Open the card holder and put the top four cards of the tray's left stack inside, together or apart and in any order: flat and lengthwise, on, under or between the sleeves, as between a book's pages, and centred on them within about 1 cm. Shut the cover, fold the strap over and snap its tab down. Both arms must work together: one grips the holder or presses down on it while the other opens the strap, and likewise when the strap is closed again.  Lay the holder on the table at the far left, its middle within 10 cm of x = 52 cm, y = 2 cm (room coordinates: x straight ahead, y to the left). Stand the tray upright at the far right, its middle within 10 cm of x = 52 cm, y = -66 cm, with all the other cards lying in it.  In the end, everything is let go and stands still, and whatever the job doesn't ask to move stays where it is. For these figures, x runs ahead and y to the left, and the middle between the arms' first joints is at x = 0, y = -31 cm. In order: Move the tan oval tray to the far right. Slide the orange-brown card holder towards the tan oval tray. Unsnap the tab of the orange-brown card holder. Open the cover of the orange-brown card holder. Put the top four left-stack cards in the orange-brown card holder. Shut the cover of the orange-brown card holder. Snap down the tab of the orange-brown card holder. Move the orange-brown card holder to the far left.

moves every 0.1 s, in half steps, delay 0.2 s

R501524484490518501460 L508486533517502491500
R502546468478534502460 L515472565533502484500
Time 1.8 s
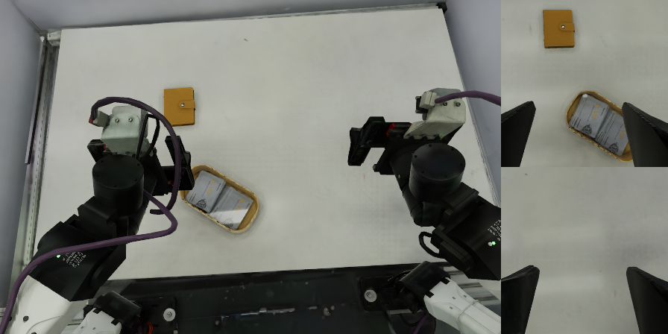C574 R565646313496538592599512499086 L466650307510551585599486496087

R474568446466546504460 L507488605545500481500
R446576434460552503484 L497500634554496480500
R419568428460552503488 L486526645551494482500
R411564426460554503500 L482536647551494484500
R409562425460556503500 L482534647553494484500
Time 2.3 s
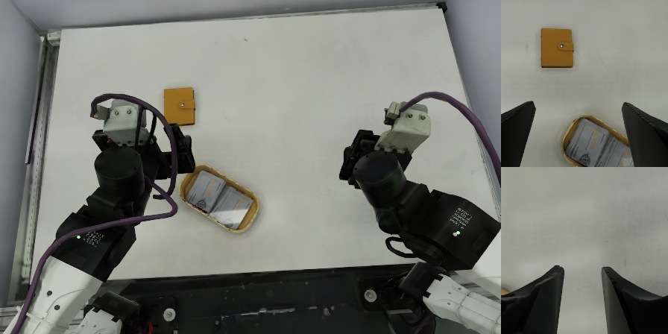C574 R555657305507555583598511485034 L464657319509542590598481499087

R405556425462556505500 L480526645555494484500
R399554425462552505500 L476532639551494486500
R391560420458550505500 L475538629545494489500
R385564428460544505500 L481548599535496492500
R380564435461538507500 L489554573526498496500
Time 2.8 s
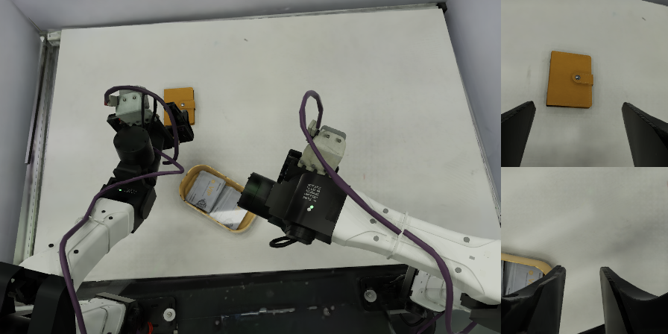C574 R529672293523576561591504460032 L457681343503532595597475505087

R407568455474526506500 L499534548518500497500
R434570471483516507500 L502522532512502499500
R483556479492508497500 L504490526514502499500
R503540486496504494500 L504470528516502497500
R515526487499500492500 L504462526516502497500
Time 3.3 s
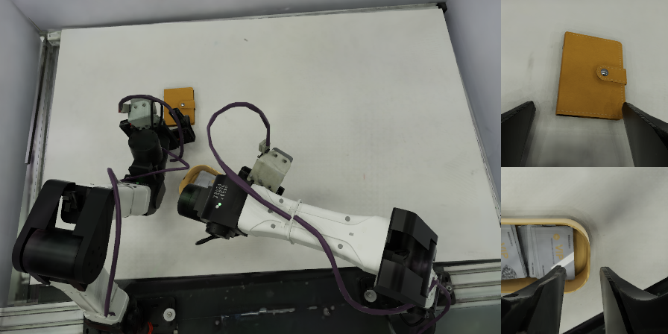C574 R507688286528587541584499445032 L454703349500534594597475509087

R515516487499500490500 L504462526516502497500
R511508489501500492500 L504464524514502497500
R509504491501500492500 L504464524514502499500
R511504491501500492500 L502470522512500499500
R511502491501500492500 L503478514508500499500
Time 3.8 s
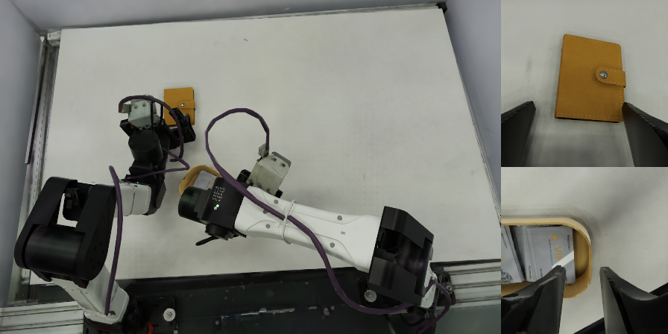C574 R507691285528587540583499444032 L454702350501532595596475508087

R511502493501500492500 L502490506
R512500495500500494500
R512498499 L500504498
R510496501 L500504498
R508496503 L498504498
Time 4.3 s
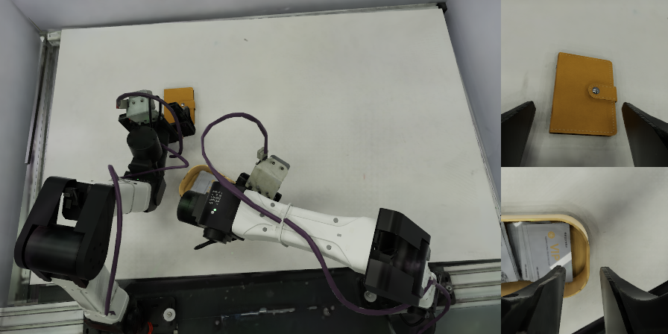C574 R507692284529587540583498444032 L455698353501527596596473506087

R506496502 L498504498
R504498502 L500504498
R502498504 L500504498
R502498502 L500504498
hold
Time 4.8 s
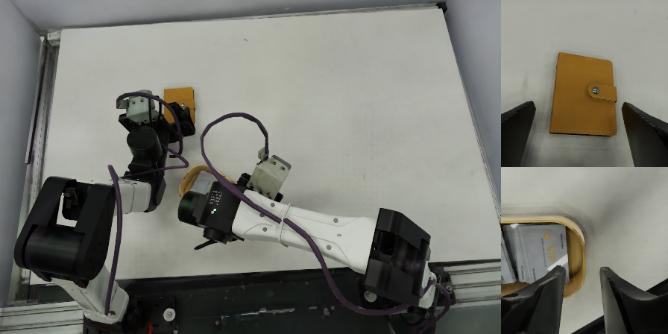C574 R508692283531587540583496444032 L455698353501527596596473506087

L500504498
R498496502 L500504498
R498496502 L500504498
R498496502
R496496502
R498496502
R498496502
R496496502
R498496502
R486512503502498506500 L500514500502500502500
R472528504503496512500 L502526502506498502500
R476548502503496510500 L512534499503496510500
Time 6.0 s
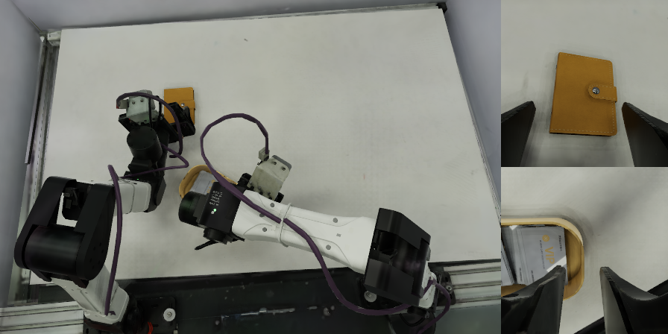C574 R509692284531586540583496444032 L455698353501527596596473506087

R482562499501498508500 L522528498501496518500
R494554496500498502500 L524508500502498528500
R503546492498498498500 L522508498499500538500
R498530494 L512508501499500538500
R498524494 L506506502499498536500
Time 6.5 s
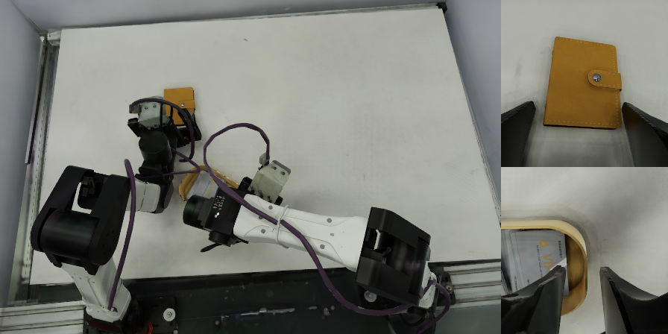C574 R508700284529587541583498444032 L458705352499529596598482506087

R494518496 L506504502500500526500
R496518496 L510500505501500516500
R496516494 L506498504501500510500
R498516494 L506496504
R498516494 L504496502
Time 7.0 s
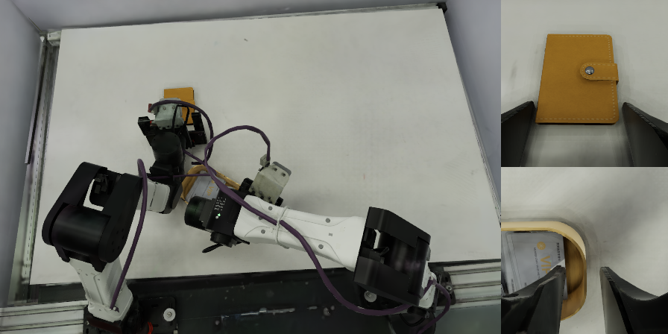C574 R508701284529587541583499444032 L459707352496529596600498505087

R498516494 L504496502
R500514496 L506494502
R500508498 L506494502
L504494504
L502496504
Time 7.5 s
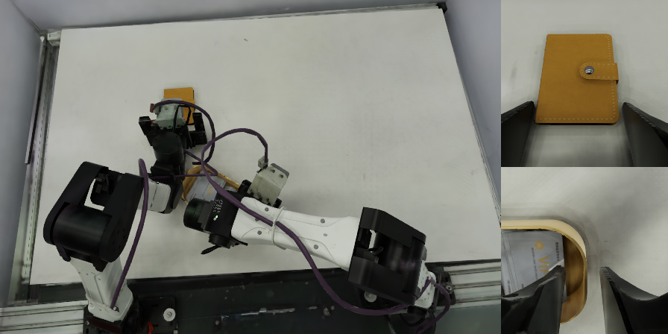C574 R508703283530586541583497445032 L460707352495529596600500505087

hold
hold
hold
hold
hold
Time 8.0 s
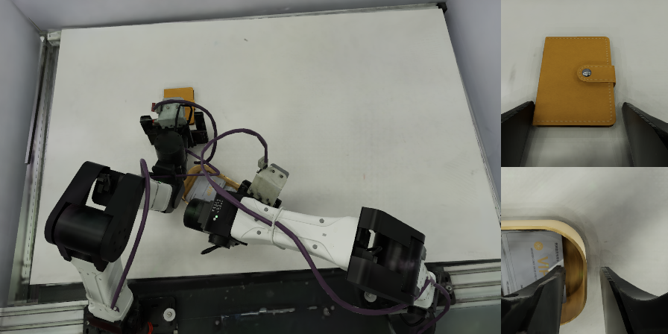C574 R508703283530586541583497445032 L460706352495528596600500505087

R500498498500500500468
R500498498500500500468
R500498498500500500480
hold
hold
hold
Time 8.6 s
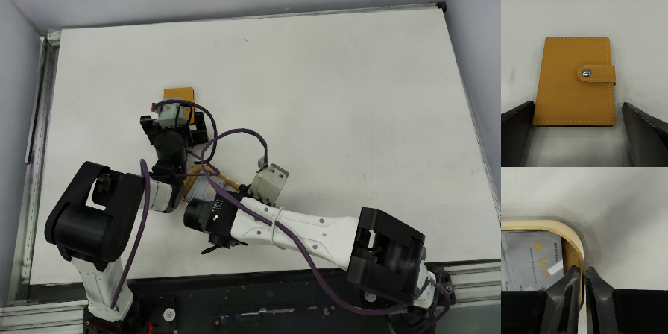C574 R508703283530586541583497445003 L460706352495528596600500505087

R507492492502498504498
R515484487505498508498
R535474482507492513498
R552464480505486512498
R572458505505478510498
R578454534505472510498
R580456558507470513498
R583456574507470515498
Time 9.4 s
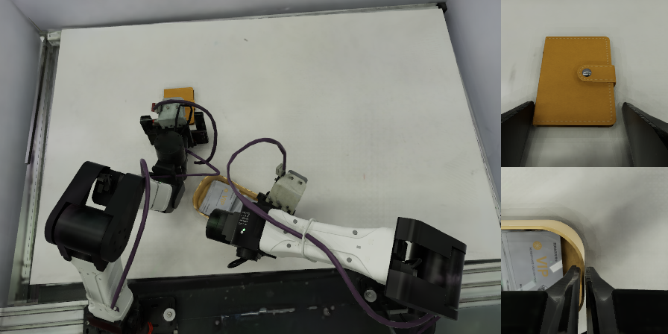C574 R520701278526587543588497452003 L460706352495528596600500505087

R580460588509470515498
R574464591509466515498
R567470605511466515498
R562474615511466515498
R560478622513466513498
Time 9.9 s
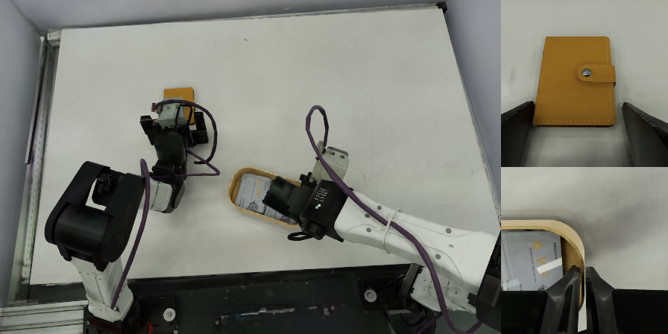C574 R542697289520588544594496466003 L460706352495528596600500505087

R559478626513466513498
R559478626513466513498
R561476627515468513498
R563476627515468513498
R563476629515468511498
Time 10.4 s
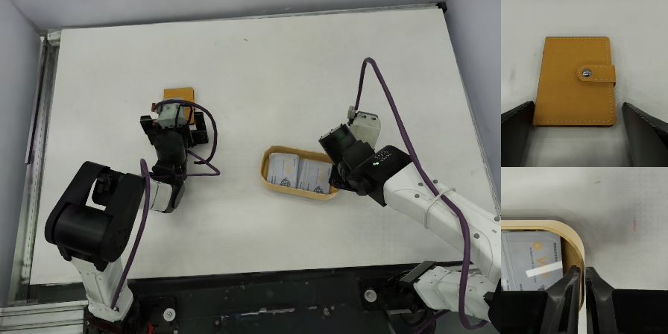C574 R561696307514589543597496477003 L460706352495528596600500505087

R563476633515468511498
R562468641517470513498
R564462645521470514498
R566464645521470514498
R568466639519470513498
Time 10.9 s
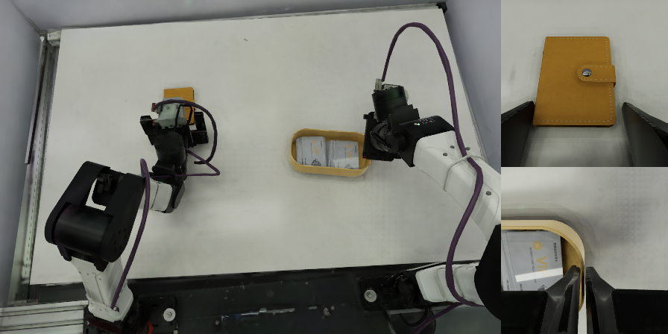C574 R579699323508591540599497488003 L460706352495528596600500505087

R571468635517470511498
R575468634517472511498
R577468630515474511498
R577472628518478507498
R577474628522482506498
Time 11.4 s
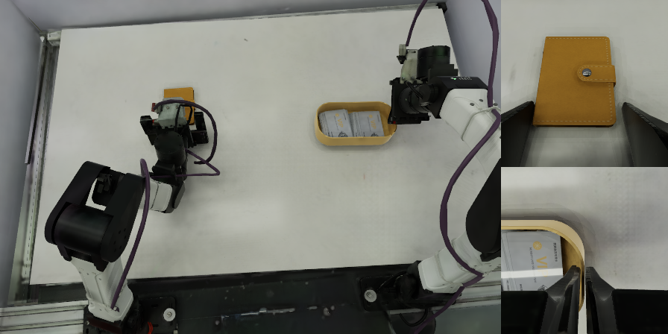C574 R596698344501591541600500499003 L460706352495528596600500505087

R555490604524488502498
R534504581524494500498
R511514547518496501498
R502516532514498503498
R500510526514498503498
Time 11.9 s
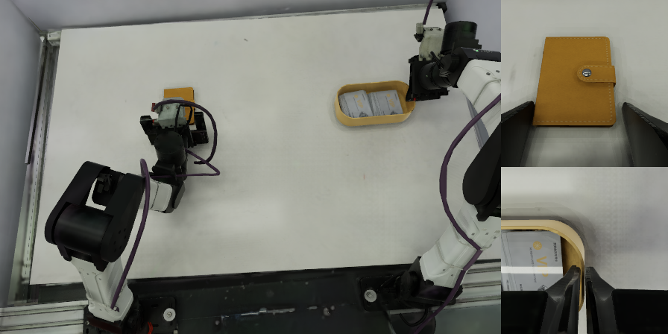C574 R609701359499590543600498505003 L460706352495528596600500505087

R500508522512498503498
R501506520510500503498
R501504518508500503498
R503504516508500503528
R501504516508500503528
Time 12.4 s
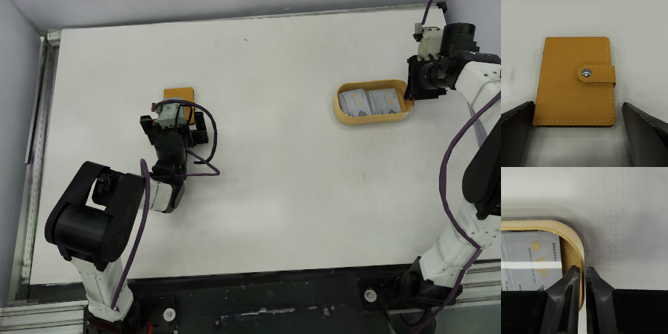C574 R608702360499589546600499506003 L460706352495528596600500505087

R501502516508500503524
R501500514506500502500
R501496510
R502496506
R502496502
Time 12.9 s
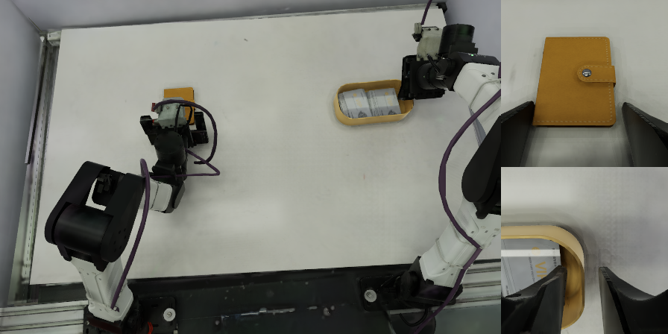C574 R608704362498588547600499506030 L460706352495528596600500505087

R499486488494500502500
R496476474488500503500
R496444470486500501500
R498412472488500501500
R480392477490494499500
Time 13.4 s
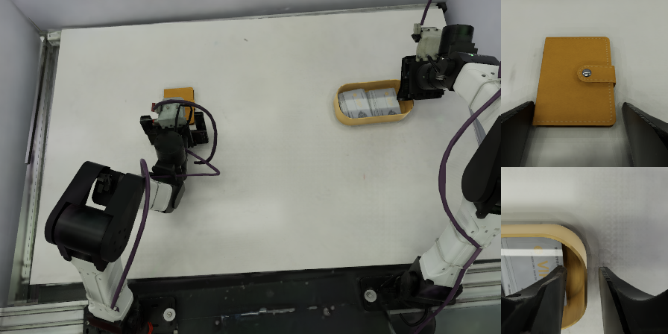C574 R608704361497589546600500506030 L460706352495528596600500505087

R462386473492490497500
R432398463490484497500
R409408457490478495500
R404418461492476495500
R416426466494478494500
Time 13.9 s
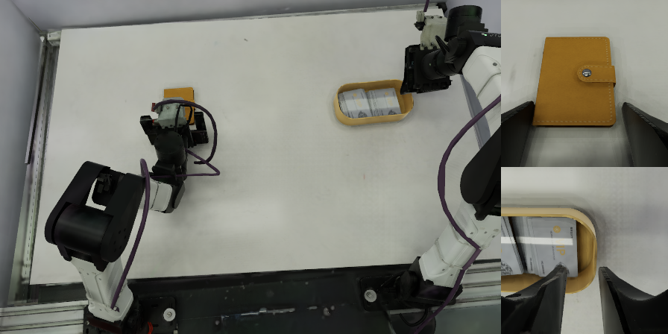C574 R603692359494591540599502510030 L460706352495528596600500505087

R445432478500484494500
R465436487504490494500
R482444493506494494500
R492448493506496494500
R496452494506498494500
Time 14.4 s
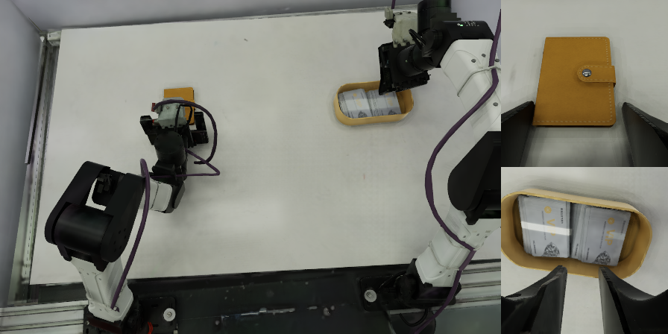C574 R589686357490593536598502522030 L460706352495528596600500505087

R499454492506498494500
R498454494506498494500
R498452494506498494500
R498456496506498494500
R500468496506498496500
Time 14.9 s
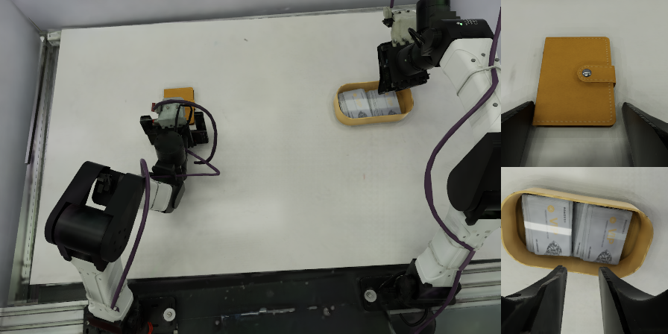C574 R588685356490593536597502522030 L460706352495528596600500505087

R500488496
R502506496
R502516496
R500516498
R500516498
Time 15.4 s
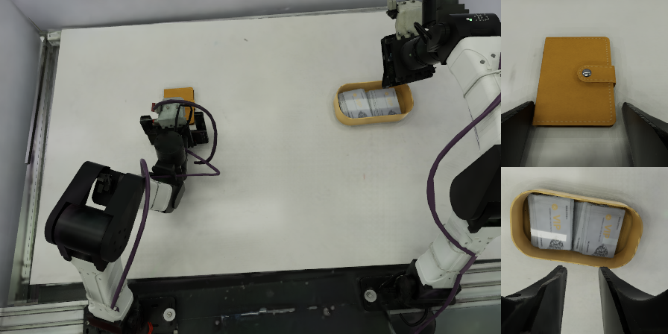C574 R588678356492591540597499523030 L460706352495528596600500505087

R500516498
R500516498
R500516498
R500514498
R500512500
R500510502
R500510502
R500506502
hold
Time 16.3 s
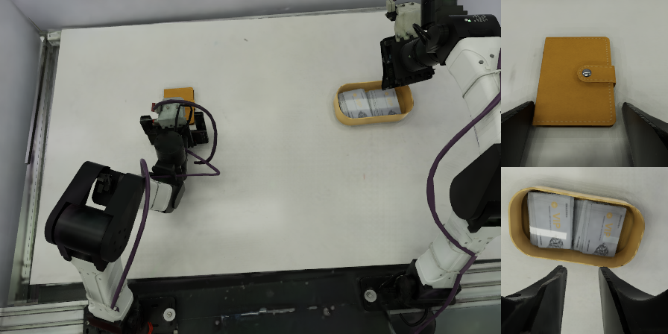C574 R588679356492592539597499523030 L460706352495528596600500505087

R500498504
R500496504
R500496504
R500496504 L500500500500500500460
R500498502 L500500500500500500460
L500500500500500500460
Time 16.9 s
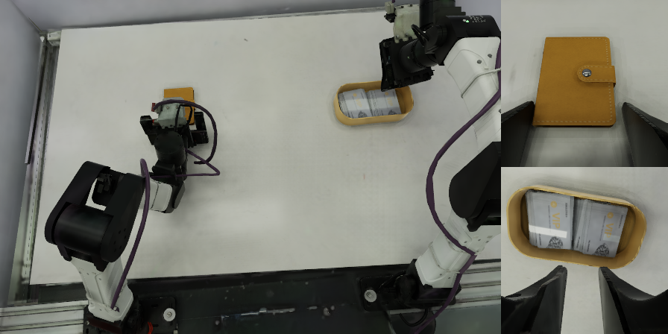C574 R588680356492592538597499523030 L460706352495528596600500505082

L500500498500500500460
L500500500500500500460
L500500500500500500460
L506484494498502500490
L513466489498504500490
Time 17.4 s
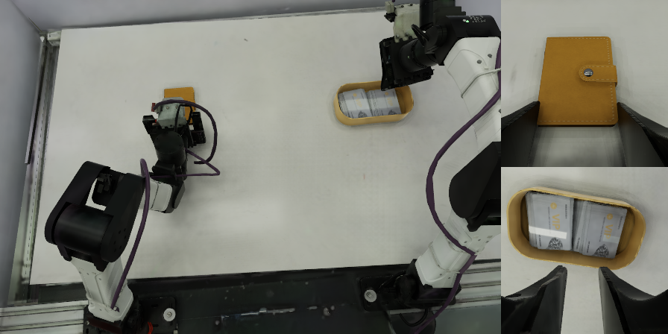C574 R588680356492592539597499523030 L460706352495528596600500505074

R480500493502494500500 L547458459502518498490
R461500487504486500500 L583450430506532496490
R419506460502472498500 L613460398508544497490
R382498442504460498500 L628468389508550497490
R355486424506452498500 L626470389508550497490
R349478419508450501500 L622470390508548497490
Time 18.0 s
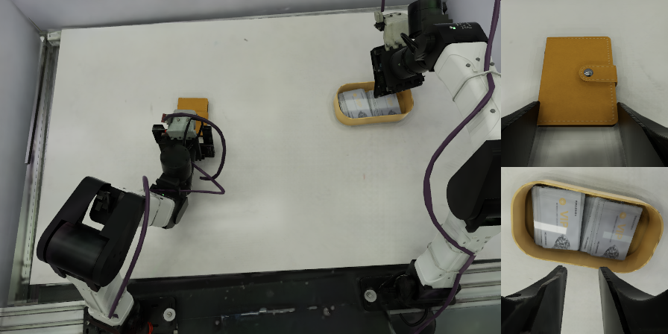C574 R583685352490593535596500529030 L471704341508530595600500492074

R353482420508452501500 L615464398510544495490
R357492418504452500500 L611462402513542493490
R360500414502452500500 L594468418513536493490
R360502412502452498500 L579472433513530491490
R362502410500452498500 L545494459508518495490
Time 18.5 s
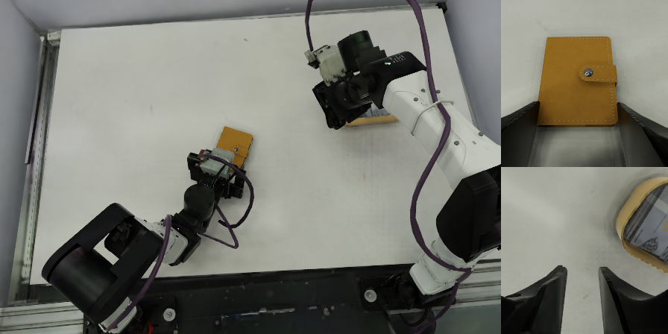C574 R553687336480594529581499558030 L494704319536531588592500462074

R364498410500452498500 L520518475504510498490
R374508417496456494500 L503524486
R383520424493460489500 L499520488
R405538457489474481500 L501498492
R429552481486486473500 L501500492
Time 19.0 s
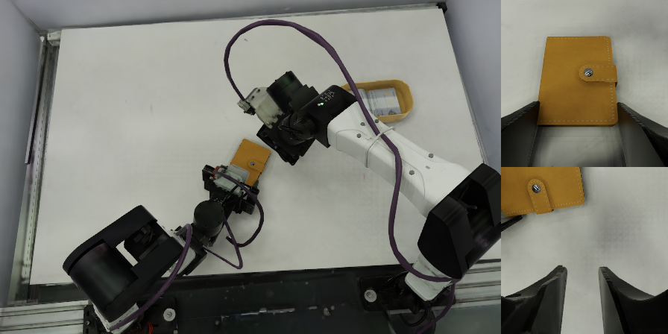C574 R525690319474595519558500581030 L502706312545528585588499453074

R451546507490496477500 L501500492
R465534520495500484500 L501500492
R485512511499502490500 L501500492
R494492504500502494500 L502500494
R498486496
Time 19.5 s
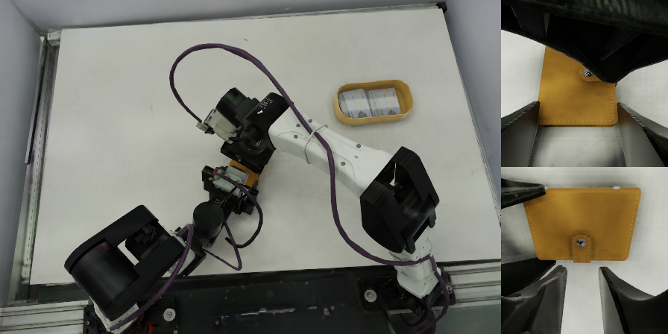C574 R510700317481598510548501588030 L501706312546528585588499453074

R500486494
R500488494
R500488494
R500490496
R502496496
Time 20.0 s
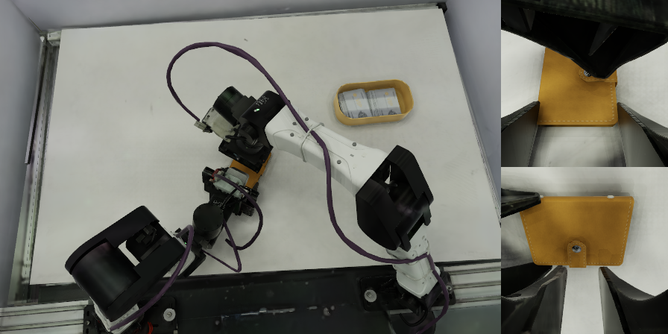C574 R509700318482598510548500588030 L502706311546528584588499452074

R504500498
hold
hold
hold
hold
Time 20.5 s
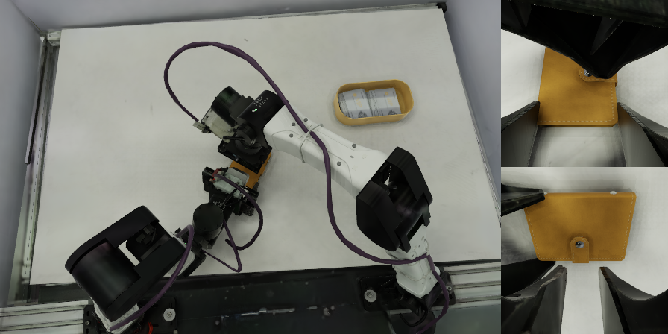C574 R509699317483598510549499587030 L502706311546528584588500452074

hold
R492508503
R486514505502498502500
R481518507
R479520507504496504500
R479524509506498504500
R481530511506498506500
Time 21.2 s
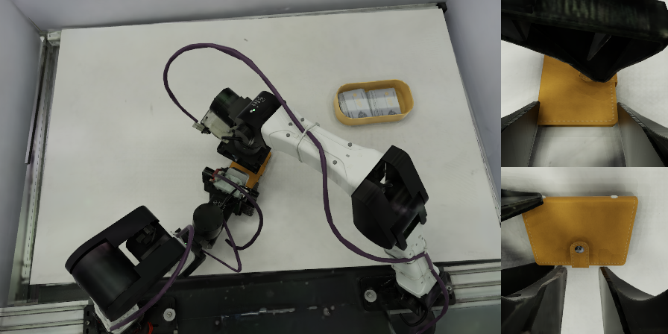C574 R509700317484598509549500587030 L502706311546528584588500452074

R492534503504498504500
R502542494500498500500
R509536491
R505526492
R500516496
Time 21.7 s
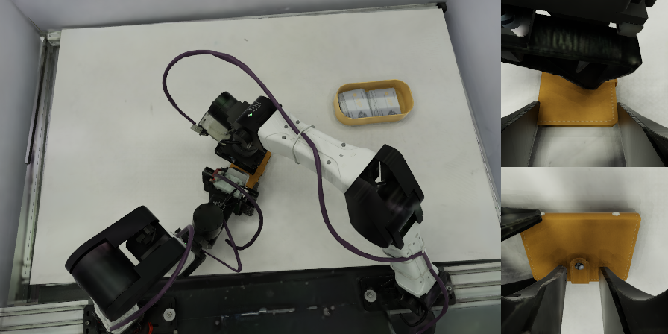C574 R507705318482598511548499588030 L502706311546528584588500452074

R500514496
R502516496
R502516494
R504514494
R504512494
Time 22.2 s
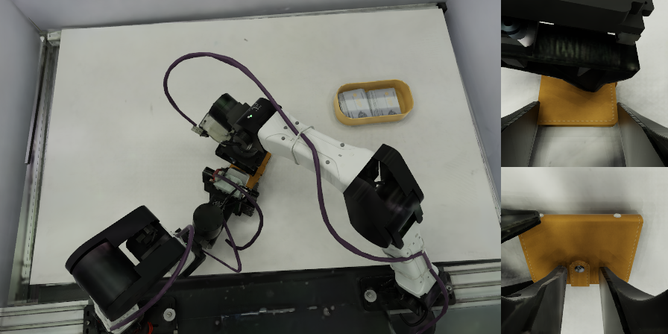C574 R507706318482598511548499588030 L502706311546528584588500452074

R504512496
R504512496
R504512496498500498470
R504512496498500498470
R504512496498500498479
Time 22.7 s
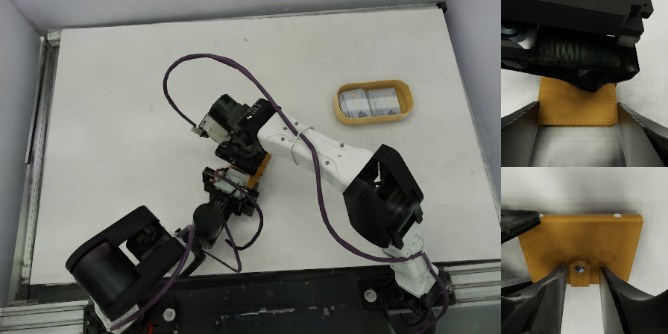C574 R507706318483598511548498588030 L502706311546528584588500452074

R508512501498500498481
R506512500498500498481
R506512500498500498481
R481492517509500517490
R454472533522498534490
R447454542536498559490
R438436550547496577490
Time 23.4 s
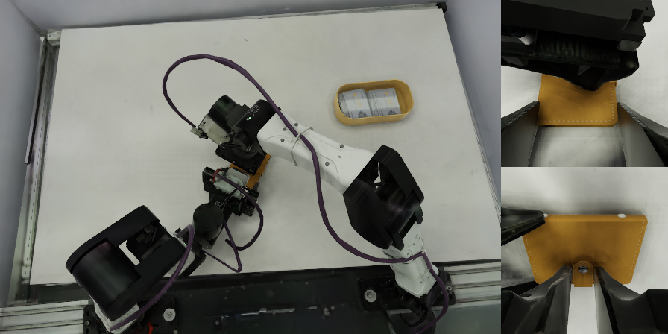C574 R507706317481598512548499588020 L502706311546528584588500452074

R447424542552494592490
R451414535553492598490
R460408527555490600490
R468402522555490600490
R475402518555490596490
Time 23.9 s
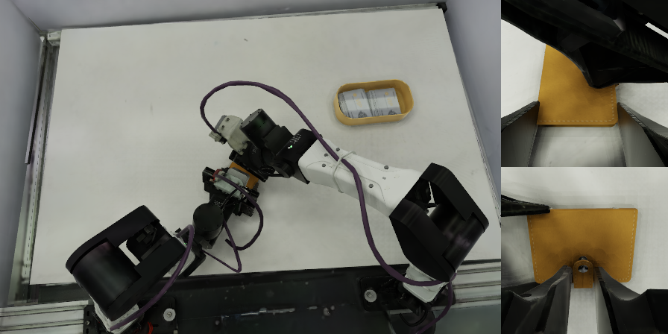C574 R508704317452583530549497587020 L502706311546528584588500452074

R481402515554490592490
R489418509545492575490
R496434504536492563490
R502464496519494539490
R509494491506496523490
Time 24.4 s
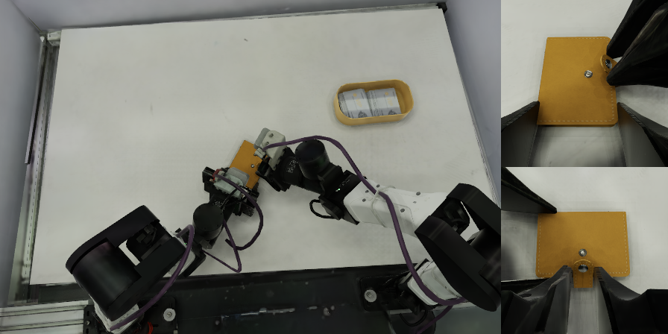C574 R511701315424547545550498587020 L502706311546528584588500452074

R502496494501494512515
R500496494499494508515
R500496496498494506515
R498490502500496506500
R495482508502498506500
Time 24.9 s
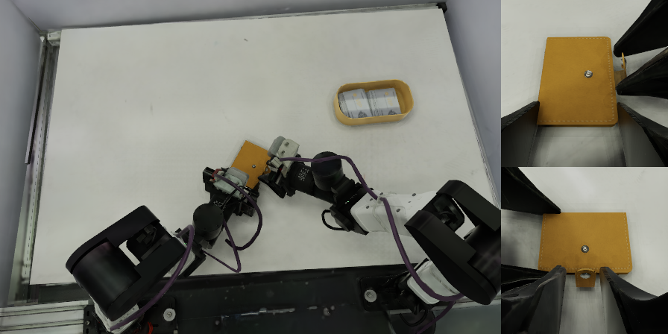C574 R513702313419537546549500587033 L502706311547527584587498451074

R495480510502500506500
R495480510504500506500
R525500484483500483500
R553520456465498459500
R583480456454506445536 L498500502498500502514
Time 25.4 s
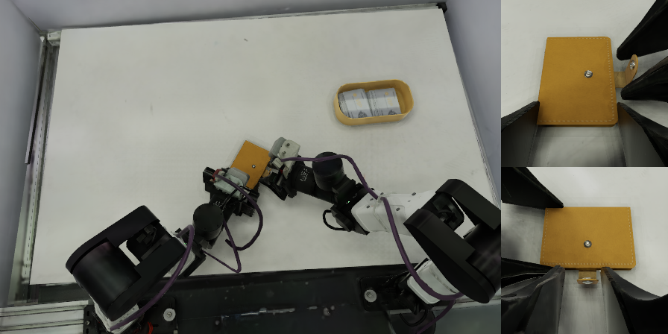C574 R514703312419538544548501588034 L502706311547528584587499451074

R600436469452512438536 L498500502498500502512
R619438514448528442526 L500488502502500498512
R641466544442544442500 L504478504504500496500
R658502561436554441500 L497466510508494499500
R661526555432556441500 L491460513512488501500
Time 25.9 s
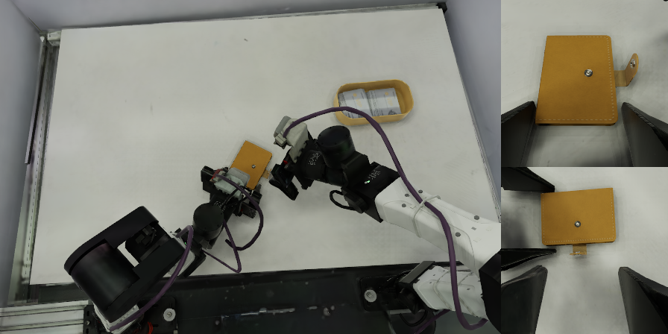C574 R524690314432560541556508582070 L502706311547528584587500451085

R653528547430556443500 L492470505517480519500
R647512548432556445500 L498488496519474537500
R643498548434558447500 L521496483522480552500
R643490544433558449500 L533496480526484558500
R632494559443554454500 L521498491522494554500
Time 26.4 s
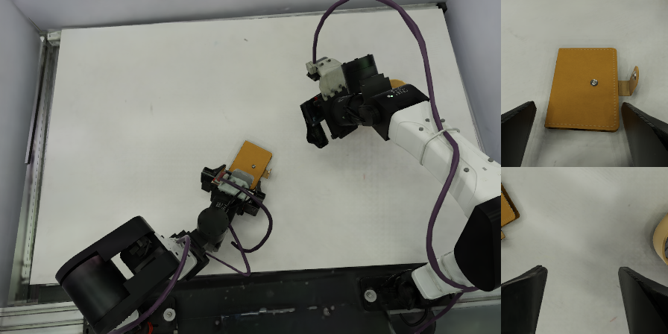C574 R550688335466587535584512552070 L502701311539525589590511457085

R621494575451550460500 L506508496519502549500
R593518577472536472500 L490512503509502537500
R569542567487524481500 L492512505506502525500
R547552511487512487500 L496512504503500514500
R531544488489504491500 L498514502501500510500
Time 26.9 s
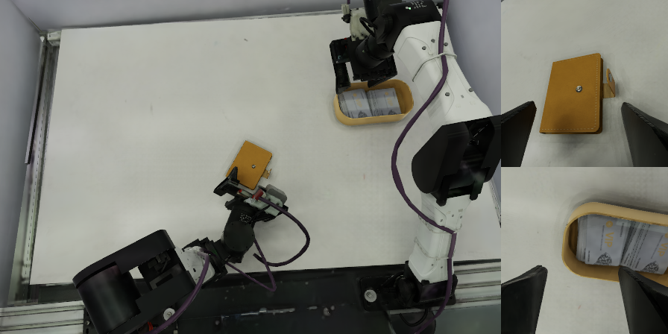C574 R570688360491596525598504521070 L508699308534522591583538460085

R517522485492500493500 L498514502500500506500
R511512485494500494500 L498512504
R511500489496500494500 L500510504
R509498491496500494500 L504502502
R509498489496500494500 L504498502
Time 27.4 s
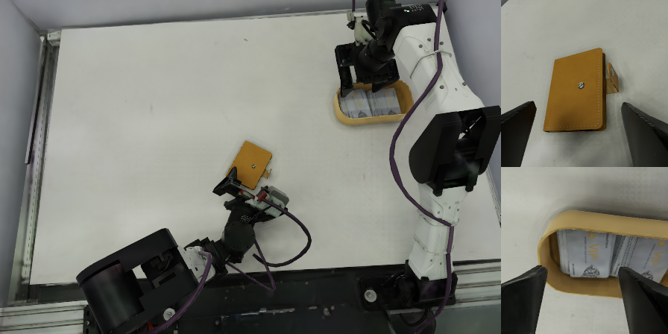C574 R574695360494598520598503517070 L507700308533523591581543460085

R509498489496500494500 L504496502
R509498489496500494500 L502496500
R507498488496500494500
R505498488
R503498488
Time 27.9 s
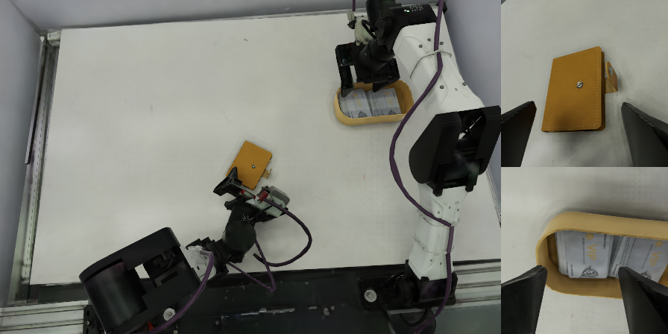C574 R574695360495598521598502517070 L507701308533523591580544460085

R501498490
R498496494
R498492498
R498490502
R498490502
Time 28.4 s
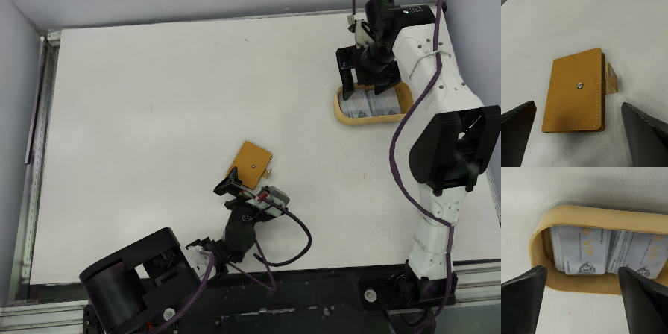C574 R575695359497598518599500517070 L507701309533523591581543460085

R498490504
R498492504
R500492504
R500492504
R500494504
R498496502
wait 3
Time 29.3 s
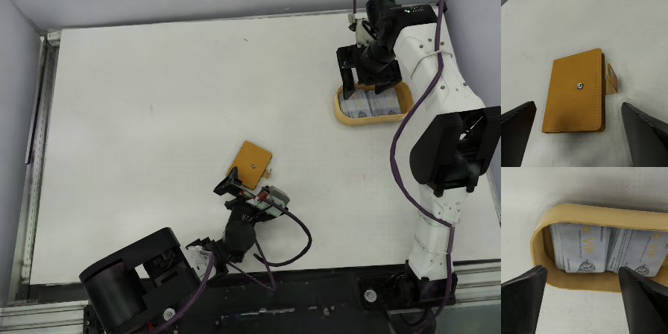C574 R575694358497598519599500517070 L507701309533523591581543460085

R499514514506500502500 L494498504505502516494
R496526524510500503500 L489494507510504533494
R499544520510500503500 L483492511515506543495
R497558514506500500500 L481490513517506549500
R500554502500500500500 L483492511513504539500
R500542496498500500500 L485494509510502529500
R502528498 L491496507505500516500
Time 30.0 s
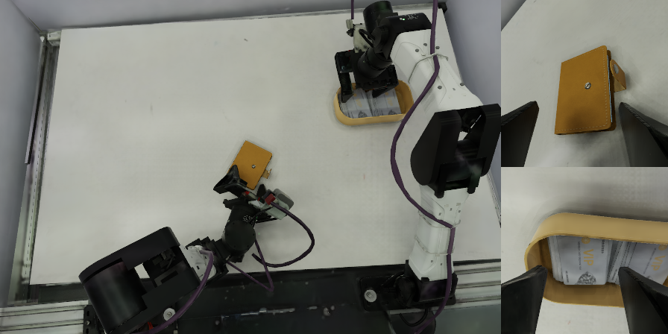C574 R575700359497598520599500517070 L506700309533523592571558460080

R500522498 L492498505503500510500
R500514502 L494498506502500506500
R500510504 L496500504
R500510504 L496500504
R500510502
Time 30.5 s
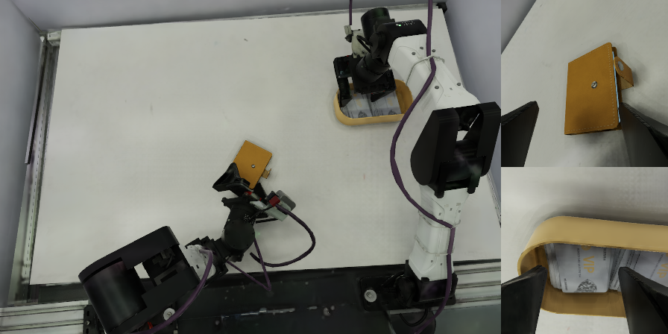C574 R575703358497598519599500517070 L505699310532523592566565461080

R498516504
R498520506502500500500
R500524502
R500528498498500500500
R500520496
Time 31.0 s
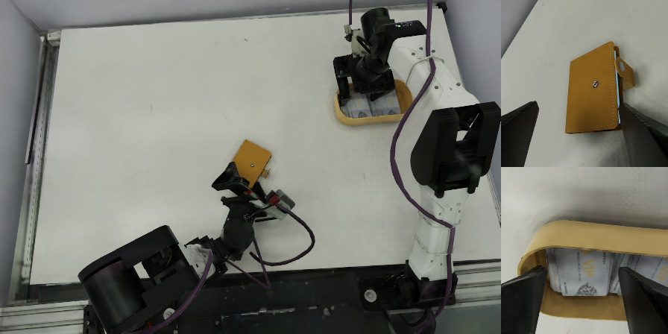C574 R575704359497598520599500517070 L504699311531523592565566462080

R500510502
R500508502
R500508502
R500508502
R500508502
R500508502
R500508502
R500508502
R500508502
R500508500
R500508498
R500508496
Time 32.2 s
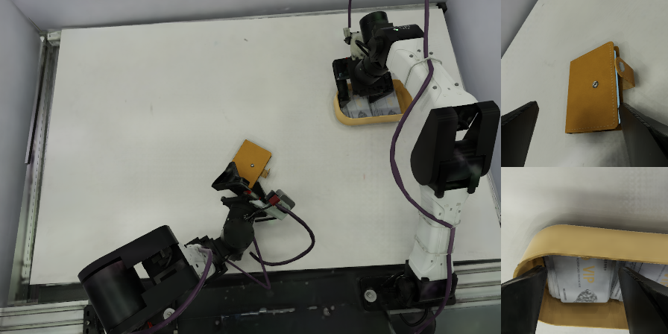C574 R575706359497598521599500517070 L504699311531523592565566462080

R500508496
R500508496
R500508496
R500508496
R500508496
R500508496
R500506496
R500490496500500500500
R500474496502500500500
R501460490
R503446486500500500500
R504448494
R504452502500500500500
R501456510
R501466508
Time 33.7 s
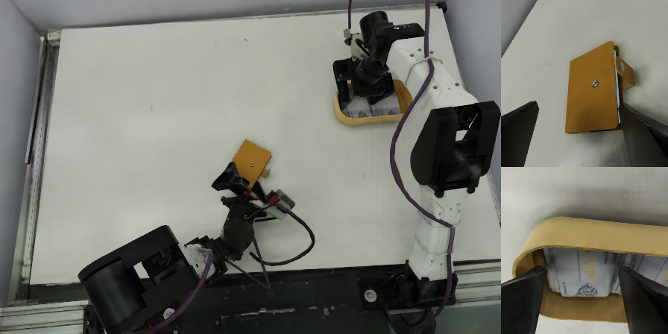C574 R576705357497598518599500517070 L504699311531523592565566462080

R504478498
R504480498
R504480502
R502480506
R502482506
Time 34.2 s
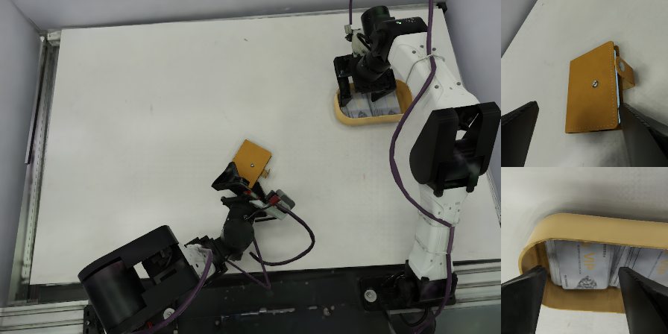C574 R576702358497598517599500517070 L504699311531523592565566462080

R502484506
R502486504
R500486504
R500488504
R498488502
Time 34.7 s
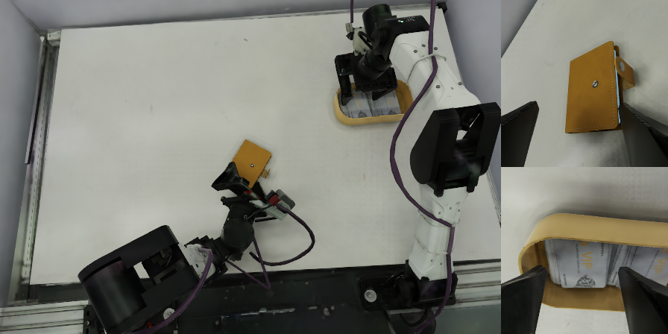C574 R576701358497598518599500517070 L504699311531523592565566462080

R498488502
R498490502
R498492502
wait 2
R500504500
R500504500
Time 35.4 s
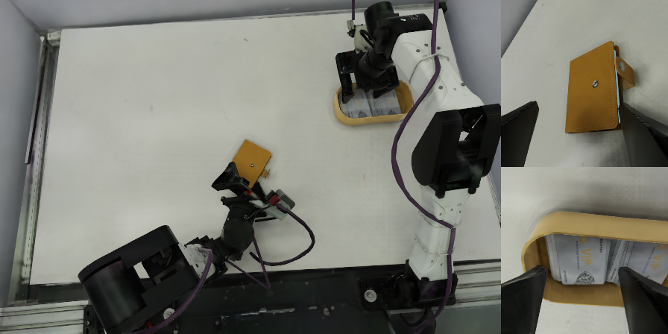C574 R576700359497598520599500517070 L504699311531523592565566462080

R500504500
R500504500
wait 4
R500514506
R499524510504500500500
R500532504500500500500
R500540498
R501536490
R501532490494500500500
R500522494
R500518498
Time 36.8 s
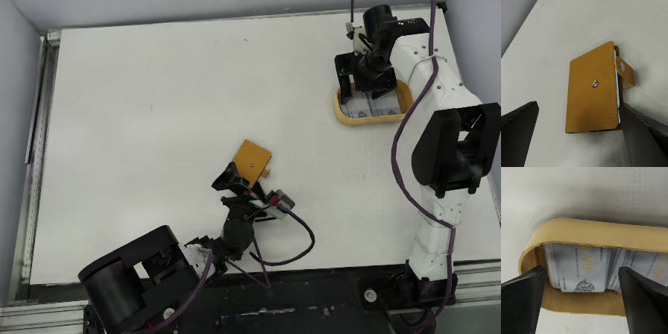C574 R576702359497598521599500517070 L504699311531523592565566462080

R500518498
R500518498
R500522500
R500528502500500500500
R500532498498500500500
R501538492494500500500
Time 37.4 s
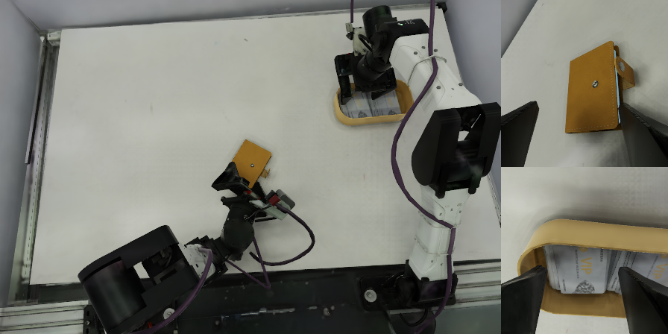C574 R576702359497598521599500517070 L504699311531523592565566462080

R501528492494500500500
R500524494
R501524492
R501524492494500500500
R501524490494500500500
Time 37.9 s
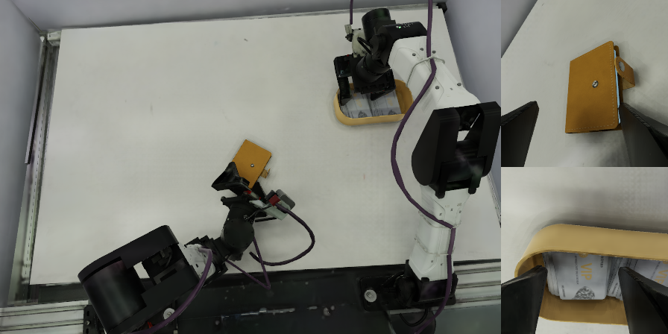C574 R576704360497598522599500517070 L504699311531523592565566462080

R501522490494500500500
R501522490494500500500
R500514494
R500508498
R500508498
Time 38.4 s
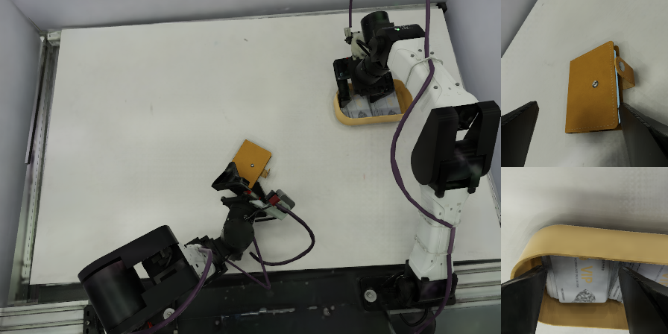C574 R576706359497598520599500517070 L504699311531523592565566462080

R500508498
R500508498
R500508498
R500508498
R500506498498500500492 L502494500
R500506498498500498492 L502488500502498498500
R502506498498500498486 L502480502504498496500
R506506498498500496491 L502474504504498494500
R508506499498500496487 L499470508506498496495
R510506499499502492492 L497468508508498499495
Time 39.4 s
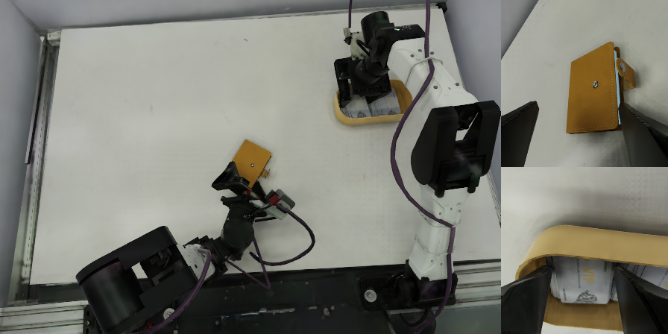C574 R575706359493598520598503517058 L504699311531522592565566462080

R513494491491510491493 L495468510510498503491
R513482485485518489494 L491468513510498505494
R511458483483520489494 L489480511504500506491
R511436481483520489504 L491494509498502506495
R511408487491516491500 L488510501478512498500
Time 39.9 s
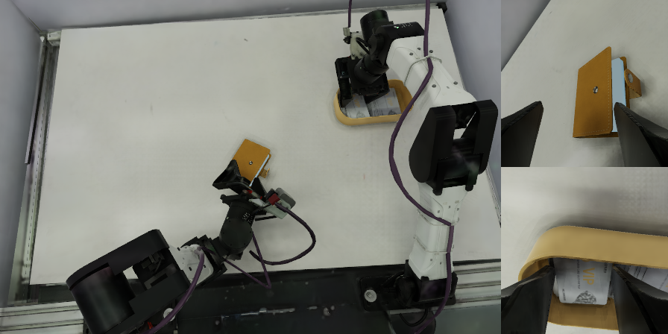C574 R574706359494598517599504516054 L504694312531519593567565464070

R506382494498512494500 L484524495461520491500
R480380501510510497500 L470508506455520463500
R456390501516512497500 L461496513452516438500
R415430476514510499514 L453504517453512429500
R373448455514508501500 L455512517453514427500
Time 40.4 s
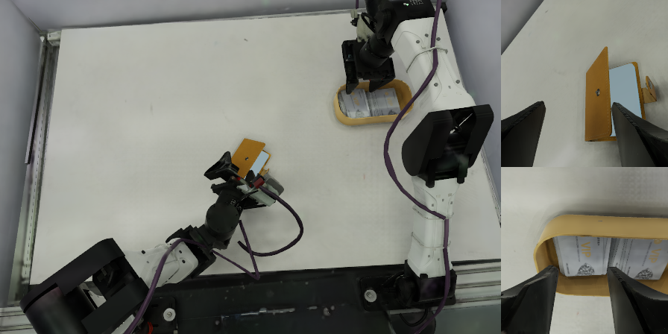C574 R575694361497599517600502509047 L500689316537524589572553455066

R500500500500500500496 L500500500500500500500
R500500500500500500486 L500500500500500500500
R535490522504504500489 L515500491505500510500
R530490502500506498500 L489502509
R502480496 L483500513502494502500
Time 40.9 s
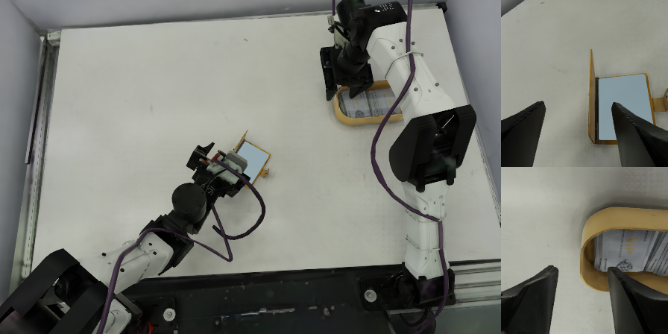C574 R562695357497599514599502512047 L494687319543525587582529451066

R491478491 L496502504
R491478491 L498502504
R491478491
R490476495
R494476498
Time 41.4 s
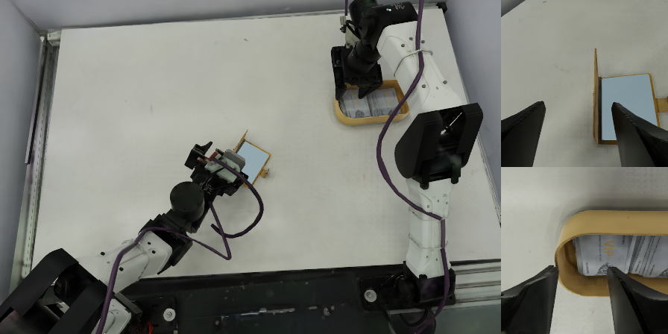C574 R568697358498599513600501507047 L492687320543525587583529452066

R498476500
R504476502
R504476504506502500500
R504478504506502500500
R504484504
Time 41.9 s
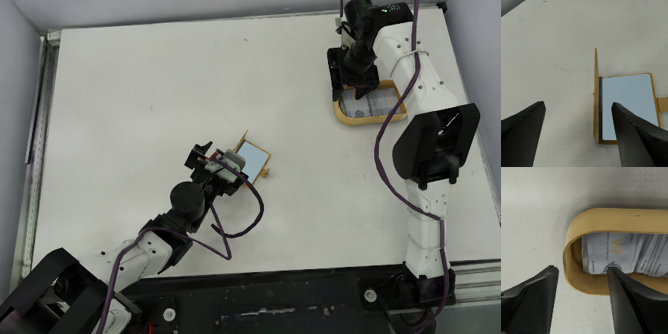C574 R567697357498599513600501508047 L492687320542525587583529452066

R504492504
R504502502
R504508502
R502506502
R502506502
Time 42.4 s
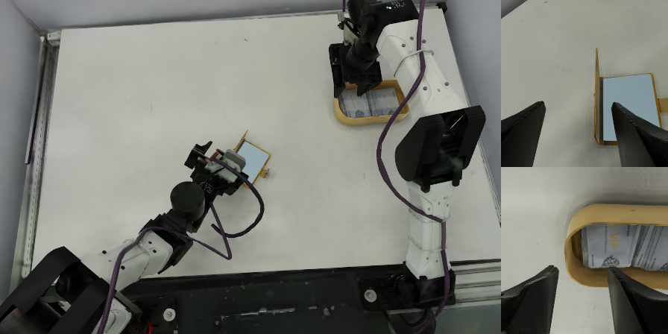C574 R567694358498599515600501508047 L492687320542524587583530452066

R509488493496500498523 L475514510480508471500
R515470487492496497523 L450528523462514441500
R525454510506490498517 L426536533464510443500
R534452532518484499500 L428544523473506458500
R548498529518482497500 L460544499481508479500
R558520528520484497500 L477540488487508489500
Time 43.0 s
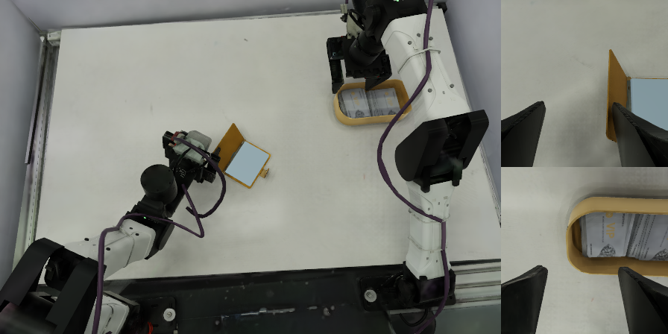C574 R567687358497598518599501511070 L478690328541526587589510455066

R544532505510490499500 L487530485490506493500
R525530494504496500500 L497522484492506495500
R504518500 L503518482492506495500
R500512502 L507514482494506496500
R497502508 L505514482494506496500
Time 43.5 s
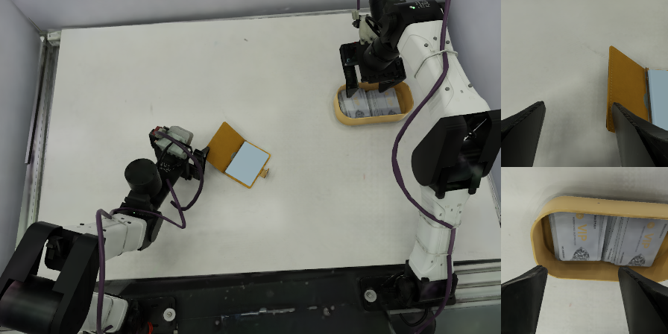C574 R576691357498598519599499515070 L474694330543528586589503454066

R497498510506498502500 L505514482494504496500
R497498508 L503514484494504498500
R498498506 L503508490
R498498504 L502504496
R498498502
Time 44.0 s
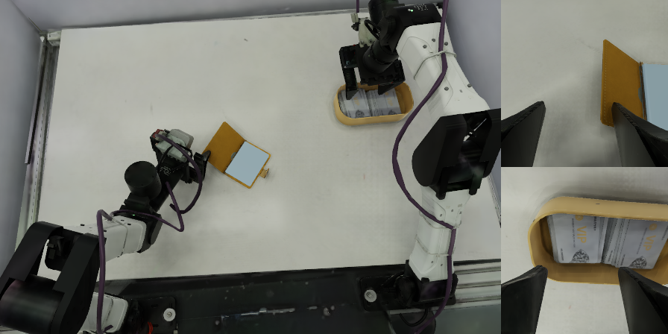C574 R576693357498598519599499515070 L474695328546528584588501452066

hold
hold
hold
hold
hold
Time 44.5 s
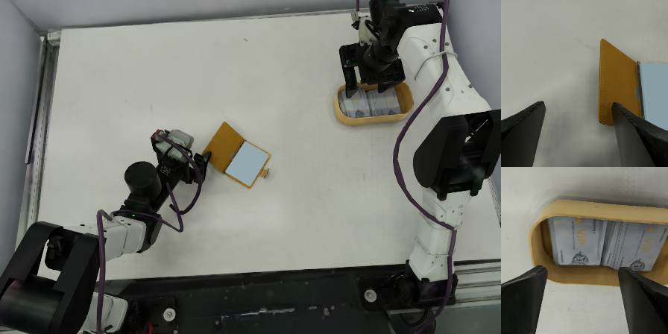C574 R576692358498598521599498516070 L475695327547528584587500451066

hold
R495516508502498502500
R495530520506498502500
R495550518
R497564514502498502500
R500560502498498502500
R500550498494500500500
R498536498
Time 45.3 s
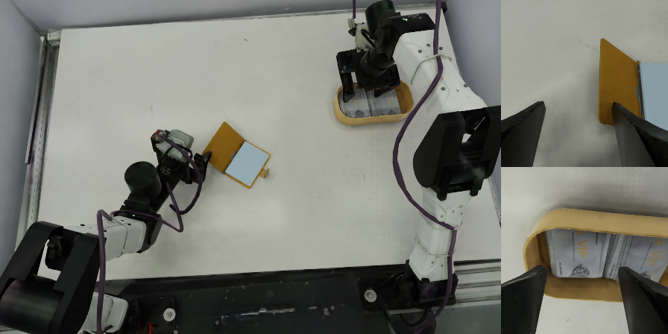C574 R576698358497598521599499517070 L475696327547529584587500451066

R500528500
R500526500
R502528498
R500528498
R502526498
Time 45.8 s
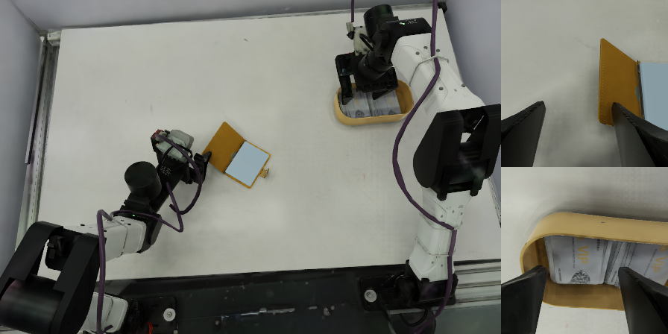C574 R576701358497598521598499517070 L475696327547529584587500451066

R500532500496500500500
R502536502
R500534500
R500528496
R500520496
R500514498
R500504502
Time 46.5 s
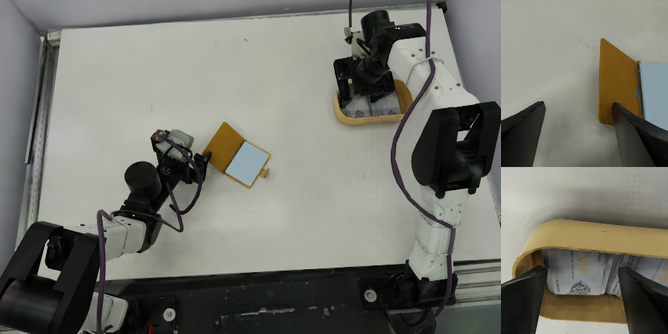C574 R576705358497598520598499517070 L475696327547529584587500451066

R500504502
R498504502
R500504502
R500504502
R500504502
R500504502
R500504502498500500492
R500504502498500500493
R500504502498500500494
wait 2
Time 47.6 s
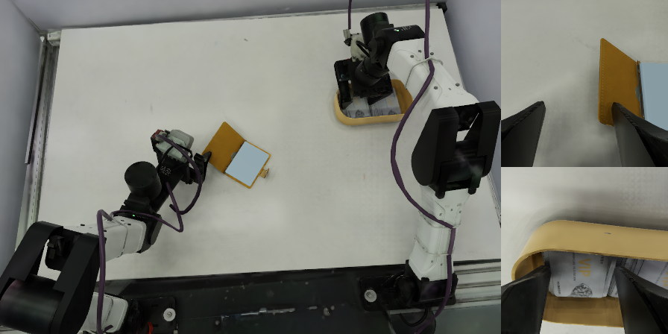C574 R575706358496598519598501518063 L475696327547529584587500451066

hold
R502504502500500498492
R502502502500500500492
R502502500500500498494
R504502500
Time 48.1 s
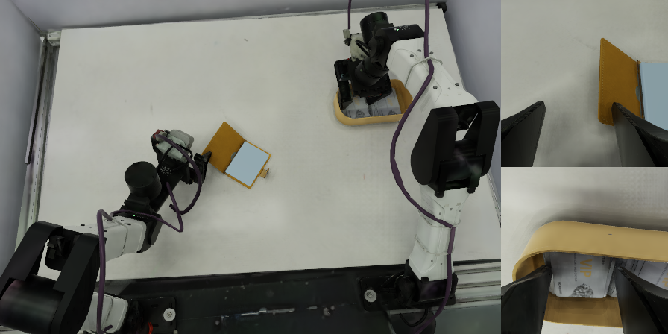C574 R575706358495598519598501518058 L475696327547529584587500451066

R504502500
R504502500
R504502500500500498490
R504502500500500498490
R504502500500500498491
R504502500500500498492
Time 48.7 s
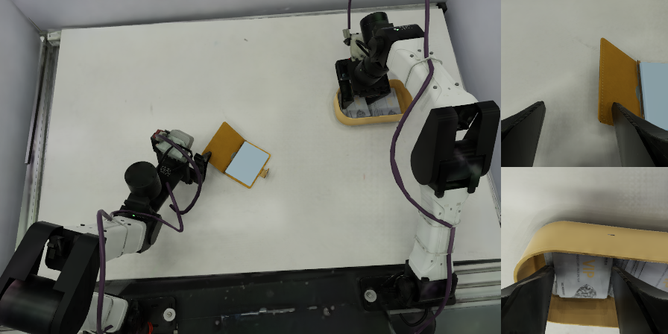C574 R575706358495598519598501518054 L475696327546529584587500451066

R504502500500500498492
R505490490494510496490
R505478482486518495490
R505454480484520495490
R502430476484518497490
R498404474488514501490
R492382475494510504490
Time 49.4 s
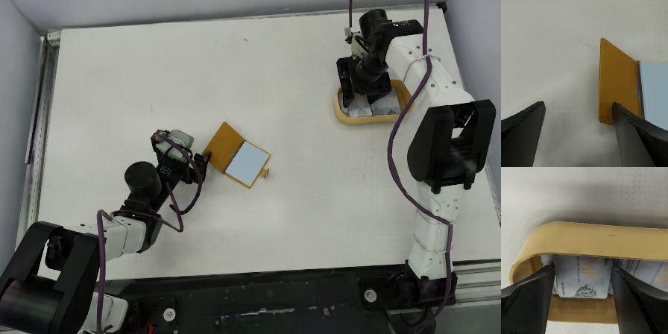C574 R576705358500599516599498514054 L475696327546529584587500451066

R473384486502510506490
R454394493509512509490
R410432474509510511490
R363464450507508511490
R335478422501502510490
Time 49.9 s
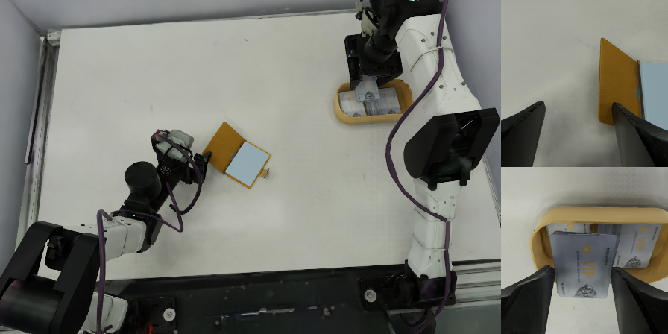C574 R576689362502598521600496508054 L475696327546529584587500451066

R329464416505500510490
R356444432509502513490
R390440442511504513490
R425444457509504513490
R445452460505504510490
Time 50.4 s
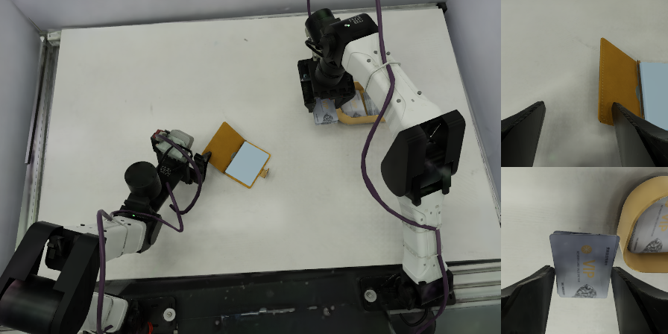C574 R549694349502599516599495513054 L475696327546529584587500451066

R466450474505504510490
R473448480505504510490
R481448483505504510490
R485448485505504510490
R485448485505504510490
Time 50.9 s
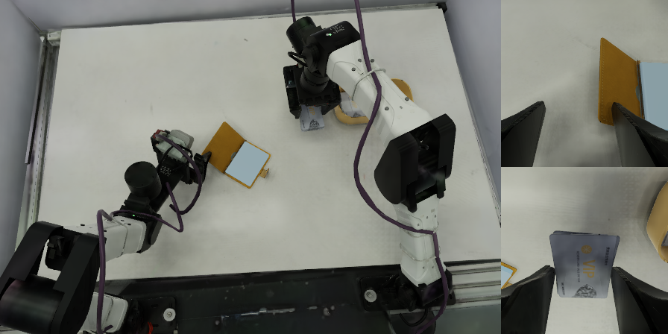C574 R543693345502599516599496513054 L475696327546529584587500451066

R483448485505502510490
R485450485505502508490
R487458485503500508490
R491474485
R497496490
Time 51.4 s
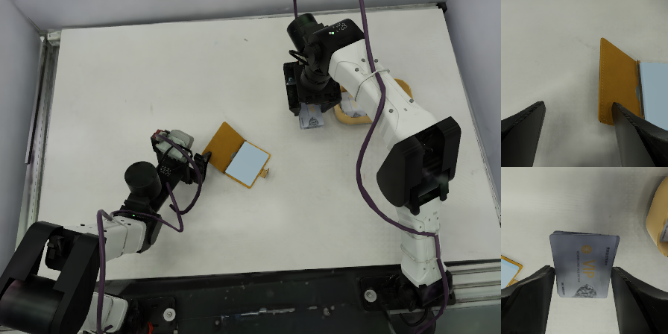C574 R542689345500598520599497511054 L475696327546529584587500451066

R500512494
R502516496
R502516498
R502516500
R502514500
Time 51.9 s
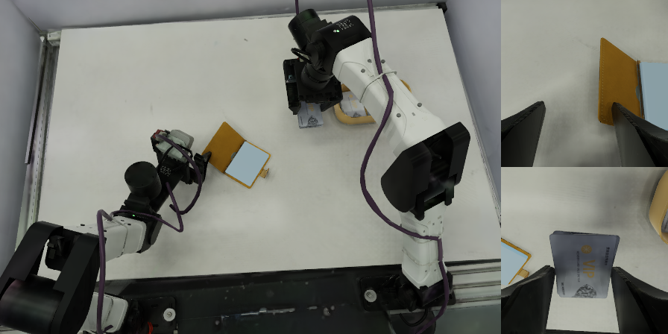C574 R541685343498598520599500512054 L475696327546529584587500451066

R502512502
R502512500
R502512502
R502510502
R502506502
hold
R500496502
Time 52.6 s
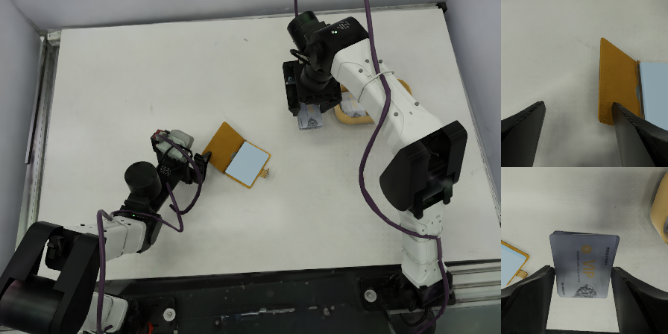C574 R541687343499598519599499512054 L475696327546529584587500451066

R500496502
R500496502
R500496502
R485498491504522502490
R469500480506544502490
R438502447504570502490
R411492424508586501490
R393480402512592499490
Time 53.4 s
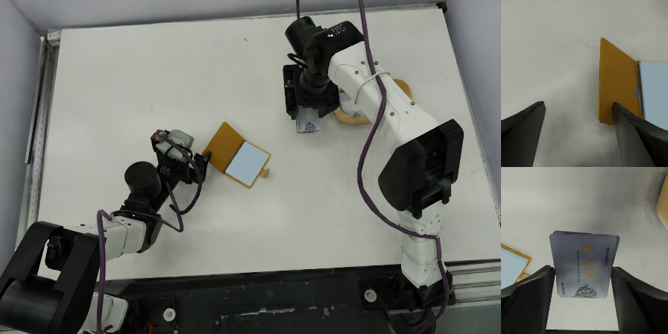C574 R539690340501599516600498502054 L475696327546529584587500451066

R391474390512596499490
R395478398512588497490
R402486405508580495490
R402504465510552499490
R396520523514528505490
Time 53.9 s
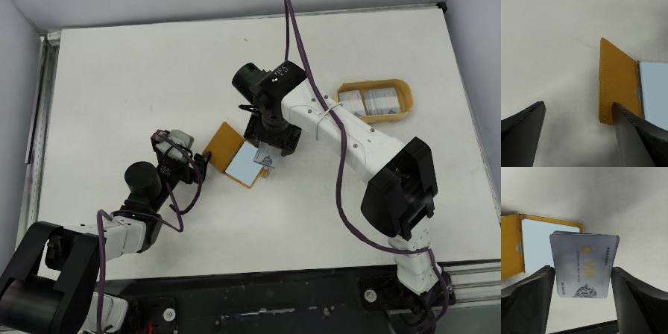C574 R519692322509599514593496464054 L475696327546529584587500451066

R428554551516514505490
R467578542512508503490
R513568513506506494490
R524546502503506492490
R518516507506504496490
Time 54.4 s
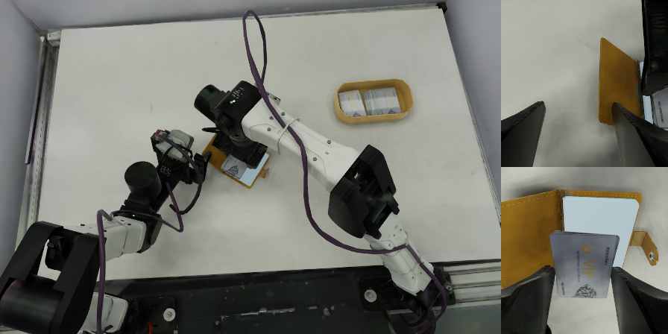C574 R501701317510598515586499449054 L475696327546529584587500451066

R509494513508504501490
R505486516510504501490
R505482516510504501490
R505480516510504501490
R505480516510504501490
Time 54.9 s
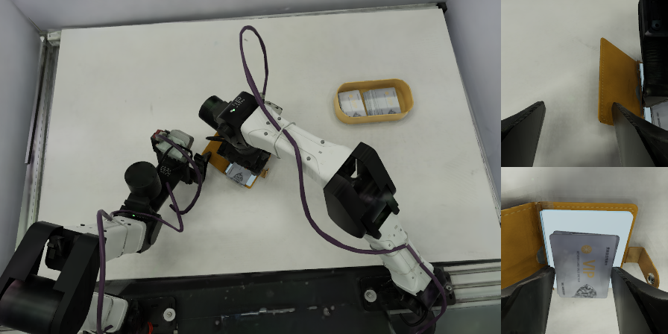C574 R503708316513598513586496449054 L475696327546529584587500451066

R505480514508504501490
R505480512506504500490
R503484508
R504490504
R502494502
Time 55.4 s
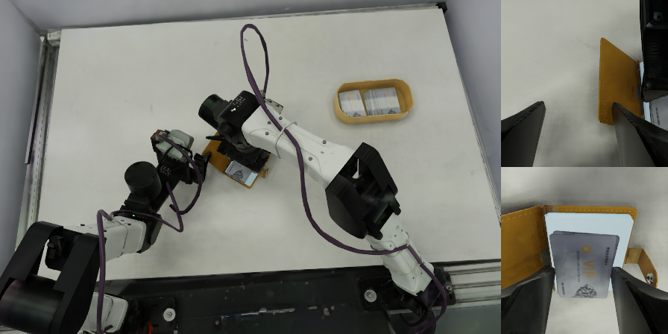C574 R503706317513598516585497448054 L475696327546529584587500451066

hold
hold
hold
hold
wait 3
R496498500
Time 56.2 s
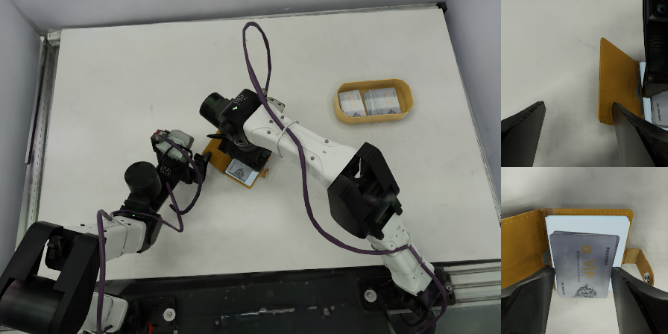C574 R504705318513598516585497447054 L475696327546529584587500451066

R496498500
hold
hold
hold
hold
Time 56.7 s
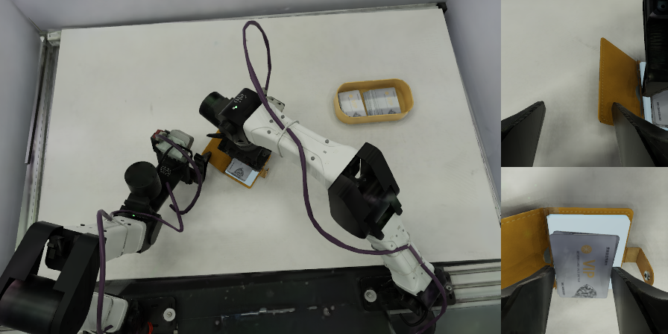C574 R503705318513598517585498447054 L475696327546529584587500451066

hold
R500506498
R502512500
R504516500498500498490
R506520500
R506520500
R504518498
R504518498496500498516
R504518498498500498516
R504518498498500498514
R504518498
R504518498
R504518498
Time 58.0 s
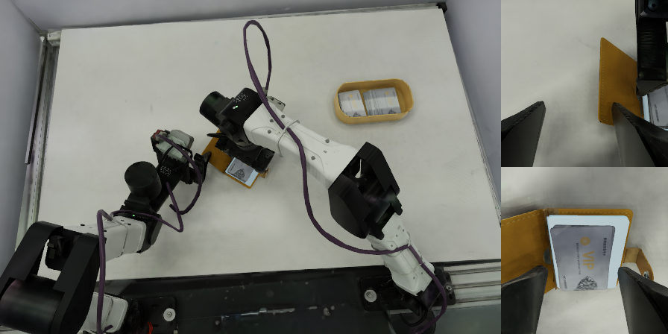C574 R504705318513598517585498447069 L475696327546529584587500451066

R504516498
R500498500500500502500
R498478502504500504500
R504460494502498502500
R515442487500498500500
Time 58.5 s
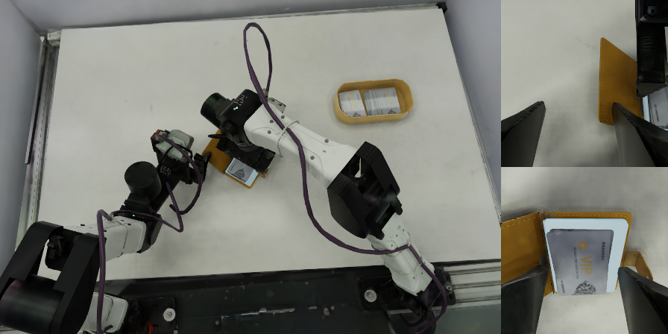C574 R504706318514598516585497447069 L475696327546529584587500451066

R515414491500488498500
R512388495502480496500
R505390510514460501500
R505410516524446504500
R524444500520444495500
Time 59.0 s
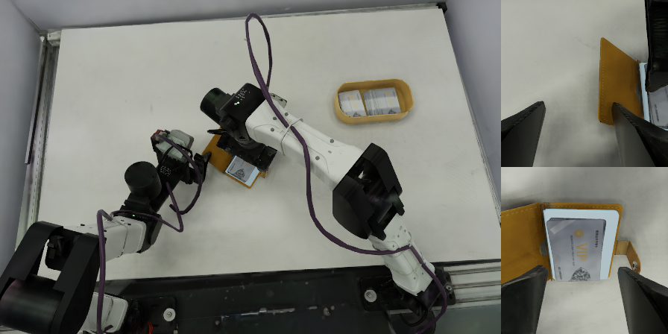C574 R504699318513598517587497450069 L475696327546529584587500451066

R528456496521448493500
R522462496516462495500
R519468493512474497500
R510470499510484499500
R504474502508490499500
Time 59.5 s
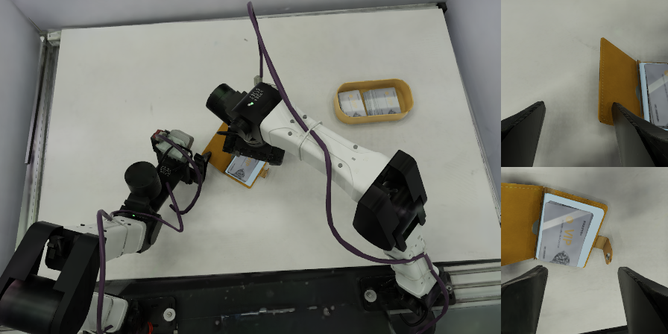C574 R510692316510596524596497473069 L475696327546529584587500451066

R500476504510492501500
R498476506510494501500
R498476504510494501500
R498474506508496501500
R498476506508496501500
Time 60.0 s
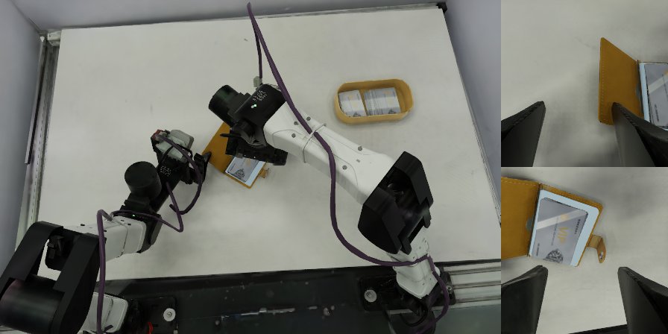C574 R511692316510596525597496477069 L475696327546529584587500451066

R498480504506496502500
R496486502
R494492500
R494498500
R494504500
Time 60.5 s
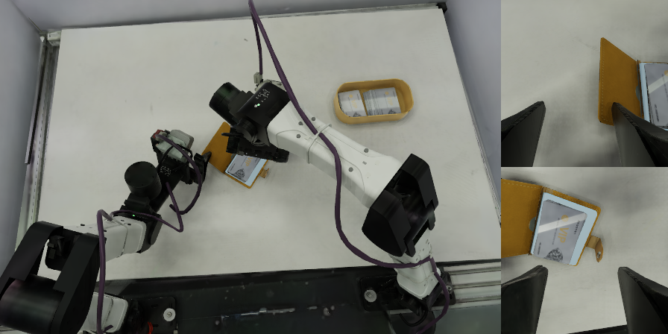C574 R512688317509595529598497478069 L475696327546529584587500451066

R494504498
R494504498
R496504498
R498504500
hold
hold
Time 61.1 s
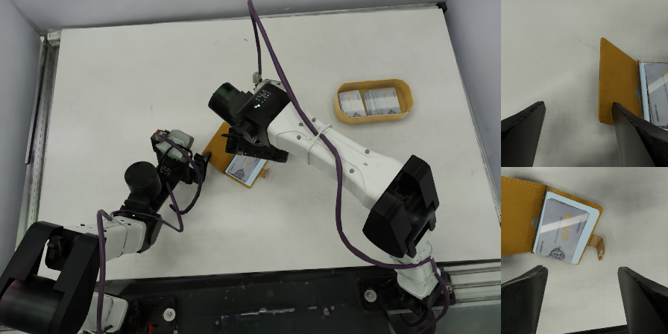C574 R511688317508595529598498479069 L475696327546529584587500451066

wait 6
R487498513510482505460 L514502495500500498494
R474494524521464512460 L529504488502500496494
R477492518531438512460 L548512473496500498495
R485482507537420513469 L565516458492502499500
R494468496541410513474 L569498455494500500500
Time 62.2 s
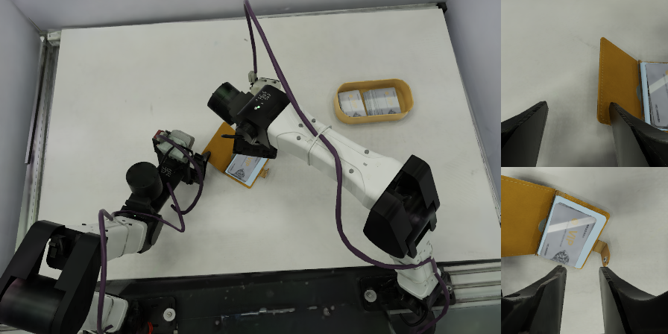C574 R510690318504594533599500487029 L476697327546530584588500452061

R491460491541404515489 L561482454496496500500
R491466485541402515500 L557462460500492498500
R491476481539400513500 L559450464506492494500
R491486479539402515500 L563458464507494490500
R487488481539402519500 L563472466507496488500
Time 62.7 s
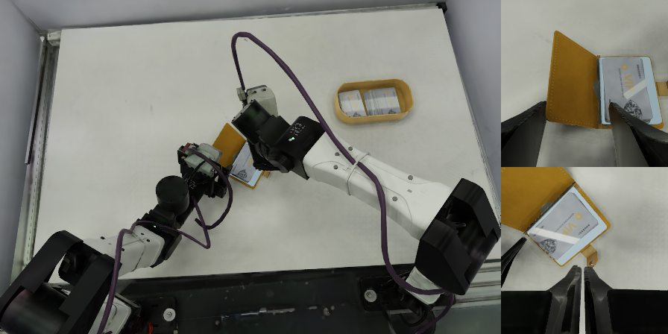C574 R514688316483588545595502531000 L488697319547532582586501450060

R491498487536410525500 L558488474507496488500
R494508494534418528500 L556496478509496487500
R502530502524442524500 L547514485509498487500
R504546502517460519500 L539524489509500489500
R500552496507478511500 L525524494507500488500
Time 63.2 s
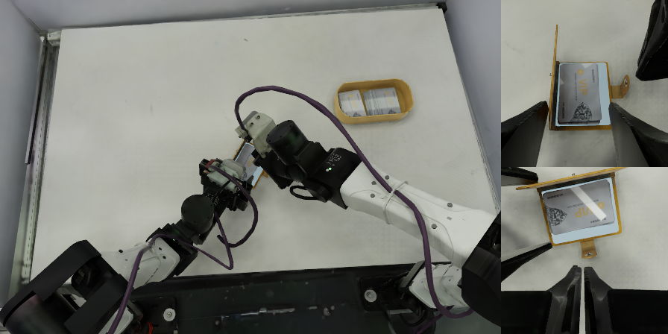C574 R517691310452578541564499577000 L501695311550528582585501448060

R505558490498488504500 L517522493507500488500
R502542494498494502500 L507530490502500494500
R502532496 L503542486498500498500
R502518498 L501530488
R500510500 L501528488494500502500
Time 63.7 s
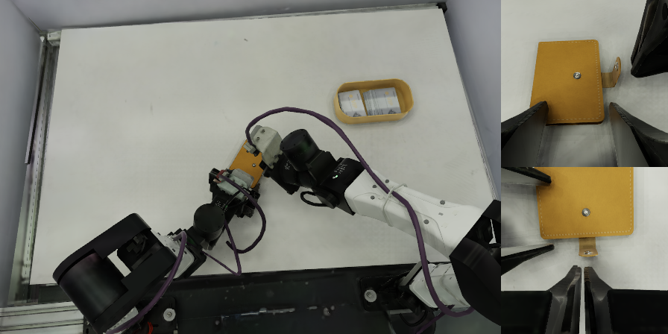C574 R519700309446576537555498583000 L504703310551528582585501447060

R500510500 L497528486492502505500
R500512498 L499528486490502505500
R500512498 L499528486490502505500
R500510498 L499528486490502505500
R500506498 L499528486490502505500
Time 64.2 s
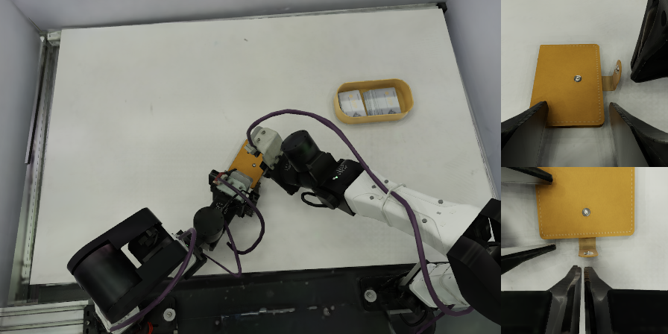C574 R519701310446575537554498584000 L505703310550524583586500448060

L499528486490502505500
L497526486490502505500
L497526488492502505500
L497526488492502505500
R495502508496496498500 L497526488491502507500
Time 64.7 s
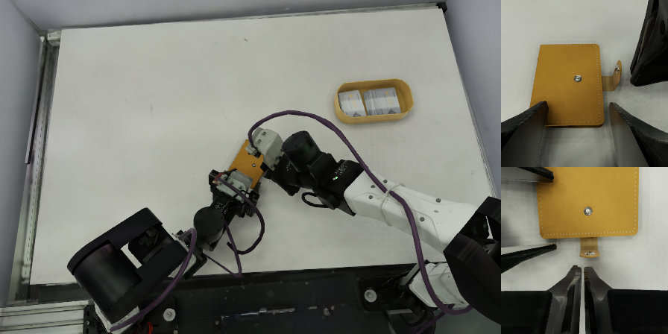C574 R519702309445575536554499584000 L505703310550524583586500449060

R491504517494490496500 L497526488491502507500
R476504528494492494500 L497526488491502507500
R461496535496496494500 L497526488492502505500
R447486536 L497526488491502507500
R442486532 L497526488491502507500
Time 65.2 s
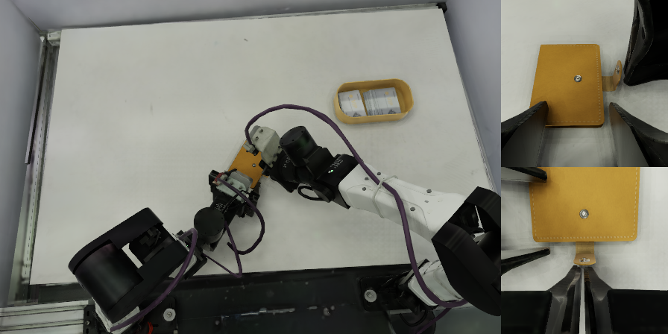C574 R518704312446577533552500585000 L505703310550523584586500449060

R448492530502500500500 L497526488489504507500
R450498523 L497526488491504507500
R463508511 L497524488492504505500
R467512508 L499522488492504505500
R474510502 L497524488491504507500
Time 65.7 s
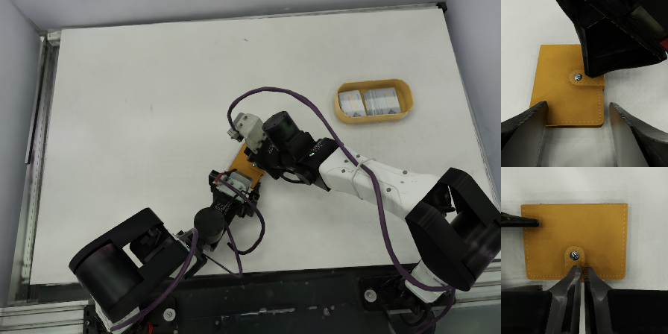C574 R511704318445577532551500586000 L505703310549523584586500449060

R478510500 L497526488489504507500
R478510500 L497526488489504507500
R478510500 L499524488492504505500
R478510500 L499522488492504505500
R478510500 L499522488492504505500
R497498484493500491500 L497526488491504507500
R516486467485500483500 L497524488492504505500
R527450458483500479500 L495524480481502511500
R537416453483498479500 L492526473473502516500
R556386448491498483500 L491492483468504496526
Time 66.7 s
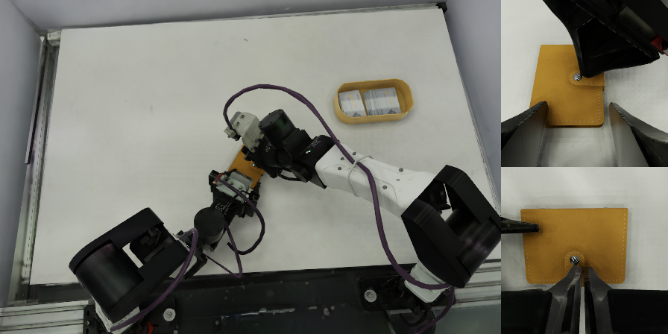C574 R511704318448580530551501586000 L505703310549523584586500449060

R570364447499498490500 L488462497466506476526
R580382447502498494500 L474444522475502460520
R584410452500500494500 L463428547485496453500
R571446465500500494500 L469450546499494464500
R558474472498502494500 L482468535506498476500
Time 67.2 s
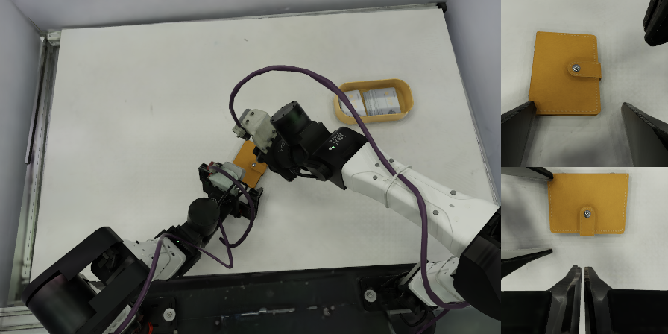C574 R518688311451583527550501587000 L503702308553534578585487448085

R536492476496500494500 L498466524513500485500
R521496481496500496500 L507462521517502487500
R513494485 L509448521521502487500
R513494487 L509448521519502487500
R511492487 L507450521519502489500
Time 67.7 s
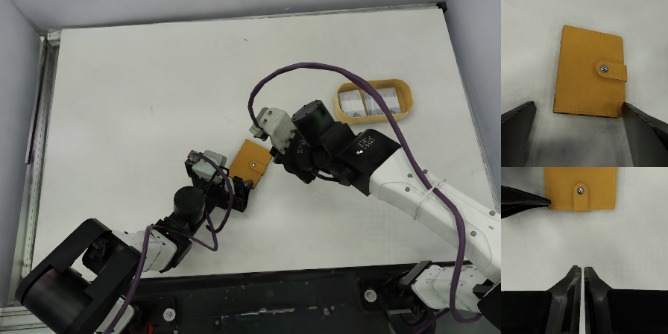C574 R526681309452583529551499586000 L497704312551537577586474455085

R511492487 L507450521519502489500
R511492489 L507450521519500489500
R507494492 L507452521519500491500
R504498496 L507458517517500493500
L505466512512500495500
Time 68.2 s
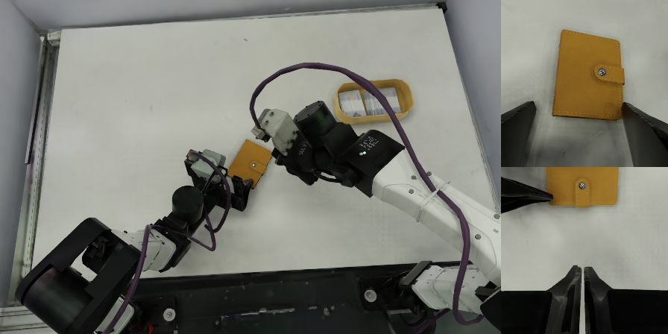C574 R527680307453583529551499586000 L497703312553535578585473454085

L503474510510500497500
L502482506508500499500
L502490504
hold
hold
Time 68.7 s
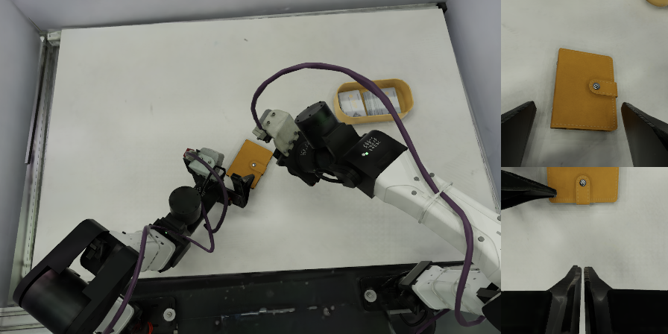C574 R528680307453584528551500586000 L498698314554528580584473453085

hold
hold
R498502500500500500540 L502510506502496498500
R498502500500500500540 L501518512508494497500
R498502500500500500540 L510532503508492505500
R498500502500500500540 L515548491503492516500
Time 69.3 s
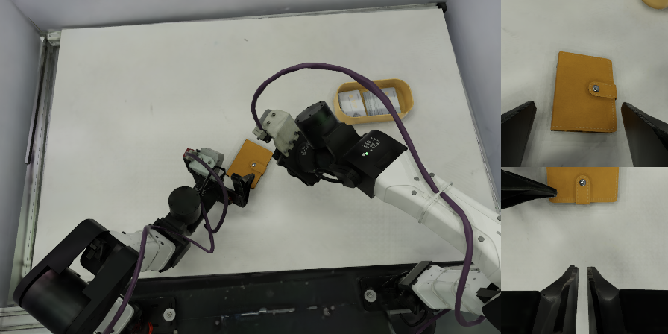C574 R528680307453584528551500586022 L498697315554526580584474452085

R498500502500500500540 L517538485508496527500
R498500502500500500531 L515524489516498533500
R498500502500500500509 L504524498516496535500
L502526500516496533500
L506520500510498525500
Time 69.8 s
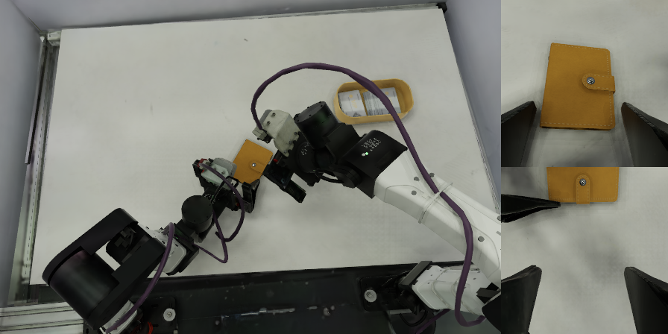C574 R528680307453584528551500586082 L501702312552527581586483451085

L508520499505500516500
L506516498501498510500
L504516500500498506500
L504516500
R498496502 L502516500
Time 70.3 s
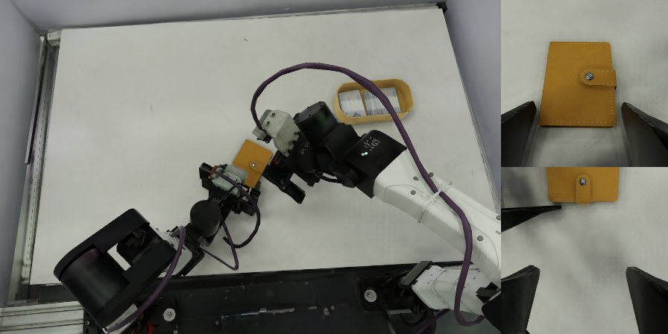C574 R528680307453584528551500586086 L502704312548527583587498450085

R498496502 L504516500
R498496502 L504516500
R498496502 L504514500
R498496502 L502508500
R498496502
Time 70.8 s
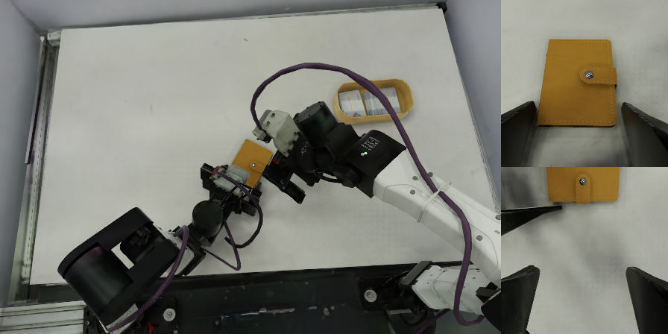C574 R528680307453584528551500586086 L502705312547529583587499451085

R498496502
R498496502
R498496502
hold
hold
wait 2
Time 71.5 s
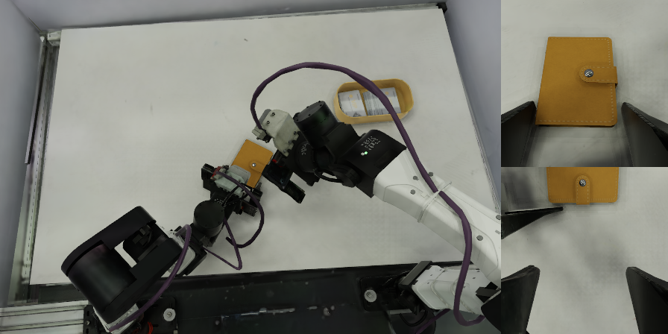C574 R528680307453584528551500586086 L502706312547529583587500451085

hold
L500500500500500500460
L500500500500500500460
L500500500500500500460
L500500500500500500460
L500500498500500500460
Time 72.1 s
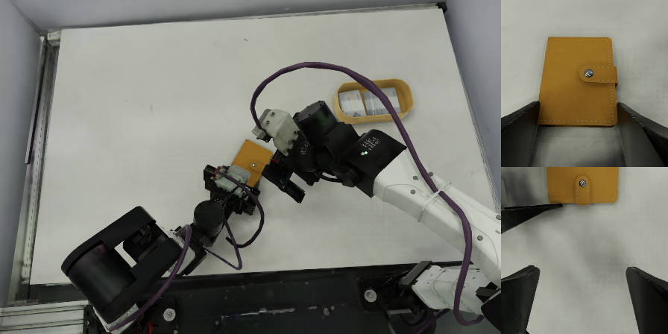C574 R528680307453584528551500586086 L502706312547529583587500451074

L500500500500500500460
L494496494496502506490
L491494489489504509490
L461472509494498506490
L434452527498492502490
L396454555502482498490
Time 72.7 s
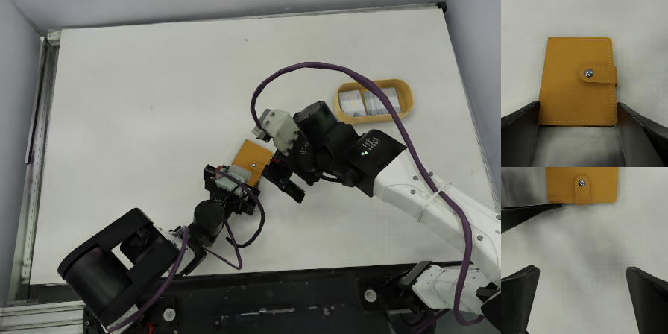C574 R527680307453584528551500586086 L502705312547530583587500451074

L365468567504474498490
L351494564498474502490
L350510558496474504490
L354508556496476504490
L358506558496476504490
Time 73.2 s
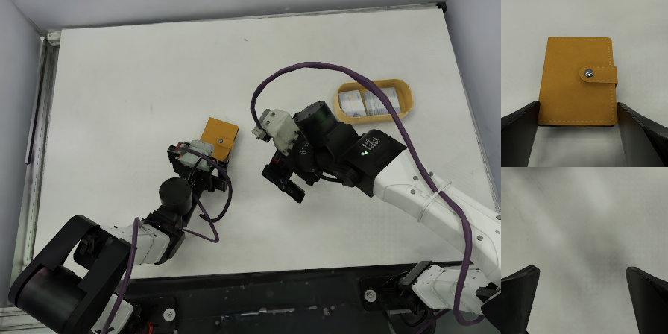C574 R527680307453584528551500586086 L480698325531528591595499468074

L359506564496474502490
L361506570496474502490
L363502571498474502490
L363500569498474500490
L379496564502478500490
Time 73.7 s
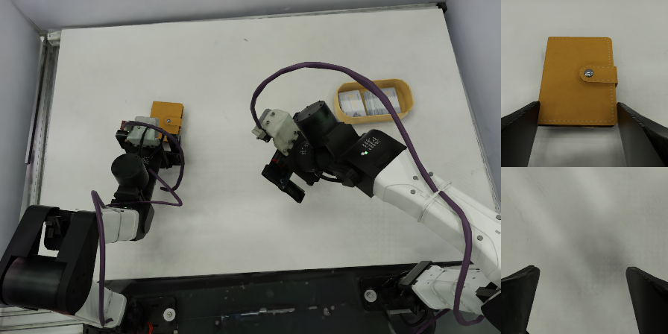C574 R527680307453584528551500586086 L452698337511529595599499489074

L396494559506480500490
L435514540506490502490
L464530522506496502490
L487546507502500502490
L494546500500502500490
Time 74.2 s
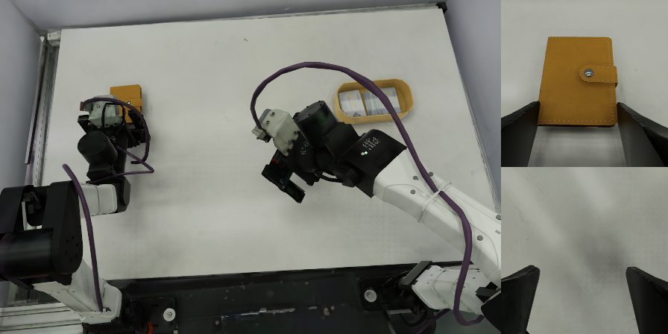C574 R527680307453584528551500586086 L426700350492528596600499508074

L496518502
L496512500
L498512496
L498514496
L498514496494502500514
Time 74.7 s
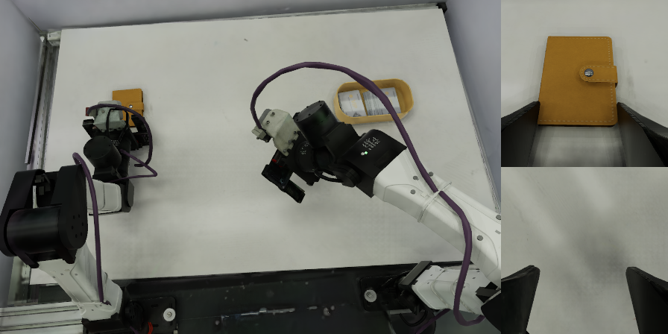C574 R527680307453584528551500586086 L426706351492527596600500508074

L498514496494502500512
L498512496494502498512
L500510496
L498506496
L498506496
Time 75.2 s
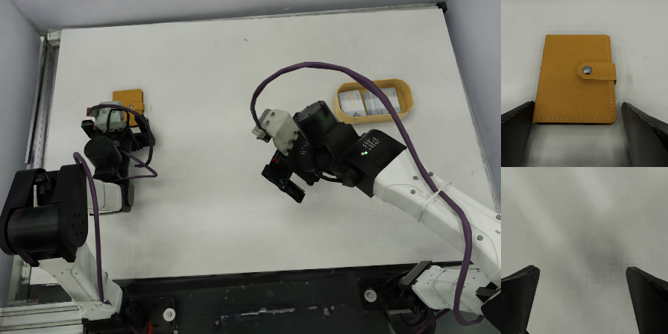C574 R527680307453584528551500586086 L426707351493528596600499507085

L498506496
L501502486490500499500
L502500476484500499500
L503472462484500499500
L503444452486500499500
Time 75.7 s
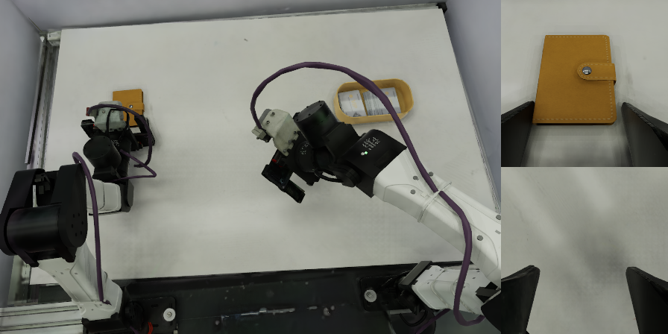C574 R527680307453584528551500586086 L426707351494528596600499507085

L504424440496500500500
L504412440506498500500
L504430448508498501500
L501450458508498501500
L500472474506498500500
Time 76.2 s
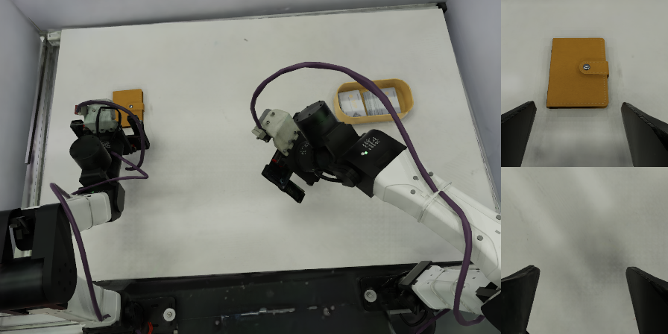C574 R527680307453584528551500586086 L427695343494532595600499506085

L499484482
L499492488
L501490490
L501488492
L501488492
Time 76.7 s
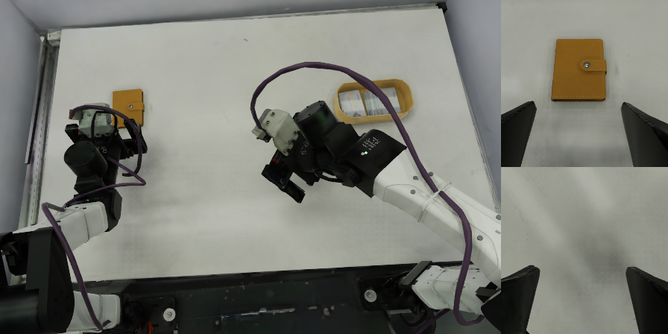C574 R527680307453584528551500586086 L427692340494531595600499507085

L498486494
L498484498506500500500
L498484502506500500500
L498488504
L500494504
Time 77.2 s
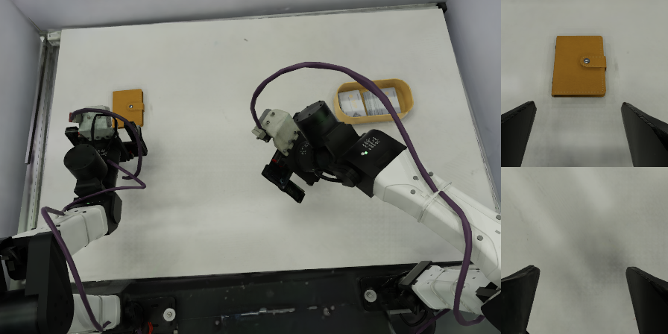C574 R527680307453584528551500586086 L427691339494531595600499507085

L500496502
hold
hold
hold
hold
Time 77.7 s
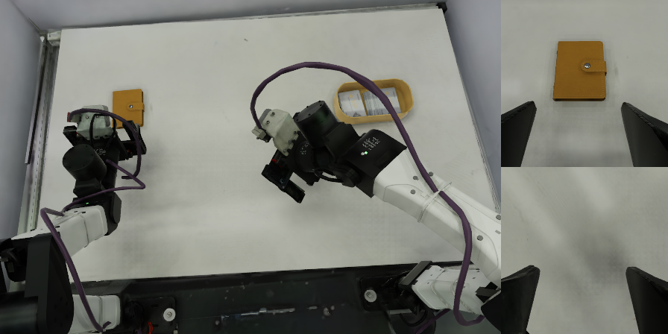C574 R527680307453584528551500586086 L427690339494529596600499507085

hold
hold
hold
hold
hold
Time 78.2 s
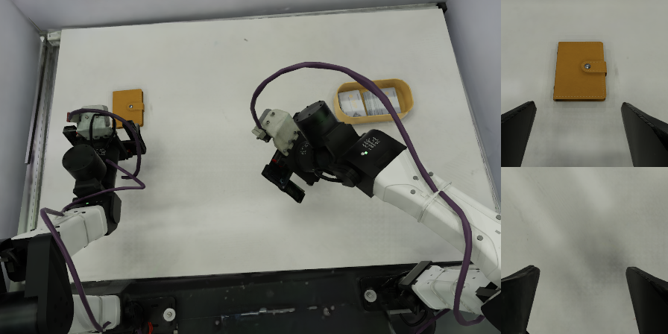C574 R527680307453584528551500586086 L427690339494529596600499507085

hold
hold
hold
hold
hold
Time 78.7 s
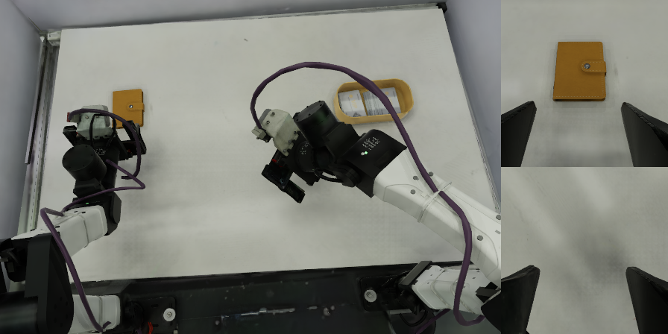C574 R527680307453584528551500586086 L427690339494529596600499507085

hold
hold
hold
hold
hold
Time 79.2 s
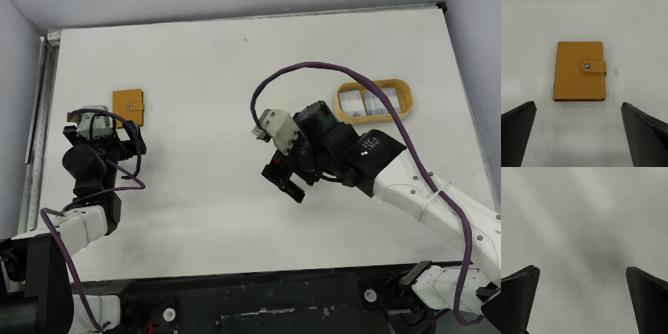C574 R527680307453584528551500586086 L427690339494529596600499507085

done
